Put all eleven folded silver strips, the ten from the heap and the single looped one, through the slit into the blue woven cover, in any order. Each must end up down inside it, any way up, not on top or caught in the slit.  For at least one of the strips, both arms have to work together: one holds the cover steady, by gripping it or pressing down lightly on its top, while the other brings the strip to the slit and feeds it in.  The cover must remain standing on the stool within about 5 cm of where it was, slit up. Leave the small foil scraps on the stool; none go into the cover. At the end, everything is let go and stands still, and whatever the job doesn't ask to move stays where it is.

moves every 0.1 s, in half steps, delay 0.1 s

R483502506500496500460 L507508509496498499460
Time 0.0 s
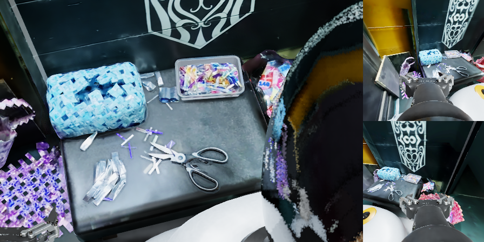C560 R590708366461559570588502547102e615666222 L430709326499558581600500502102e479674191

R468504514500492500460 L513514520494496499460
R431508529500484500460e560510551 L532524545488492498460e439502502
R406514540502476500460e577520575 L544536561482488498460e287424477
R374518548500468502460 L573550574476490495468
R361522558500466502460 L581578576464484495481e180444626
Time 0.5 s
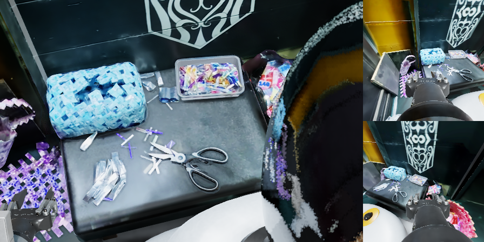C560 R575710372452560564581502559042e625670234 L433713336492563577599499511041e461672194

R350516564504464503466 L592598581454482494494e202488716
R352516563502464502479e541548673 L592616579444480496500e261532776
R352516563502464502494e528538683 L572624562433486503500e308530801
R354518563502464498500 L556622548428494508500e354516803
R354518565502464500500 L526606532427508514500e375468784
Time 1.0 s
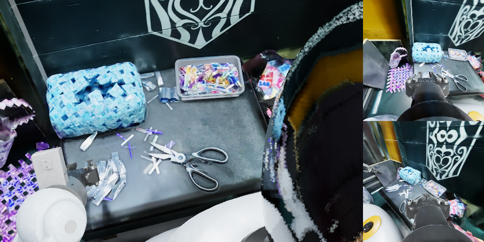C560 R538716387434559546559503581000e633682274 L451726354493579561597490523029e420672225

R354514567502464500500 L503582525432518513500e395422752
R356516567502464500500 L483562524440522510500e413380722
R354514567504464503500e424504661 L475550523447522507500e436348705
R360520564502468500500e413494648 L471542520457518506500e463340681
R365524558500468500500 L469536518461516505500e491334670
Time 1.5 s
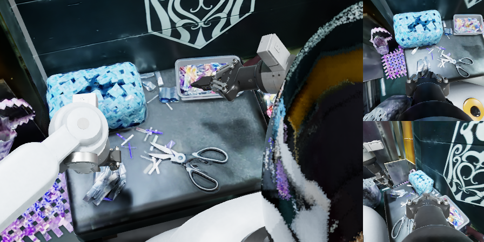C560 R501722402422558523530502595000e618688313 L459744358499598518600499509029e401656276

R372526547502470500500 L472526516473512506500e509368630
R385534541502474498500 L466516516483508508500e518402591
R406536524500478500500 L477508507491502505500
R423534516500482500500 L485502504
R450528509500488498500 Le504470515
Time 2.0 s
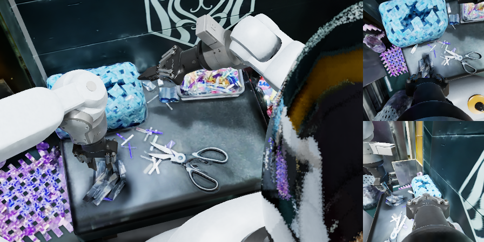C560 R472729410418557504506502600000e595685337 L456748360498600500600502501029e402631301

R467518508500492498500 Le506462519
R485508506 L494498501
R495502503
hold
hold
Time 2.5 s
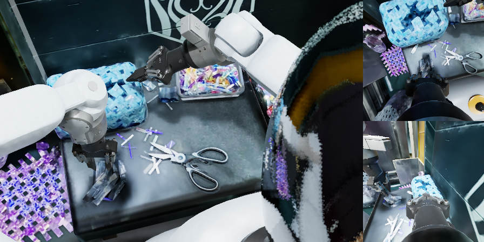C560 R466732411418557500501501600000e588683341 L455748360497600500600503501029e403628303

hold
hold
hold
hold
hold
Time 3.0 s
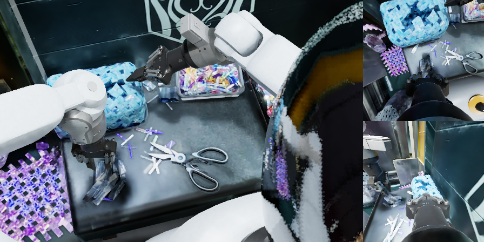C560 R466732411418557500501501600000e588683341 L455748360497600500600503502029e403627303

R498506500 L495504493500510500500
R496512499 L487506488500518500500
R494522499 L472514472500534500500
R494528501 L459518462500550500500
R496528499 L448522455497552504500
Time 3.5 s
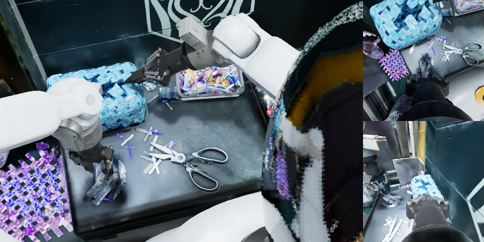C560 R465735411418557500500501600000e586683341 L453751357499600502598501481029e403621304

R498524500 L454526455497548504500
R500516500 L470530466498534502500
R502512500e507494507 L483534476498520500500e517484524
R502508500e509492509 L491528491500510500500e525480536
R506506503 L488518496499506504500
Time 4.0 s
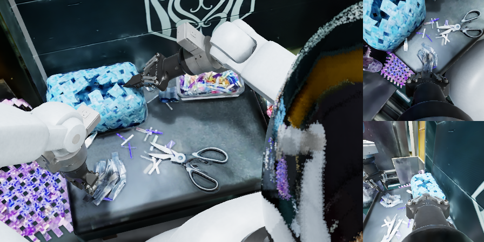C560 R464738411418557500501502600000e585683342 L446758350499600501587501451029e405613307

R506506503 L492508501
R506506503 L496504499e507496509
R506506503 Le505496507
R506504503
R506504501
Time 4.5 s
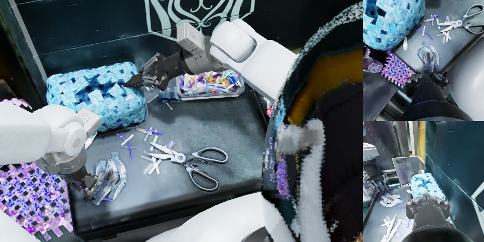C560 R464738411418557500500501600000e586682342 L445759349498600501586502449029e407611310

R504504501
R502504500
R502504498
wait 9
R502502500
hold
hold
R500502498
R500500500
R502500500
hold
L500506500
L500510498500502500500
R500500498 L503514496e524486530
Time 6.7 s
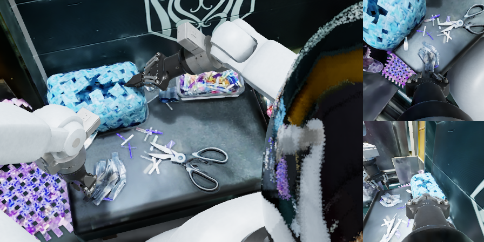C560 R464738411418557500501501600000e586682342 L444760350498600501586503449029e408611311

R500498498 L503514496500504500500e533480539
L494508497
R500500500 L496508497
L502508500e525488526
R498498498 L504510499e530486530
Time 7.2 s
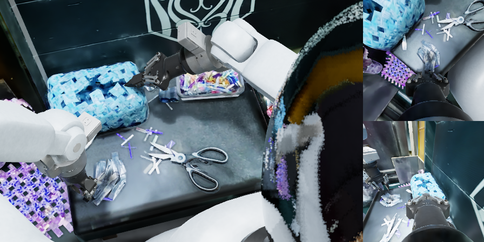C560 R465738411418557500501501600000e586682342 L445763349498600502585502448029e412609316

L496508499
L498508500
L502510500
L500500500
hold
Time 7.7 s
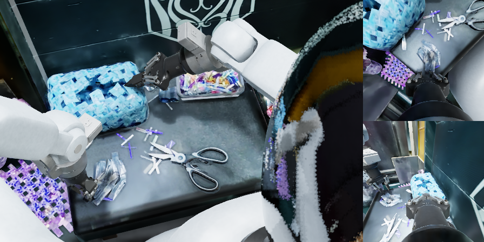C560 R465738411418557500501501600000e586682342 L444764349498600502585503447029e415608319

hold
R500500500
L500502500
L500504500
L500504500500500500472
L500504500500500500472e511496512
L498502500500500502483e511494512
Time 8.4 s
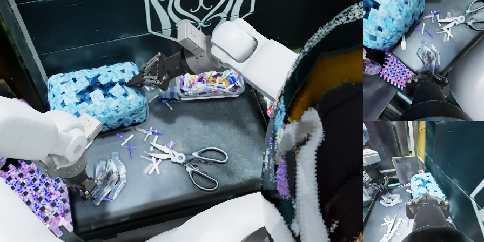C560 R465738411418557500501501600000e586682342 L444764349498600501585502448017e415608319

R500502500 L498502500500500502485
L500502500500500500485
L500502500500500500485
L500492500
L500480500
L500458500
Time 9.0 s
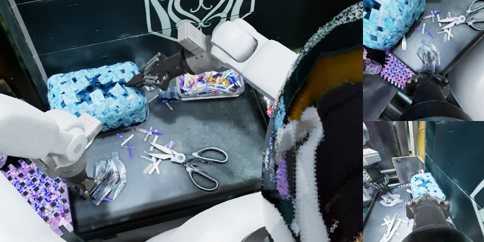C560 R465739411418557500501501600000e586682342 L444763349498600501585503447015e417606320

R500500500 L502444498e509444493
L504462499e512458500
L502488498
L503500494
R500498500 L504500499
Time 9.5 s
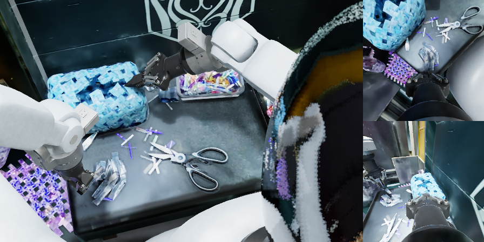C560 R465739411418557500501501600000e586682342 L444755350497600501585503448015e417598319

L504500499
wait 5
L502490516505506495490
L502480531510512489490
R500500500 L495460564517518480490
L494446588524526473490
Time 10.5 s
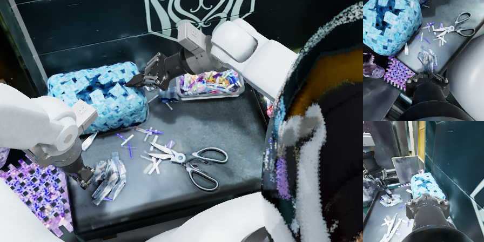C560 R465738411418557500501501600000e586682342 L446752354505600505581499441015e416597317

R500502500 L487434609528530470490
L489432610529530468490
L484438617529530468490
L486444617529530468490e473554488
L482466621528528470490e483586506
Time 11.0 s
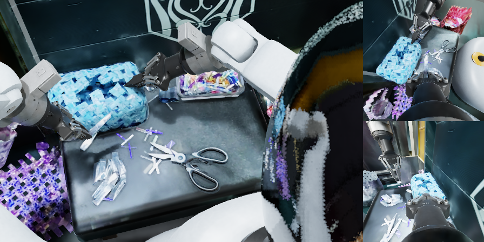C560 R465738411418557500501501600000e586682342 L448737376537591520560493421015e411595310

R500502500 L479484622528526470490
L478506604523522477490
L478518586519516482490
L481520552509508491490
L482522528504502499490
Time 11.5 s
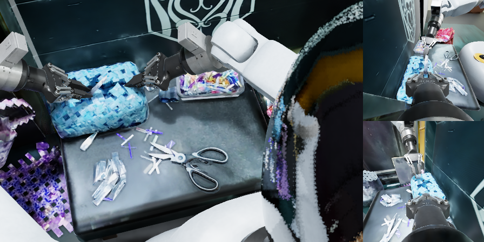C560 R465739411418557500501501600000e586682342 L447734402566571524536498407015e413621318

L490510513504500501514e502526498
L495506505502498500514e497514494
L497498504500498498511
R500500500 L496502501
L496502501
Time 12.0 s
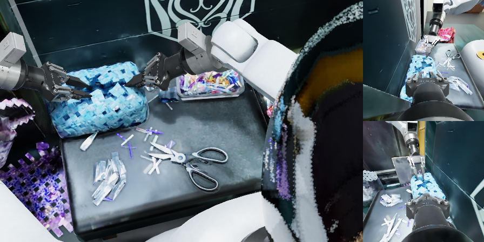C560 R465739411418557500501501600000e586682342 L446736405566571525536500407028e415626319

hold
R500498500
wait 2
L499492492500498502500
L500486484497496504500
L509480449486488512500
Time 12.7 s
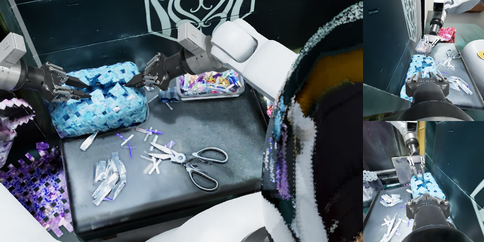C560 R465739411418557500501501600000e586682342 L445735404565571526537500407028e413624318

L515482417479480521500
L530496387470474526500
L536520372463468531500e470432441
L538548368463468533500e479472463
L540560380466468530500
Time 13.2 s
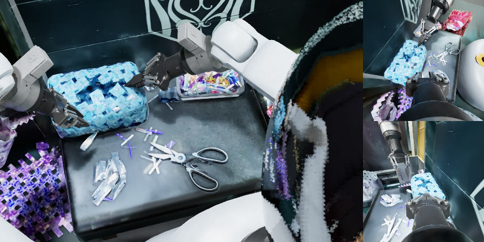C560 R465739411418557500501501600000e586682342 L446738382537591520562492422028e406605308

R500500500 L538568384466470530500
L529572391468472530500
R500500500 L526566413475478523500
R500502500 L521560434479484517500
L513542463489492509500e538506548
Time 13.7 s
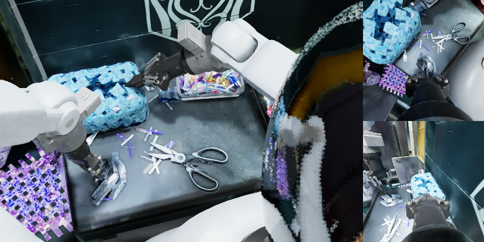C560 R465739411418557500501501600000e586682342 L451753358510600502582493443028e408608311

L508526483495498503500e538488544
L491510495
R500502500 L494504499
hold
hold
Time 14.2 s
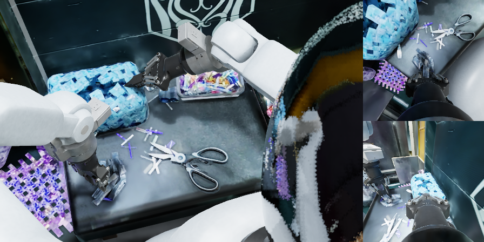C560 R465739411418557500501501600000e586682342 L453759353505600496584494446028e415609319

hold
L498504500
L496508497
L496508497e525484524
R500500500 L499510496e532480529
L492508499
L494510497
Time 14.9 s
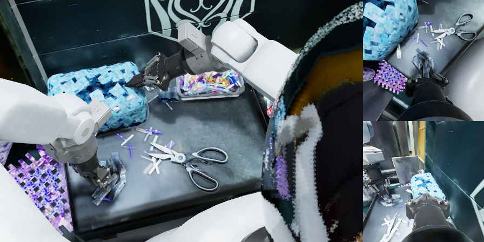C560 R465739411418557500501501600000e586682342 L453761353505600497584494446028e419607323

L498510498e522494519
R500498500 L501510496e527492522
L496508497
L496508499
L500510498
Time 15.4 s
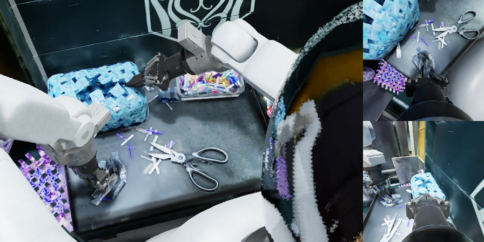C560 R465739411418557500501501600000e586682342 L452763353505600497584494446028e422606326

L500510498e518500515
L500500500
hold
L500500498
hold
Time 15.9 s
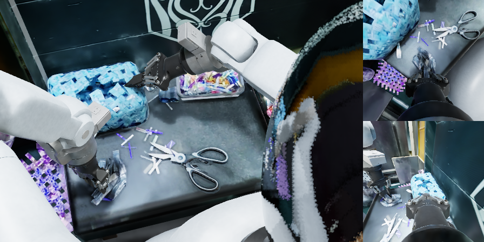C560 R465739411418557500501501600000e586682342 L452763353505600497584494447028e424606327

L500502498
R500500502 L500504498
L500504498500500500472
R500500500 L500504498500500500472
R498502500 L498504498500500500483
L498504498500500500487
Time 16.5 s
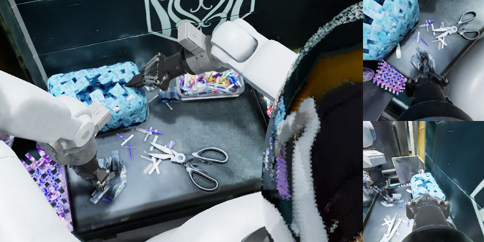C560 R465739411418557500501501600000e586682342 L452763353505600497584494447014e424606327

L498504498500500500487
L498504498500500500487
L498492498
L498482498
R500500500 L498460498
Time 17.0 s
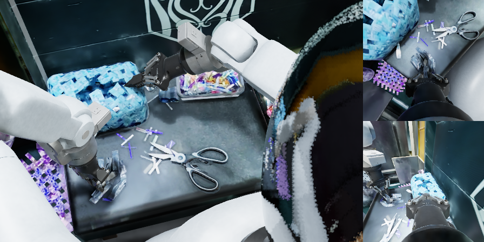C560 R465739411418557500501501600000e586682342 L452763353505600497584494446014e424605327

L498444498e507446491
L500462500e508462497
L500486500
L503500494
L503500496
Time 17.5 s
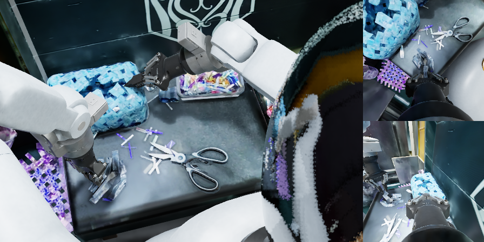C560 R465739411418557500501501600000e586682342 L452755354505600497584494447014e425597325

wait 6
L500490514502504498490
L500478530505508497490
L493456566511516493490
L492440592517524490490
L487430611522526489490
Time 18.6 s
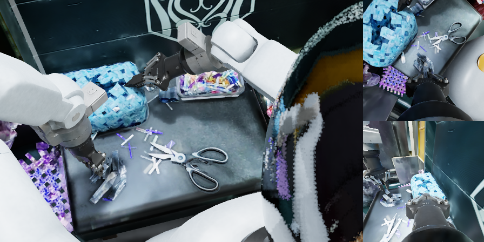C560 R465739411418557500501501600000e586682342 L453749361510599500578492438014e425594325

L487426611520526487490
L484434615520524489490
L482444617522524489490
L484466615520524489490e485536504
L482484615518524488490e486560512
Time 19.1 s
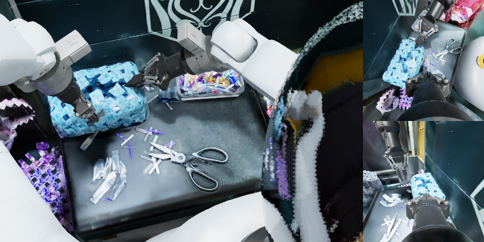C560 R465739411418557500501501600000e586682342 L451733388524596512559496419014e425591323

L487502597515518490490
L483512580513512494490
L492518543506508497490
L491518521
L499510508502500500515
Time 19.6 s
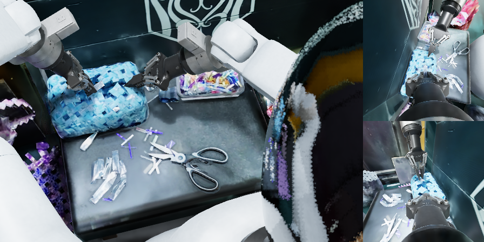C560 R465739411418557500501501600000e586682342 L449735405532593518548500412014e425602327

L501504504500500500515
L499500504500500500512
Le493506495
Le493506495
hold
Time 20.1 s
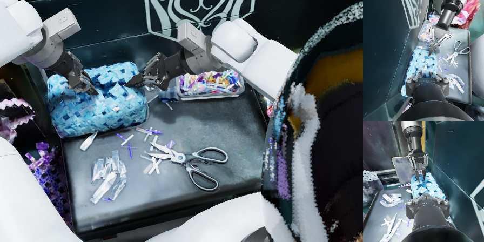C560 R465739411418557500501501600000e586682342 L449736406532593518547501412028e425604328

hold
hold
hold
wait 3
L501494490
L503486480500498500500
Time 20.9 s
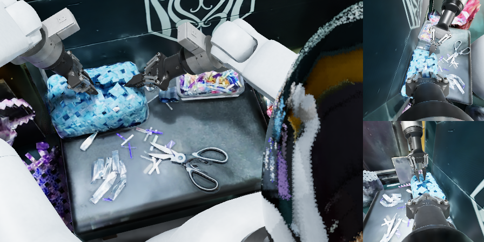C560 R465739411418557500501501600000e586682342 L449736406532593518548501412028e425603327

L509480449495488505500
L513480417490480511500
L524504386484476514500
L523528372482470516500e467482461
L524556368480470515500e469512474
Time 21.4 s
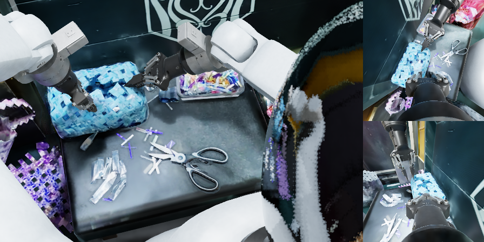C560 R465739411418557500501501600000e586682342 L449734389519597516563501422028e421594321

L529570377482470514500
L526578384482472516500
L522580386482474514500
L518570412486480510500
L518562430489486509500e533526539
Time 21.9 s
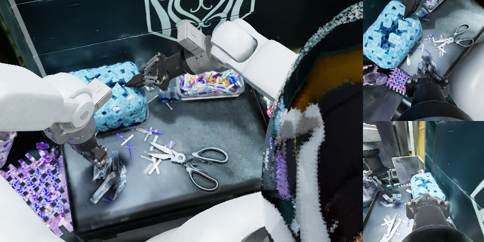C560 R465739411418557500501501600000e586682342 L452752361501600504582501443028e417601320

L513542463495492505500e541508540
L503526478
L495512491
L499506496e511498508
Le511496508
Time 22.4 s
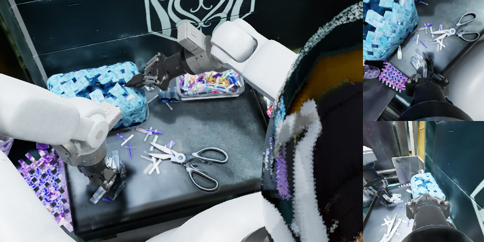C560 R465739411418557500501501600000e586682342 L454760354498600501585502448028e421605325

R500502500
hold
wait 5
L500504500
L500510500500502500500
R500500500 L500508498e522496517
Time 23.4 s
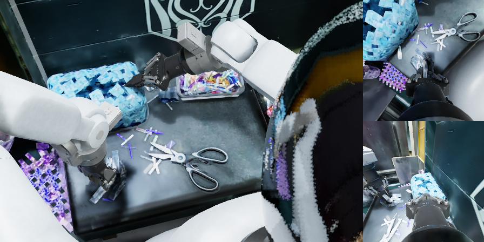C560 R465739411418557500501501600000e586682342 L454760354498600501585502447028e423605326

L500508498e526494520
L496508499500502502500
L496510499
L498512498
L498512498
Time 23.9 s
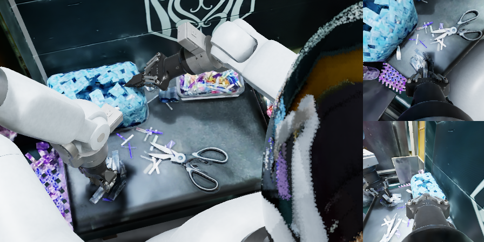C560 R465739411418557500501501600000e586682342 L454763354498600501584502446028e427604329

L501510496e516502512
R500498500 L500510498e516502512
L500500500
hold
hold
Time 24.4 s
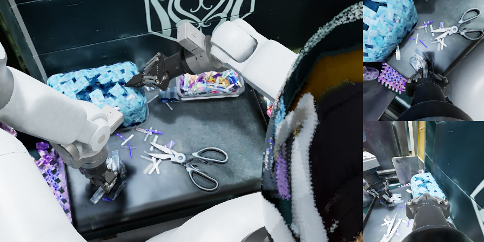C560 R465739411418557500501501600000e586682342 L454764354498600501584502446028e429605330

hold
L500502500
L500504500
L500504500500500500472
R500500500 L500502500500500500472
L498502500500500500483
L498502500500500500482
L498502500500500500482
R500502500 L498492500
L498480500
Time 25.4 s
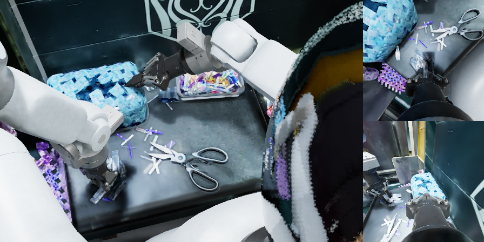C560 R465739411418557500501501600000e586682342 L455764354498600501584502446019e429604330

L498458498
L499444496
R502504500 L500464498
L500488498
L501500494
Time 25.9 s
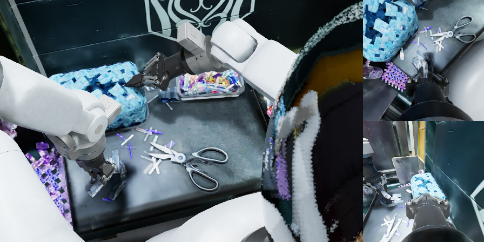C560 R465739411418557500501501600000e586682342 L454755355498600502584502446019e428597328

L501500496
L499500496
L499500496
R500502500
hold
hold
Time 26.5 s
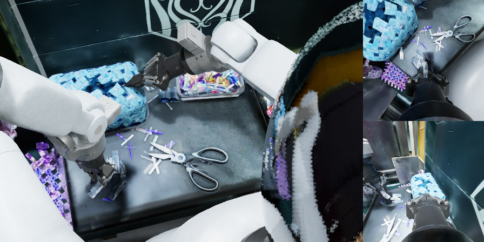C560 R465739411418557500501501600000e586682342 L454755354498600501584502446019e427597327

R500500500
L500488514505506497490
L498476528507510491490
L494452560515518482490
R502500500 L489434583522526475490
R502498500 L482422601526528473490
L482420603526530471490
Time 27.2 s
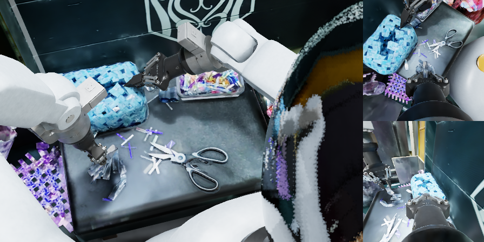C560 R465739411418557500501501600000e586682342 L455744366516598511573496432019e422592321

L481424606526532471490e459510462
L477432608526530473490e461532473
R500500500 L480454614524526471490
L478476616524526473490
L474502601521522479490
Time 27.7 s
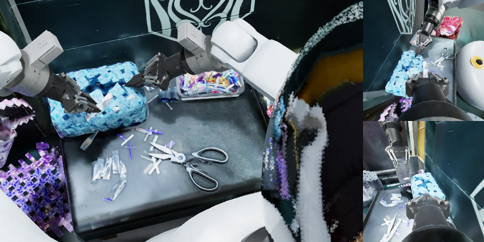C560 R465739411418557500501501600000e586682342 L453728391548585521548495412019e414597315

L480514588519520482490e512606534
R500502500 L486530559512512489490e511590524
L489538537506502497490
L498532514
R498500500 L499528504
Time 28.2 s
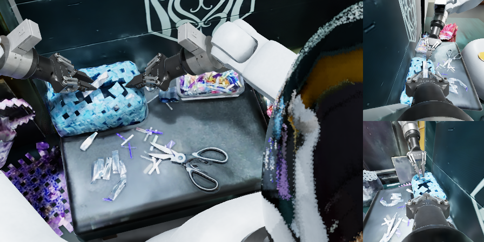C560 R465739411418558500501501600000e586682342 L449733406560577523536500407019e416616322

L501512504500500500514
L503504505500500500512
R498502500 L503500505500500498509
L505500505
L504500503
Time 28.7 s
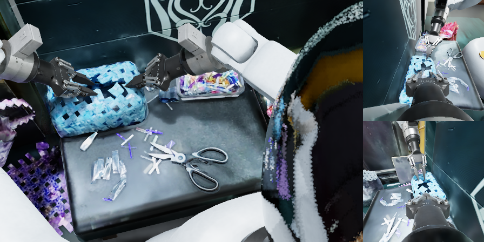C560 R465739411418557500501501600000e586682342 L449736406560577523537500407029e417619322

R498502500 L506500503
L504500503
hold
R502504500
hold
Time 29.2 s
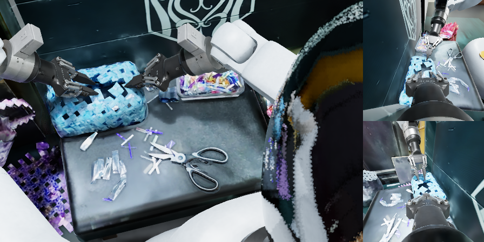C560 R465739411418557500501501600000e586683342 L449736406560577523536500407029e417619322

hold
hold
R500502500 L503494492500498502500
R500500500 L504486482497496504500
L512480445490486513500
R502498500 L520482416483476522500
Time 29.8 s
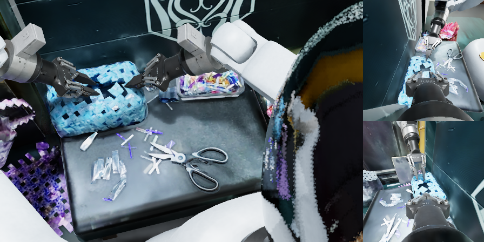C560 R465739411418557500501501600000e586683342 L450734405556579525541500409029e416615321

L540502380474470527500
L546526367470466530500e476444454
L549552361468464530500e481488473
Re509490509 L551564376472464528500
Re511490510 L550572382472468528500
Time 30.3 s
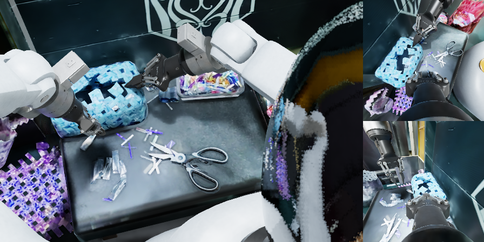C560 R465739411418557500501502600000e586682342 L455741378523596519570497429029e412600313

L544576383472468528500
L535568408479476523500
L528562429484484516500e549530555
L513542461491490509500e548508547
L498526482495498507500
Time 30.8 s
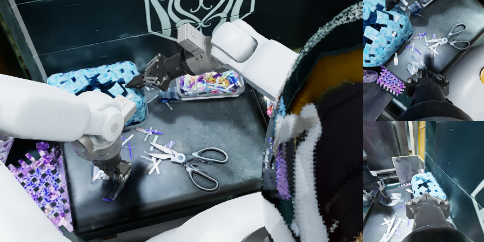C560 R465739411418558500501501600000e587681343 L463757356501600503586501448029e419608323

L491512495
L497504495
L496502497
L496502497
L496500497
L496500499
hold
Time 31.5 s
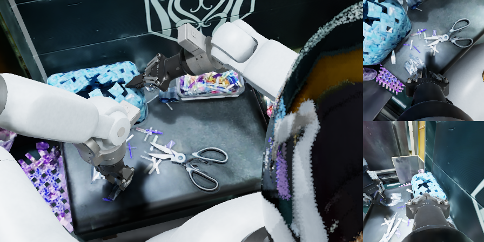C560 R465739411418557500501501600000e587681343 L464760354498600501586503449029e423609326

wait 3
L498504502
L498510502
L500508500
L500508498e530486520
L500510500e535482525
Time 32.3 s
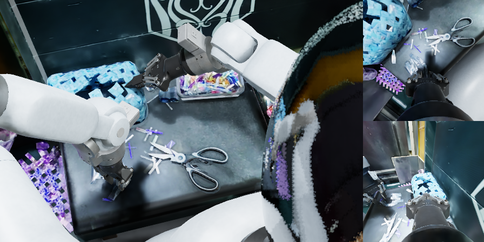C560 R465739411418557500501501600000e587681343 L463761354498600501586503449029e423609327

L494510501
L496510499
L502510498
L502510498e517498510
L502510500e518498513
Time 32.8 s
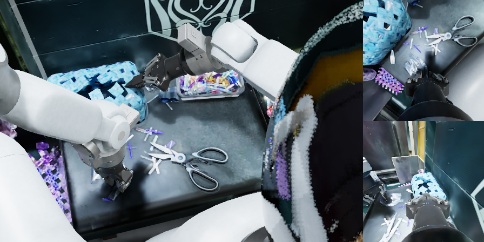C560 R465739411418557500501501600000e587681343 L463763354497600501586503449029e428608330

L500500500
hold
L500498500
hold
L500500498
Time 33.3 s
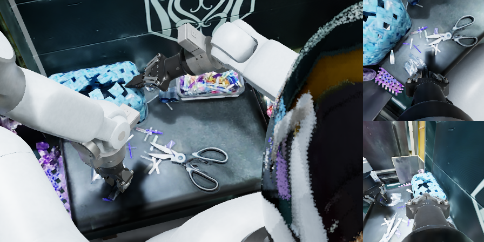C560 R465739411418557500501501600000e587681343 L463764355497600501586503449029e430607331

L502502498
L502502498500500500471
L500502498500500500471
L502502498500500500483
L502502498500500500483
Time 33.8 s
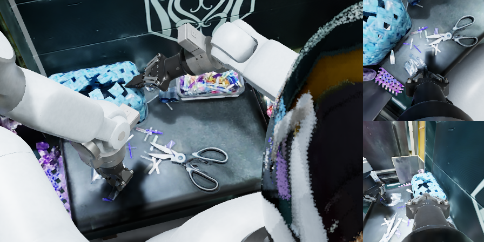C560 R465739411418557500501501600000e587681343 L463764355497600501586503449018e430607331

L500502498500500500483
L500490498
L502480498
L500458502
L497442504
L499460506
L499486504e506484501
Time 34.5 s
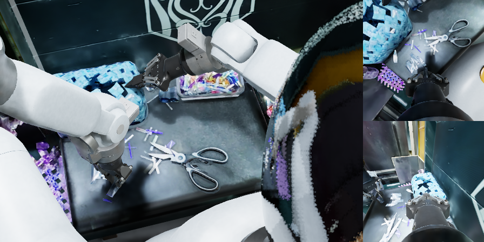C560 R465739411418557500501501600000e587681343 L463756354497600501586503449018e429601330

Le508494503
hold
hold
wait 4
L498488516500506498490
L494478531503510494490
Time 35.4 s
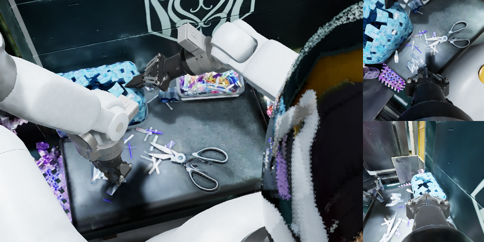C560 R465739411418557500501501600000e587681343 L463755354497600501586503449018e429599329

L480456572511516491490
L471440593514522488490
L465428612518526484490
L464424616518528484490
L460432616518526484490
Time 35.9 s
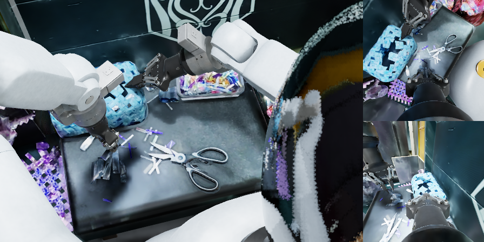C560 R465739411418557500501501600000e587681343 L460741373511599509572498431018e427592325

L461442620518526484490
L458466615516524486490
L458484617516522488490e490560515
L467506594511518491490e491570519
L475514579509512491490
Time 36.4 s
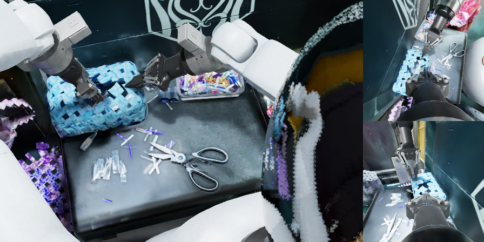C560 R465739411418557500501501600000e587681343 L453732400529594517552499415018e425596325

L484520544507506495490
L489518521
L495512505500500500514
L497506504500500500512
L499502504502500500509
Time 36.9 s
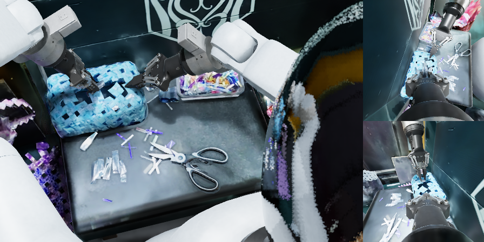C560 R465739411418557500501501600000e587681343 L450735408532593518549500413023e425605328

hold
hold
hold
hold
L501494494500498502500
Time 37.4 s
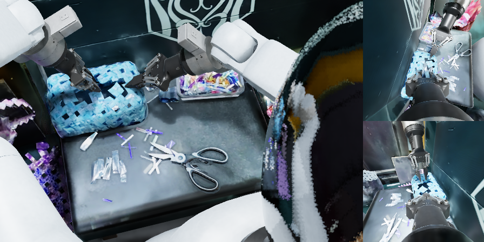C560 R465739411418557500501501600000e587681343 L450735408532593519549501413028e425604327

L504486484498494502500
L516480456492476503500
L524478431487458506500
L542500401481444507500
L552520388477434509500e468488465
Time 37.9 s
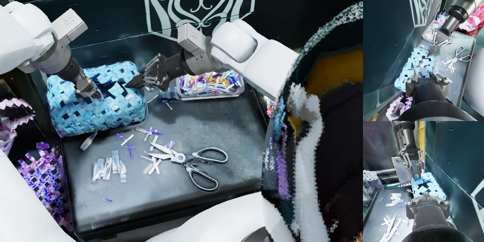C560 R465739411418557500501501600000e587681343 L451732399523595520570499428028e422598323

L556552383475432509500e480520487
L557570393477432509500
L549584392474434511500
L546584399475436509500
L535574424481452507500
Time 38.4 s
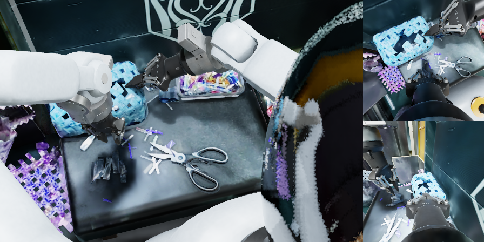C560 R465739411418557500501501600000e587681343 L462747373502600508599498488028e420603323

L524566443487466506500
L514544470494480503500
L506526483496492501500e487540494
L500510498e485526490
L504504499
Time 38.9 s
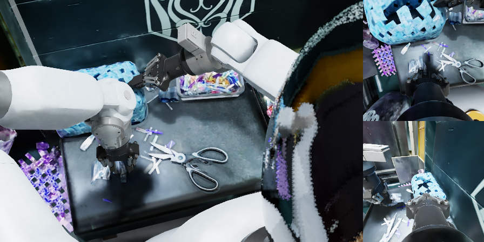C560 R465739411418557500501501600000e587681343 L466759363498600499599503511028e422614326

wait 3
L498504500
L496510499
L498508500
L498508498e487520488
L500510498e484526488
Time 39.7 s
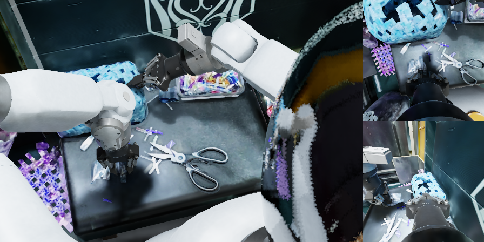C560 R465739411418557500501501600000e587681343 L466761363498600499599502511028e421616326

L502512498
L502510500
L500508500
L502508500
L502510500e493518493
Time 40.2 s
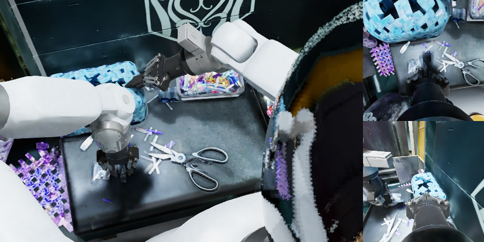C560 R465739411418557500501501600000e587681343 L466763363498600499599502512028e419620324

L502510500e491520491
L500500500
hold
hold
hold
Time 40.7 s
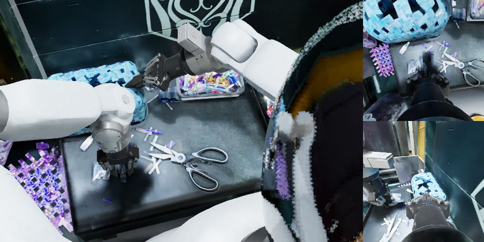C560 R465739411418557500501501600000e587681343 L466764363498600499599502511028e419622323

L500502500
L500504500
L500504498500500500472
L500504500500500500472
L498502498500500502483
L498502500500500502487
L498502498500500502487
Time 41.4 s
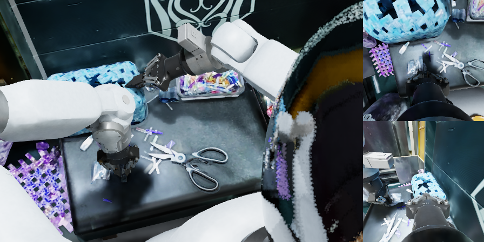C560 R465739411418557500501501600000e587681343 L466764363498600499599502512013e418622323

L498502498500502500487
L498490498
L500480498
L500458500
L500442500
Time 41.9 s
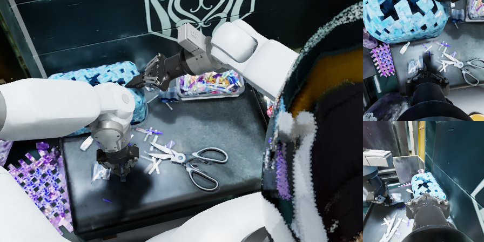C560 R465739411418557500501501600000e587681343 L466761363498600499599502511013e418621323

L501460504e482490481
L504484503e487506488
L505500497
hold
hold
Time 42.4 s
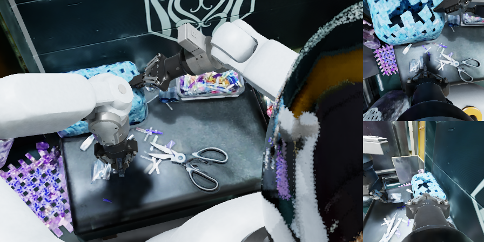C560 R465739411418557500501501600000e587681343 L466755363498600499599502511013e415618320

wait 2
L497490510502508498490
L491482519504516499490
L482462540509528495490
L475450553513542492490
L465442562517546492490
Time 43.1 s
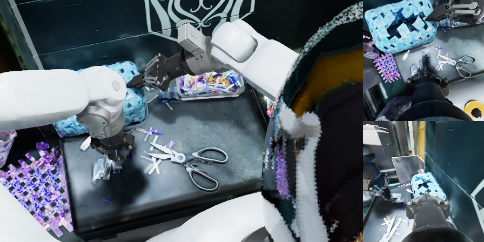C560 R465739411418557500501501600000e587681343 L464750368501600504600499492013e413615318

L465442562515548492490e491444481
L467440564515548492490e501440490
L458440569517548494490
L460452571517550492490
L457464577517548492490
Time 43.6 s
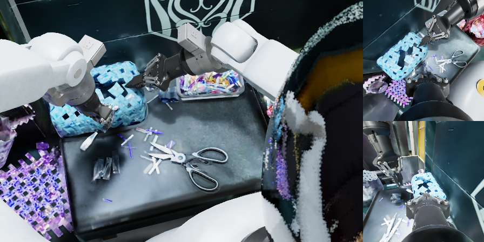C560 R465739411418557500501501600000e587681343 L458737382514598514587495451013e411604313

L455480581515546492490e528486528
L456492587517548494490e533508541
L453506576514540498490
L464516560511530495490
L477520533506518499490
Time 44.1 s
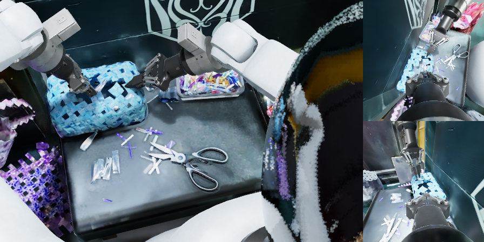C560 R465739411418557500501501600000e587681343 L449732403531593519554500416013e416605319

L483518518
L497510504500502500516
L500506502500502500516
L500502502500500500512
hold
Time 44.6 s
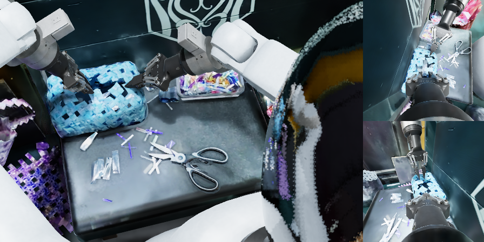C560 R465739411418557500501501600000e587681343 L446735406532593519549501413025e418609322

hold
hold
hold
hold
hold
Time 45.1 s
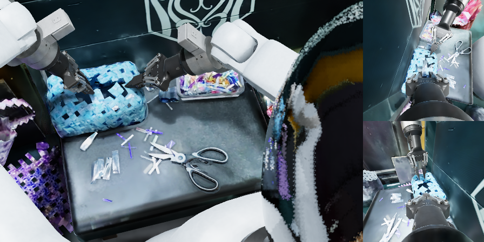C560 R465739411418557500501501600000e587681343 L446735406532593519549501413027e418609322

hold
L501494492500502502540
L504488484500502502540
L510480457497510508535
L514478429496518514516
L526498411495526520506
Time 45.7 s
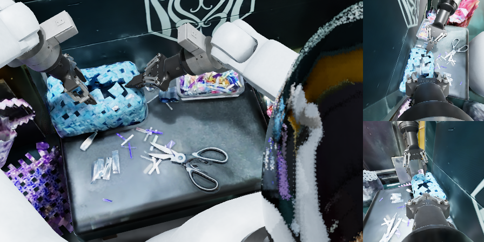C560 R465739411418557500501501600000e587681343 L447733400528594517545502411070e417605321

L530522399493532523500e494474485
L532556401491534523500e502502502
L532574415493532521500
L525588421493530521500
L522592424493528521500
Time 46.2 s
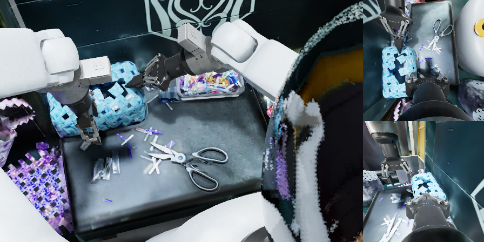C560 R465739411418557500501501600000e587681343 L452742381512599508521505402073e418600321

L514578439494522515500
L515564452495516509500e512544518
L504540474497508506500e501534506
L510524485
L502508498
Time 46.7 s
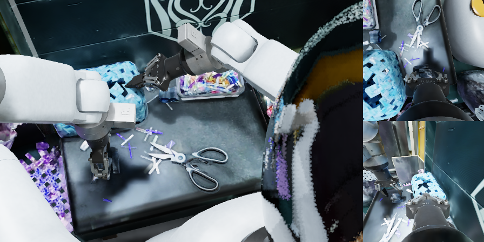C560 R465739411418557500501501600000e587681343 L455760367500600502503502400073e424609327

hold
hold
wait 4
L502504500500504502500
L502510500500508502500
L502508498
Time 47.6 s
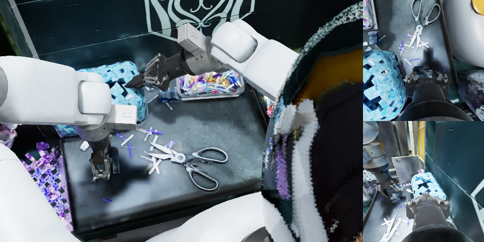C560 R465739411418557500501501600000e587681343 L456761368500600503501503400073e424610328

L497510495
L498510498500504500500
L499512496
L498510498
L498510498
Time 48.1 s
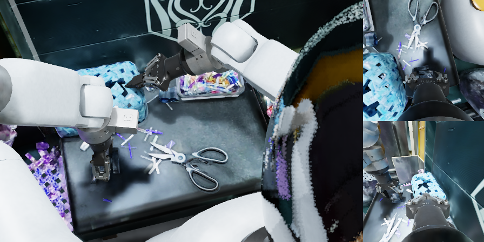C560 R465739411418557500501501600000e587681343 L456763368500600503498503400073e425612328

L498510500
L498510498
L500510498
L500512498
L500500500
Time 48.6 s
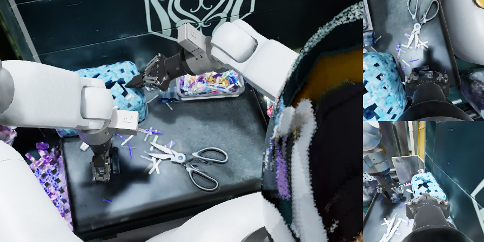C560 R465739411418557500501501600000e587681343 L456765368500600503498503400075e425613329

L500500500
L500500498
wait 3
L500500498500500500460
L500500498500500500460
L500504498500500500460
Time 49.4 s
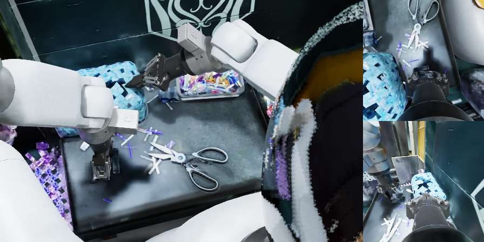C560 R465739411418557500501501600000e587681343 L456764368500600503498503400061e425613329

L498502498500500500460
L496502497500500500460
L496502497500500500460
L498492498
L496480497
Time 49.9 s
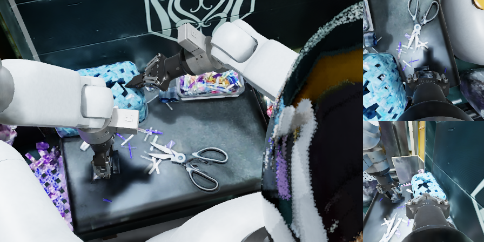C560 R465739411418557500501501600000e587681343 L456764368500600503498503400056e425612329

L496458499
L496444499
L500462500
L500488498
L499500494
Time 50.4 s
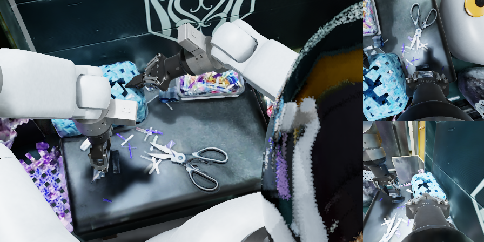C560 R465739411418557500501501600000e587681343 L456755368500600503497503400056e424606327

L499500496
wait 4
L499494506502492498490
L499488510502484498490
L499476524507470495490
L501468534511460491490
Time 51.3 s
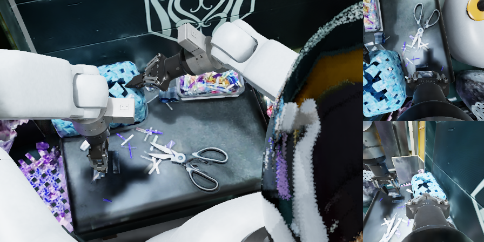C560 R465739411418557500501501600000e587681343 L455755368500600503504503400056e422606325

L499462536513454492490
L503460537511452491490
L505460537512452489490
L503460539514452490490
L501462534512452489490e483492477
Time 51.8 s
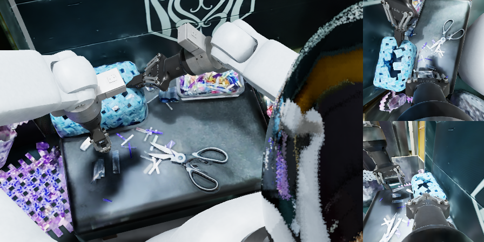C560 R465739411418557500501501600000e587681343 L454744377504599515550511414056e412606316

L503462535512452489490e490488485
L495460538513452494490
L499462534511452491490
L503468539511452491490e493500491
L499474540511452491490e504494503
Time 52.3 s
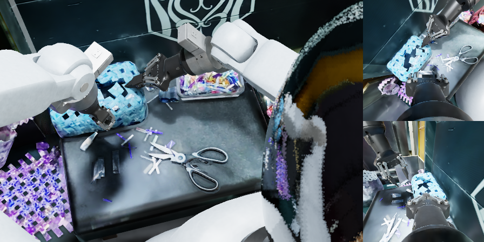C560 R465739411418557500501501600000e587681343 L454735386503596526585512448056e408607310

L494482546513452494490
L493492550513452492490
L495498552511452491490
L491500553511450491490e515516524
L493498554511452491490e517520524
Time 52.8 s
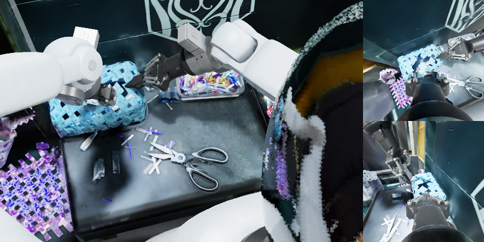C560 R465739411418557500501501600000e587681343 L452732397495593536600507494056e408610312

L487500551511452493490
L492508543509462493490
L497516534507472495490
L495516520504484499490
L501516508
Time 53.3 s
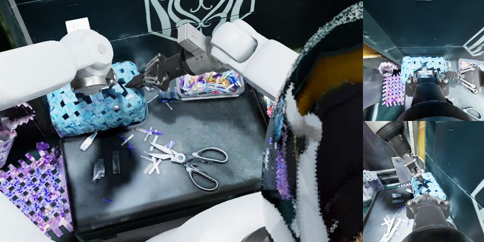C560 R465739411418557500501501600000e587681343 L450734407488591540596501528056e412616316

L499510504500498500514
L501504504500498500512
L501500504500500500510
L503500505e498510498
L501500504e498510498
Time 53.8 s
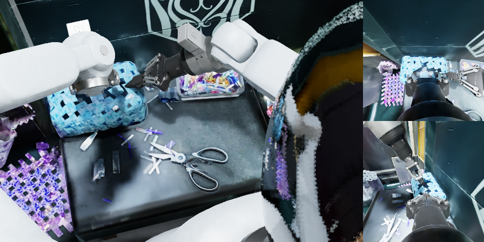C560 R465739411418557500501501600000e587681343 L450736408487591540595501530067e412617317

hold
hold
hold
hold
hold
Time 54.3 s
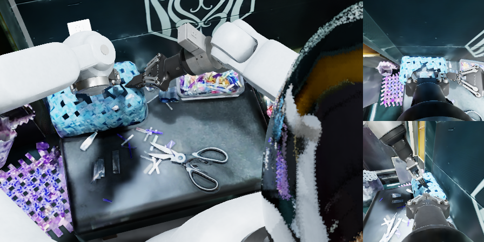C560 R465739411418557500501501600000e587681343 L450736408487591540596500529067e412618317

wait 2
L503494492500500500461
L504486486500500500461
L516480460492502497472
L525476435484506496490
L531494417476510495500
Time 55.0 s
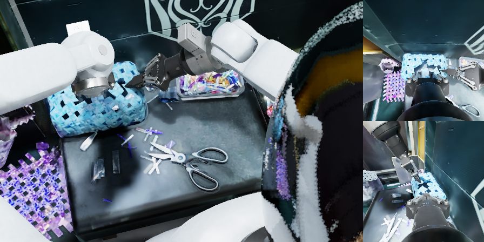C560 R465739411418557500501501600000e587681343 L451734402488593536596501529029e411617315

L534516410473510494500e486512484
L528550415471510494500e495534495
L529576423471510492500
L521586434475508495500
L519588438475508495500
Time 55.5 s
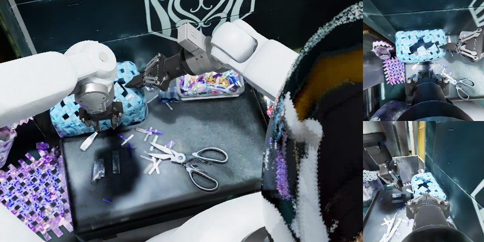C560 R465739411418557500501501600000e587681343 L458744381495599513598502520028e409621314

L515576450480506495500
L509562465488504498500
L507540479492502499500
L506526487
L503510496
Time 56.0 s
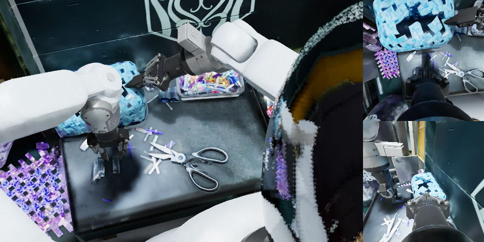C560 R465739411418557500501501600000e587681343 L460759372498600500599502516028e413628317

L504504499
L504502501
L504502501
L504502499
L504500499
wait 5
L500504500
L498510500
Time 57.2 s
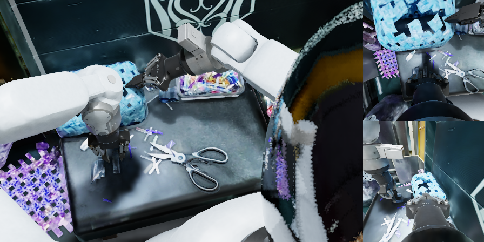C560 R465739411418557500501501600000e587681343 L461760371498600500599502516028e413629318

L496510499
L496510499
L498510502e511492512
L498510502e510490514
L494508501
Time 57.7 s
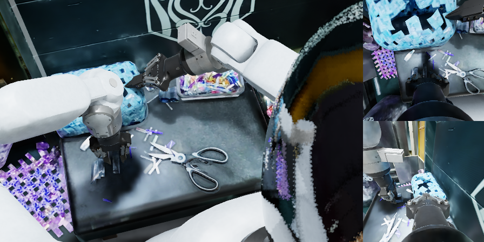C560 R465739411418557500501501600000e587681343 L461762371499600500599501515028e414629319

L494508503
L496508501
L496510499
L498510500
L500500500
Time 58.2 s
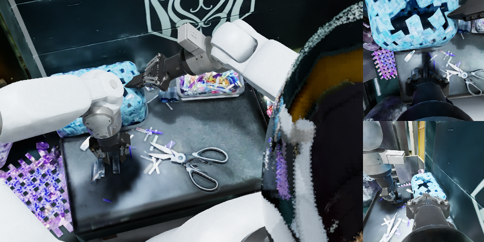C560 R465739411418557500501501600000e587681343 L461764371498600500599502515028e415629320

hold
L500500500
hold
hold
L500502498
L500502498500500500472
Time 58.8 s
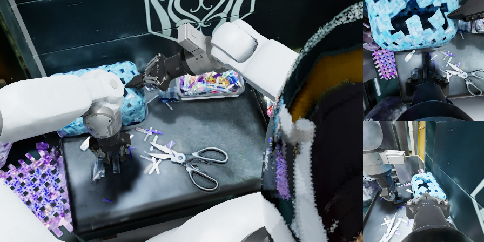C560 R465739411418557500501501600000e587681343 L461764371498600500599502516028e415629320

L500502498500500500472
L500502500500500500483
L498500500500500500486
L498500500500500500486
L498500500500500500486
L498490500
L498478500
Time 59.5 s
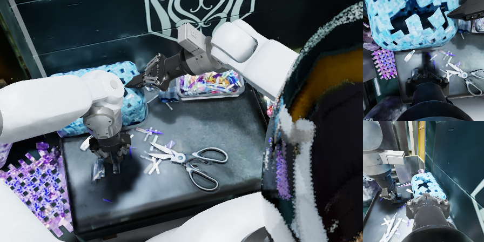C560 R465739411418557500501501600000e587681343 L461764371498600500599502516015e415629319

L500456502
L499440504
L501458506
L501484506
hold
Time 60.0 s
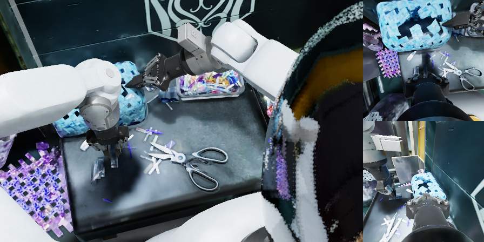C560 R465739411418557500501501600000e587681343 L461755371498600500599502516015e413624318

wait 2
L497490506502508498490
L494482513504516499490
L490464527509528495490
L489452537513538494490
L484444542515542494490e490444486
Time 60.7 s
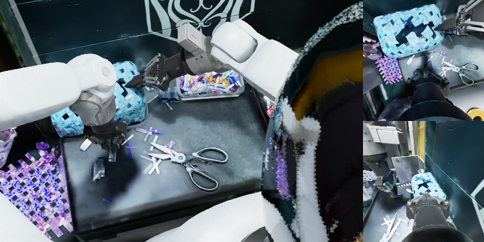C560 R465739411418557500501501600000e587681343 L460750375501600504600499498015e411620316

L488440543515546492490e500426498
L478438541515548494490
L478440541513546496490
L477450547513544494490e508448499
L476458555515546494490
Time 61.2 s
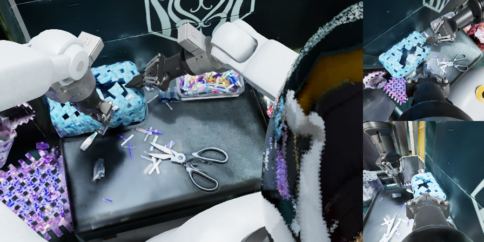C560 R465739411418557500501501600000e587681343 L457736385514598514589494455015e410607314

L470474560515546496490
L471488567515544494490
L470498569515544494490e530504534
L468504568515542496490e529520536
L468512554510532497490
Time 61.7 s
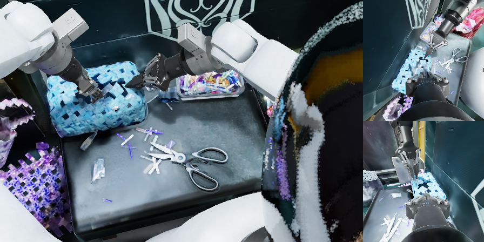C560 R465739411418557500501501600000e587681343 L453731401528594519561498420015e415604318

L476520543508522497490
L489520525504512501490
L495518509
L500510502500500500514
L498506500500500500514
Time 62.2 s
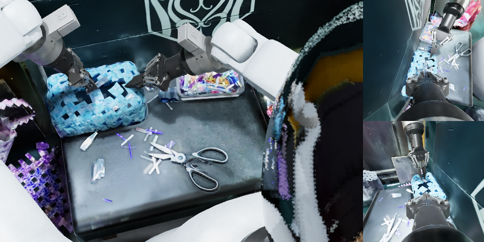C560 R465739411418557500501501600000e587681343 L449735408532593519549501413015e419609323

L500502502502500500512
hold
hold
hold
hold
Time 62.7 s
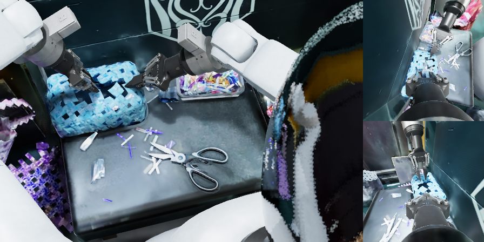C560 R465739411418557500501501600000e587681343 L449735408532593519549501413028e419610323

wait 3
L501494494
L502486488498496500500
L505480466495480507500
L509478449492466511500
L523488422488452513500
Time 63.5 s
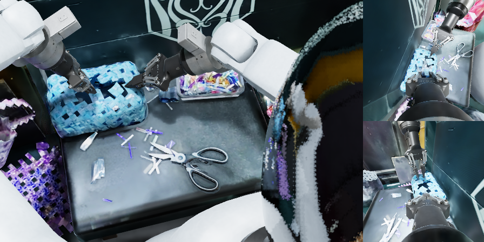C560 R465739411418557500501501600000e587681343 L448733404526594521559502419028e416606320

L524498414487440518500
L529520409485440518500
L525538417485440518500
L517562422483438518500
L512574427483438520500e545528555
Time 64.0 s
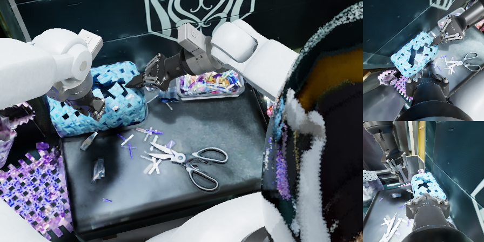C560 R465739411418557500501501600000e587681343 L450737385497599517593509465028e412606315

L511576435485440518500e556528562
L498574439487444520500
L497566451490458517500
L503558462490470511500
L501538480495482505500e504550503
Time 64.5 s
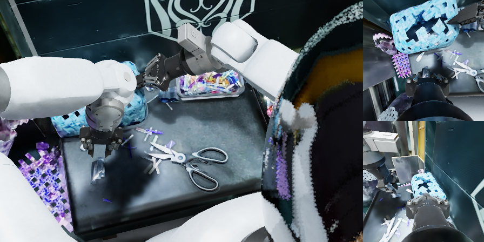C560 R465739411418557500501501600000e587681343 L452755370478597499597522512028e421615326

L501524492497492504500e491544493
L505512497
L504504499
hold
hold
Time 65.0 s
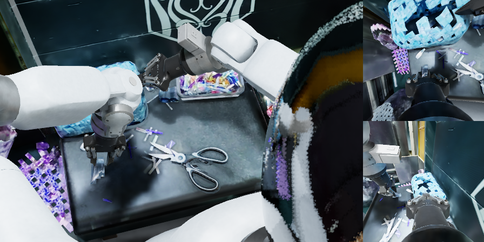C560 R465739411418557500501501600000e587681343 L452759368475597496595525517028e422623326

hold
L502504500
L504510501
L504508501
L504508501500502500500e491522491
L504510503e489526488
L504512499
L500510500
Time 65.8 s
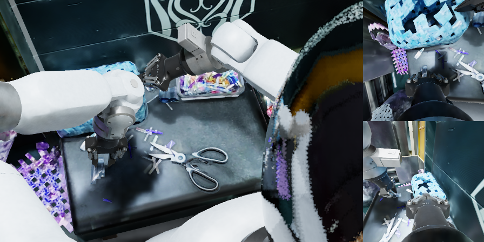C560 R465739411418557500501501600000e587681343 L453761368475597496595525517028e421626325

L498510502
L502510500
L502510500e493518491
L502510500e493520491
L502512498
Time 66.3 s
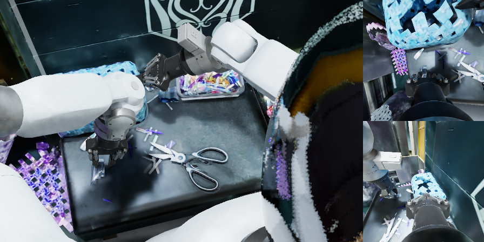C560 R465739411418557500501501600000e587681343 L453763368475597496595525516028e421629325

L500500500
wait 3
L500504500
L500506500
L502506500500500500472
L502506500500500500472
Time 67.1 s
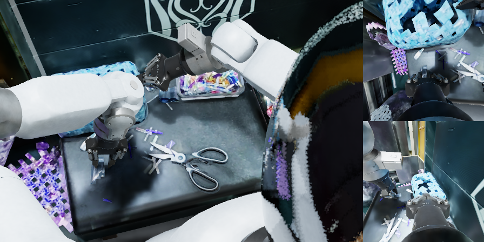C560 R465739411418557500501501600000e587681343 L453763368475597496595525517022e420630324

L500502498500500500483
L500502500500502500488
L500502500500502500488
L500502498500500500488
L500490498
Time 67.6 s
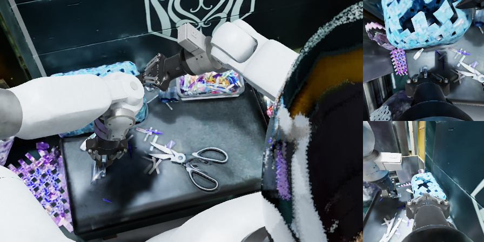C560 R465739411418557500501501600000e587681343 L453763368475597496595525516013e420630324

L500480498
L498458500
L500442502e478482481
L501460504e484494486
L506488503
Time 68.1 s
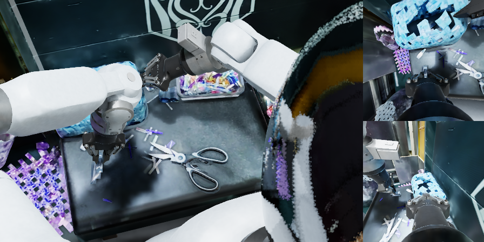C560 R465739411418557500501501600000e587681343 L452756368475597496595526517013e418627322

hold
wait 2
L501490506500508498490
L500482512503516496490
L498466530507528491490
L499456538508540487490
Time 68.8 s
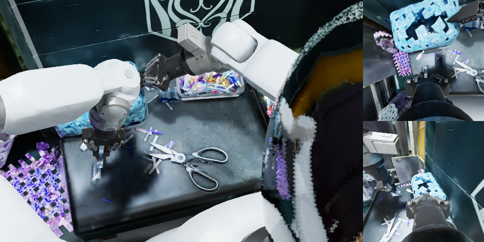C560 R465739411418557500501501600000e587681343 L453752370478597500597522508013e416624320

L496446544510544485490
L500442544510546483490e488420486
L500442544510548483490e508390501
L488440547510550489490
L484450546510548489490
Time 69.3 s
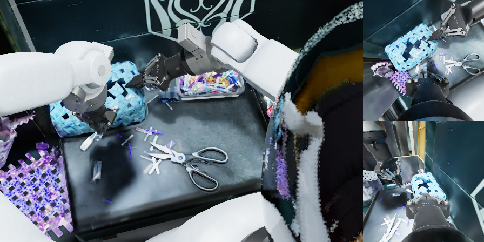C560 R465739411418557500501501600000e587681343 L454739382497599514594508466013e412609316

L485458552510546487490
L482474560510544485490e517464508
L479484568512544485490e529472524
L468494570512546489490
L470500571510546489490
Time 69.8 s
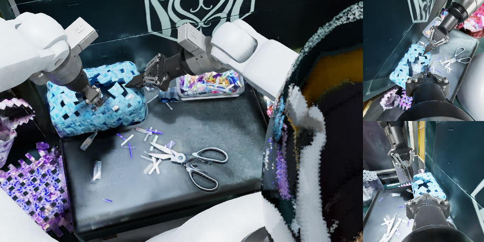C560 R465739411418557500501501600000e587681343 L453732396520596520570501428013e414601317

L476510561507536491490
L479518550507526493490
L486520528505514497490
L490518513
L499510504500502500516
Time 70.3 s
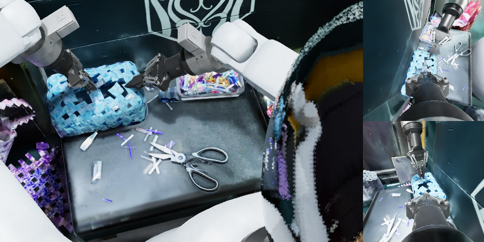C560 R465739411418557500501501600000e587681343 L449734407532593519549501413013e419608323

L502504502500502500516e496510497
L500502502500500500513e494508497
hold
hold
hold
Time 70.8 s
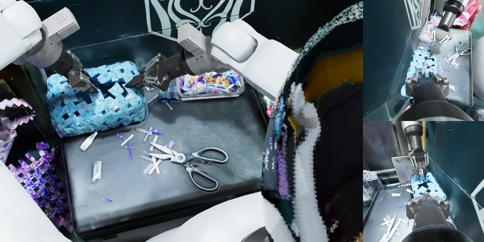C560 R465739411418557500501501600000e587681343 L449736407532593519549501413028e419609323

hold
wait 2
L501492492500498502500
L504486484500494502500
L510480459495478505500
L513478433490462511500
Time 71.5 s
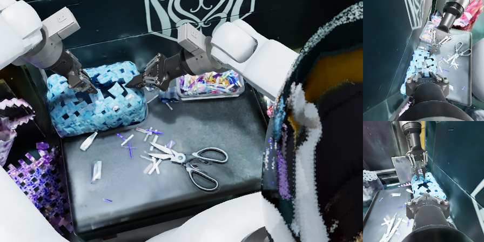C560 R465739411418557500501501600000e587681343 L448734405529594520554502416028e417607321

L523494408484448514500
L528512399482436516500
L524546398481434518500
L521570406481436518500
L512588409479436517500
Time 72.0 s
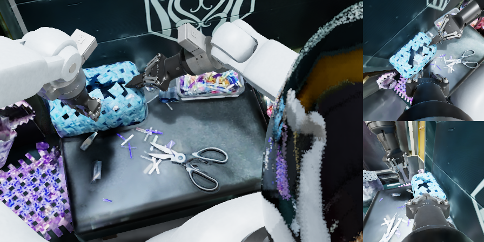C560 R465739411418557500501501600000e587681343 L449738385502599516591505459028e411605314

L509590416479436517500e539540552
L508578439486452512500e544528550
L498564457490468513500
L494544471493482509500
L502528486497494504500
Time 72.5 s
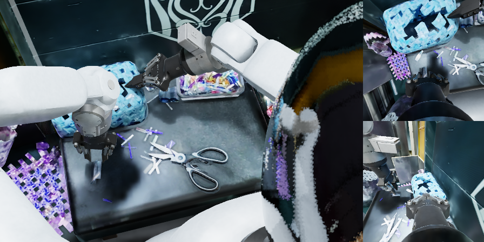C560 R465739411418557500501501600000e587681343 L451757368486599500599514503028e417615322

L499512496
L501504496
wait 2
L500506498
L500512498
L500510500
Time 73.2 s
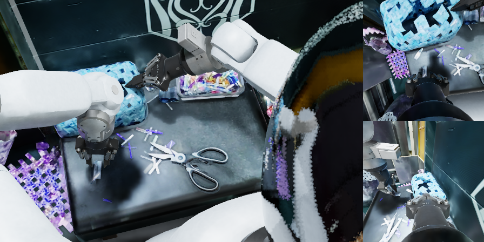C560 R465739411418557500501501600000e587681343 L451760367485599499599515505028e418618323

L500508500
L500510500
L500510500e511498510
L500510500e513496512
L498508502
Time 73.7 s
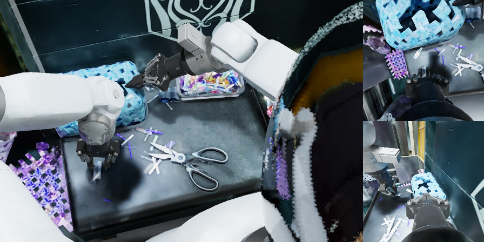C560 R465739411418557500501501600000e587681343 L451762367486599499599514505028e419619324

L498508502
L500508502
L500510500
L500500500
hold
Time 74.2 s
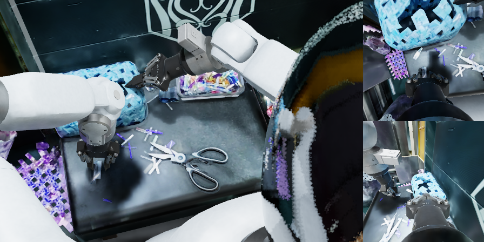C560 R465739411418557500501501600000e587681343 L451763367485599499599515504028e420619325

L500500500
hold
L500502498
L500504498
L500504498500500500472
L500504498500500500472
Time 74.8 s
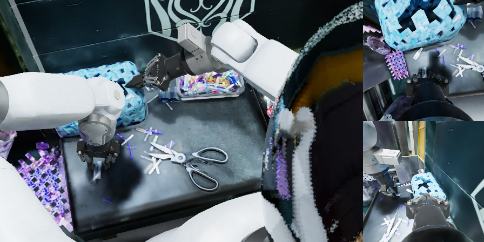C560 R465739411418557500501501600000e587681343 L451763367485599500599515505022e420619325

L498502498498500500483
L500502500500500500487
L500502500500500500487
L500502498500500500487
L500490498
L500480498
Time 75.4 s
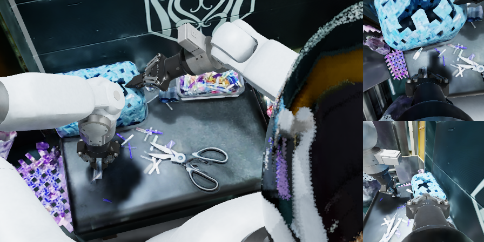C560 R465739411418557500501501600000e587681343 L451764367485599500599515505014e420619325

L498456502
L497440504
L499460506
L503484505
L502496500
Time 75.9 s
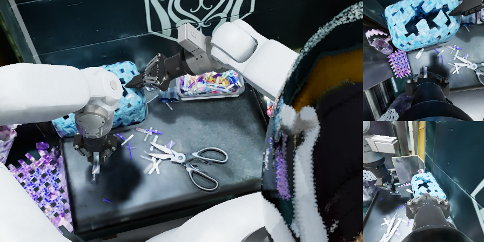C560 R465739411418557500501501600000e587681343 L451755367485599499599515504014e418613323

hold
L499496504
L499496504
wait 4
L501490508502508498490
L500482516503516496490
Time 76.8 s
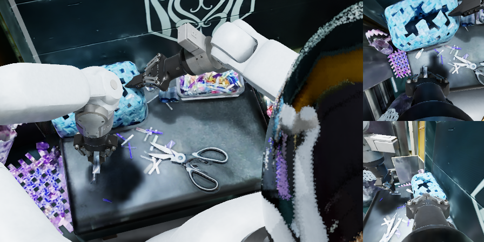C560 R465739411418557500501501600000e587681343 L451754367486599500599514503014e418612323

L503464535507530491490
L504450547512542487490
L503440553512546485490e494440481
L505436555512548485490e504436486
L494436558514550488490
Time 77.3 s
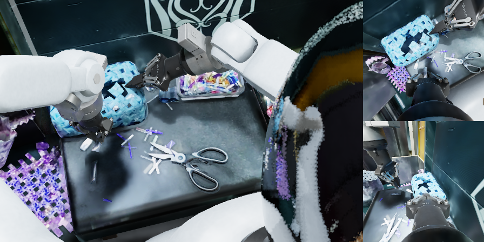C560 R465739411418557500501501600000e587681343 L453745376497599510597505475014e415605319

L494442560514548488490
L489458567514548488490e516468504
L488470575514548486490e524482519
L477486580512548489490
L477498584514548490490
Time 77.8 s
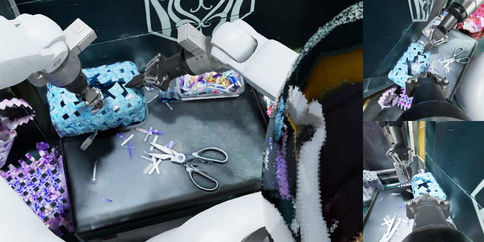C560 R465739411418557500501501600000e587681343 L453731394520596519571499429014e418597319

L480514570511538491490
L479522554507528493490
L488524531503516496490e506546517
L492520515e499532506
L504512503500500498515
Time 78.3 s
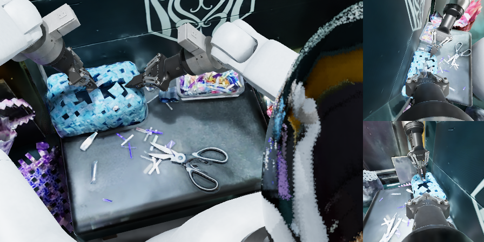C560 R465739411418557500501501600000e587681343 L449734408532593519549501413014e422606325

L500508498500502500515
L498504498500502500512
hold
hold
hold
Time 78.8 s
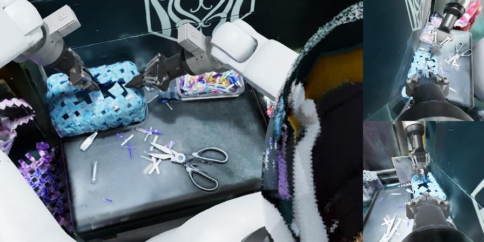C560 R465739411418557500501501600000e587681343 L449735408532593519549501413027e421608325

hold
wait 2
L501494492500496502500
L502486484498494502500
L506478454494478503500
L505478432489460507500
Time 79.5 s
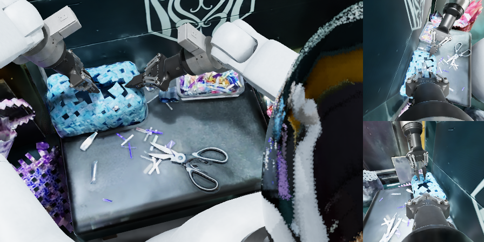C560 R465739411418557500501501600000e587681343 L449734406530593520554501416027e420606323

L513498403481446507500
L515518393477436509500
L513548393476434511500
L507568402476432511500
L503584404477434509500
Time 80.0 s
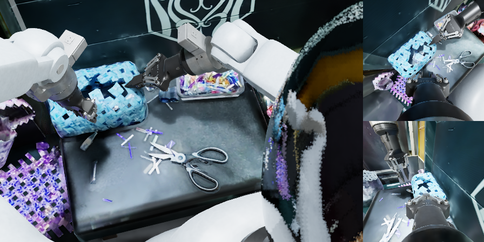C560 R465739411418557500501501600000e587681343 L448737386511598516589498454027e412601314

L498588411476438511500
L499576431483452508500e522532531
L504564452489466507500e524526532
L494542471493482507500
L500528482496494501500
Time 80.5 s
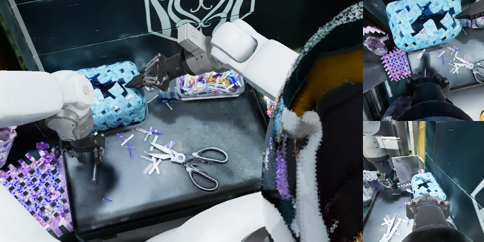C560 R465739411418557500501501600000e587681343 L448757367498600501600502505027e414611318

L501510496
L500504498e509496509
Le509494509
hold
hold
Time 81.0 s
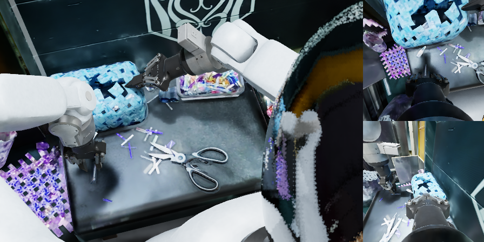C560 R465739411418557500501501600000e587681343 L448760365498600500600502507027e415613320

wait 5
L500504500
L498510502
L500508500
L498510498e513498512
L500512498e516498514
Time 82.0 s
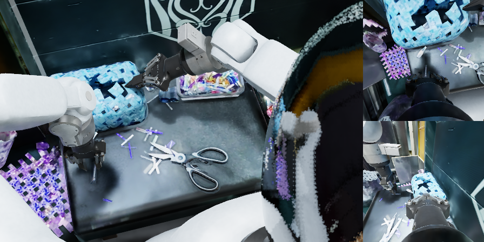C560 R465739411418557500501501600000e587681343 L448761365498600500600502507027e416613321

L496510499
L498508500
L500510498
L500512498
L500512498
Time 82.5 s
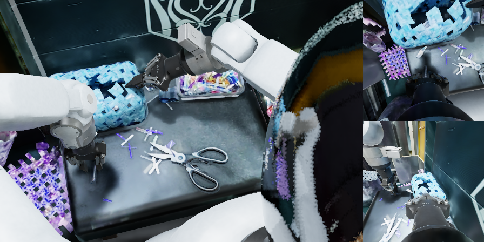C560 R465739411418557500501501600000e587681343 L448763366498600500600502507027e418613323

L500510498e513500512
L500512498e515500512
L500500500
hold
L500500498
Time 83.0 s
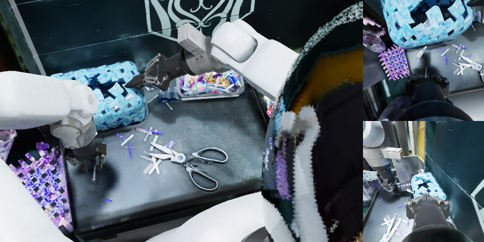C560 R465739411418557500501501600000e587681343 L447764366498600500600502507027e419613324

hold
hold
L500502498
L500502498500500500473
L500502498500500500473
L500502498498500500484
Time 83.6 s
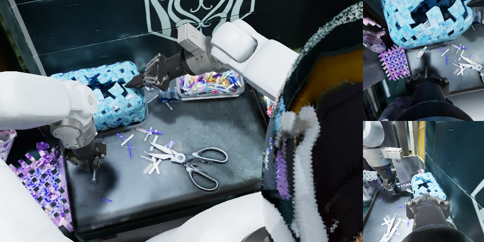C560 R465739411418557500501501600000e587681343 L447764366498600500600502507014e419613324

L500502498498500500489
L500502500500500500489
L500502500500500500489
L500490498
L500480498
L500458500
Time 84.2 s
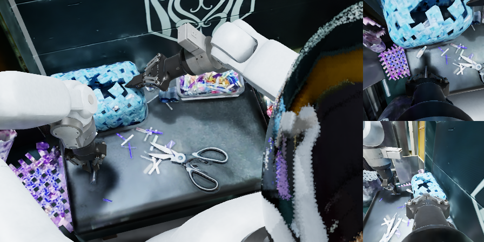C560 R465739411418557500501501600000e587681343 L448763365498600500600502507012e419612324

L498442502
L499460504
L500486502
hold
hold
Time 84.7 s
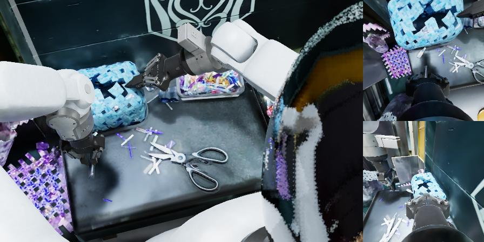C560 R465739411418557500501501600000e587681343 L448755366498600500600502507012e418606322

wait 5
L501488510502508498490
L502480518505516497490
L505462539511530495490
L507448549515542492490
L508436558515548490490e509446493
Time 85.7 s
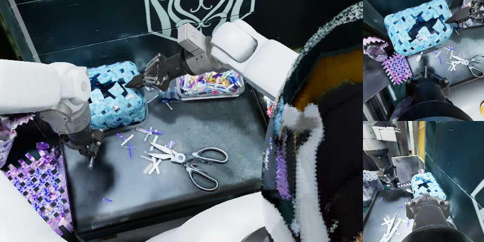C560 R465739411418557500501501600000e587681343 L448750371501600505599499489012e417603320

L508434560515550490490e516442498
L503434567519550493490
L499438566519550493490
L498454572517550492490
L493468582517550492490e518502519
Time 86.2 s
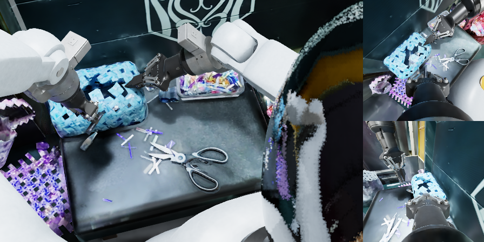C560 R465739411418557500501501600000e587681343 L451734386517597516582495444012e419593319

L490486587517548492490
L484498587515548494490
L484512571513538496490
L486520559510526497490e511558526
L494524531504514499490e502546514
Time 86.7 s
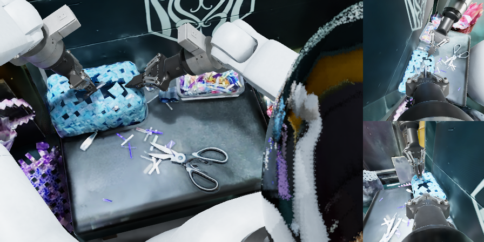C560 R465739411418557500501501600000e587681343 L449732405531593519552500415012e424599325

L502518516
L505510505502502498517
L504506503500502498517
L502502502500502500513
hold
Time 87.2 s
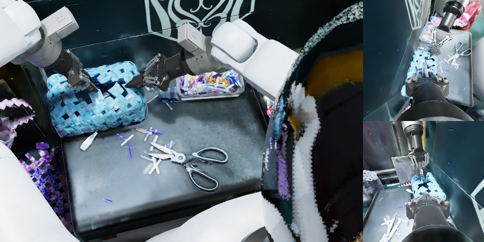C560 R465739411418557500501501600000e587681343 L449735407532593519549501413026e424605327

L504500503
L504500501
hold
hold
hold
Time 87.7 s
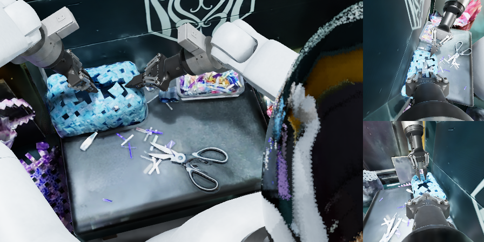C560 R465739411418557500501501600000e587681343 L449735407532593519549501413027e424605327

hold
L503494492
L504486486500498500500
L502482454500490502500
L504480424502482502500
L513488389500478502500
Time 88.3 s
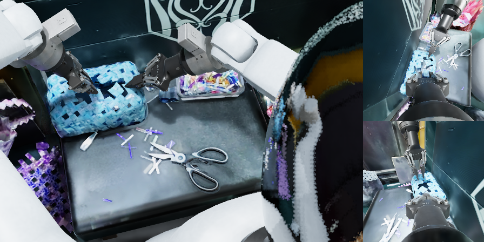C560 R465739411418557500501501600000e587681343 L449732403530593522553504415027e420601322

L517496373498476502500e426474405
L505520392498472502500e432508418
L494538425502466500500
L471564464502466502500
L453586488499466504500
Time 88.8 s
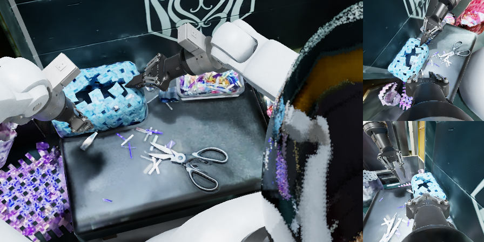C560 R465739411418557500501501600000e587681343 L447737382519593531574508433027e407598306

L457584502499472504500
L471574502500482502500e493566507
L488562502500490502500e495558505
L492556499500492500500
L496540497
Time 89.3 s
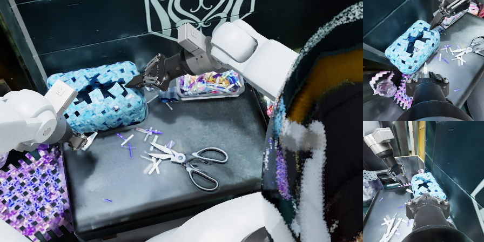C560 R465739411418557500501501600000e587681343 L440755382511593534584510447027e405612307

L496526497
L498512502
L498504500
hold
hold
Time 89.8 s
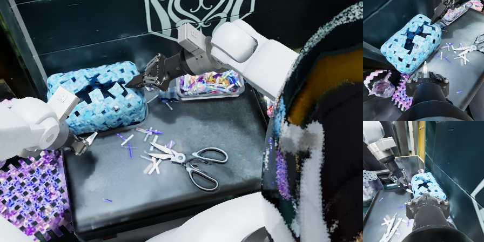C560 R465739411418557500501501600000e587681343 L440759381510593534585510448027e406616309

L499504504
L501506508
L501504506
L502506502
L500512500
L500510500
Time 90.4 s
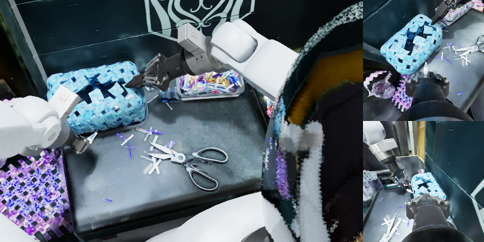C560 R465739411418557500501501600000e587681343 L440760383510593535585510448027e407616310

L500508500
L500508500
L500510498
L500510498
L500510498
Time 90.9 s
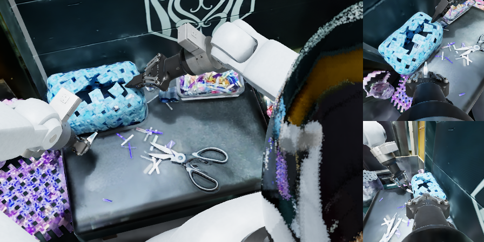C560 R465739411418557500501501600000e587681343 L440762383510593535585510448027e407618311

L500508500
L498508500
L498510500
L499512496
L500500500
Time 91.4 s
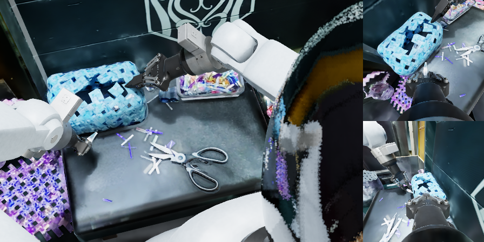C560 R465739411418557500501501600000e587681343 L441763383510593535585510448027e407618311

L500500500
hold
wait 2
L498504498
L500504498
L500504498500500500473
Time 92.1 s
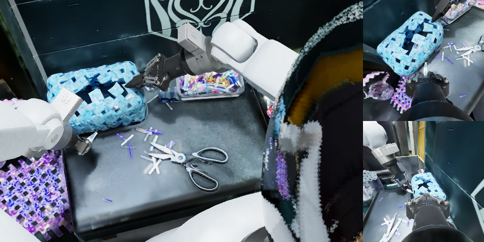C560 R465739411418557500501501600000e587681343 L441763384510593535585510448027e408619311

L500504498500500500473
L498502498500500500484
L498502498500500500484
L498502498500500500484
L503496480
L507492465
L508492471
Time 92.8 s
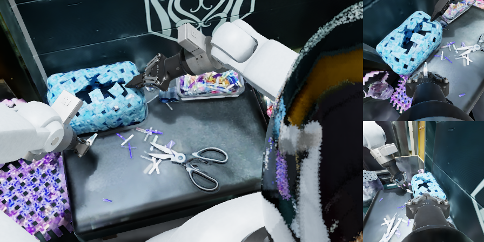C560 R465739411418557500501501600000e587681343 L441763381510593535585510448016e407618310

L506464485
L504434488
L505450495e481478465
L506482499e489500480
hold
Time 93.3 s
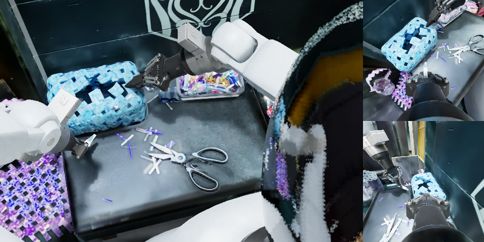C560 R465739411418557500501501600000e587681343 L442755377510593535585510448016e403613304

hold
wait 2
L500482500502504498490
L500464500503510494490
L500428502505518491490
L497402504506524487490
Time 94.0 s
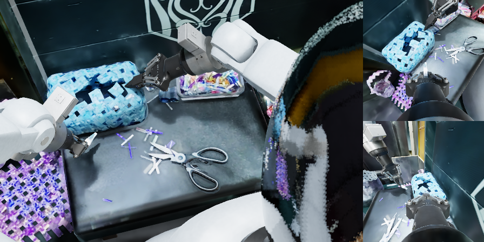C560 R465739411418557500501501600000e587681343 L443750377515592535582508443016e401611301

L500402518508528485490e478468442
L500414532510528485490e485486460
L501446565508526485490
L502474591508526487490
L500500603508524489490
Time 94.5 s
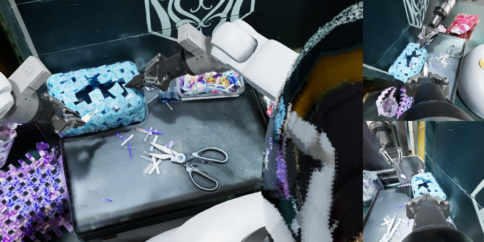C560 R465739411418557500501501600000e587681343 L445731382536587533567501425016e398605293

L498510603508524489490e536560578
L496516586507518493490e534564563
L494520574505512493490
L496520542503508496490
L491518523
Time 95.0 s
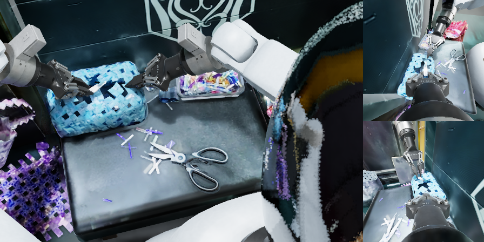C560 R465739411418557500501501600000e587681343 L447733403551581529549499413016e408617311

L495510505500500500514
L502506502500502500513
L504500503500500500510
hold
hold
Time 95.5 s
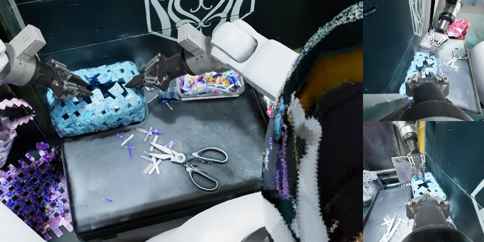C560 R465739411418557500501501600000e587681343 L446736406551581529549500413028e409620314

hold
hold
hold
hold
hold
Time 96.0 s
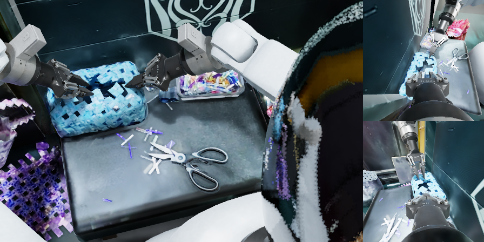C560 R465739411418557500501501600000e587681343 L446736406551581529549500413028e409619313

hold
R500494500 L500492498
R500486500 L501484496
R508468499 L498472486
R518454500 L498466473
R540450499 L502464456
R559452498 L506466442
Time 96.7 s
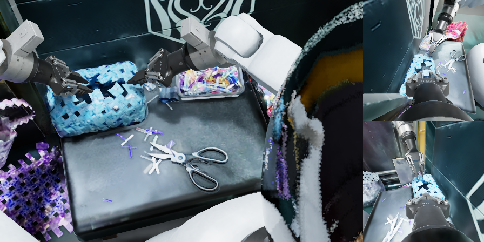C560 R468733411418558500501502600000e592680343 L447729403551581529549500413028e406615309

R571458496 L507470436e463480434
R572462494 L507472436e465488433
R553472493 L510476455
R537480495 L508482471
R515490494 L502494484
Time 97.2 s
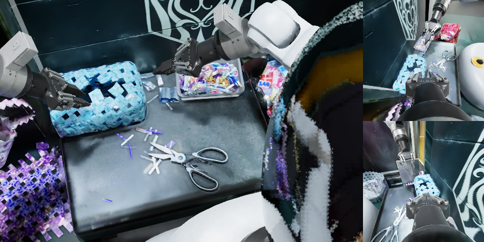C560 R483724411418558500501501600000e605678341 L448723391551581529549500413028e399610296

R504498499 L497502492
L497504495
L494502497
L494502497
L494504497
L496504497
hold
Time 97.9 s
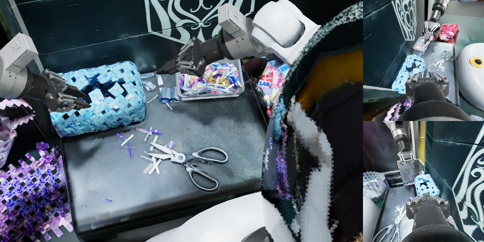C560 R485723410418557500501501600000e607678340 L449721389551581529549500413028e398609295

hold
hold
hold
hold
hold
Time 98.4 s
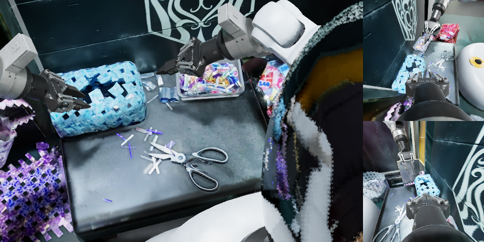C560 R484723410418557500501501600000e607678340 L448722389551581529549500413028e398609295

hold
hold
hold
hold
hold
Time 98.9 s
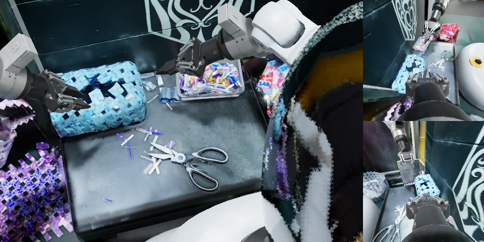C560 R484723410418557500501501600000e607678340 L448722389551581529549500413028e398609295

done
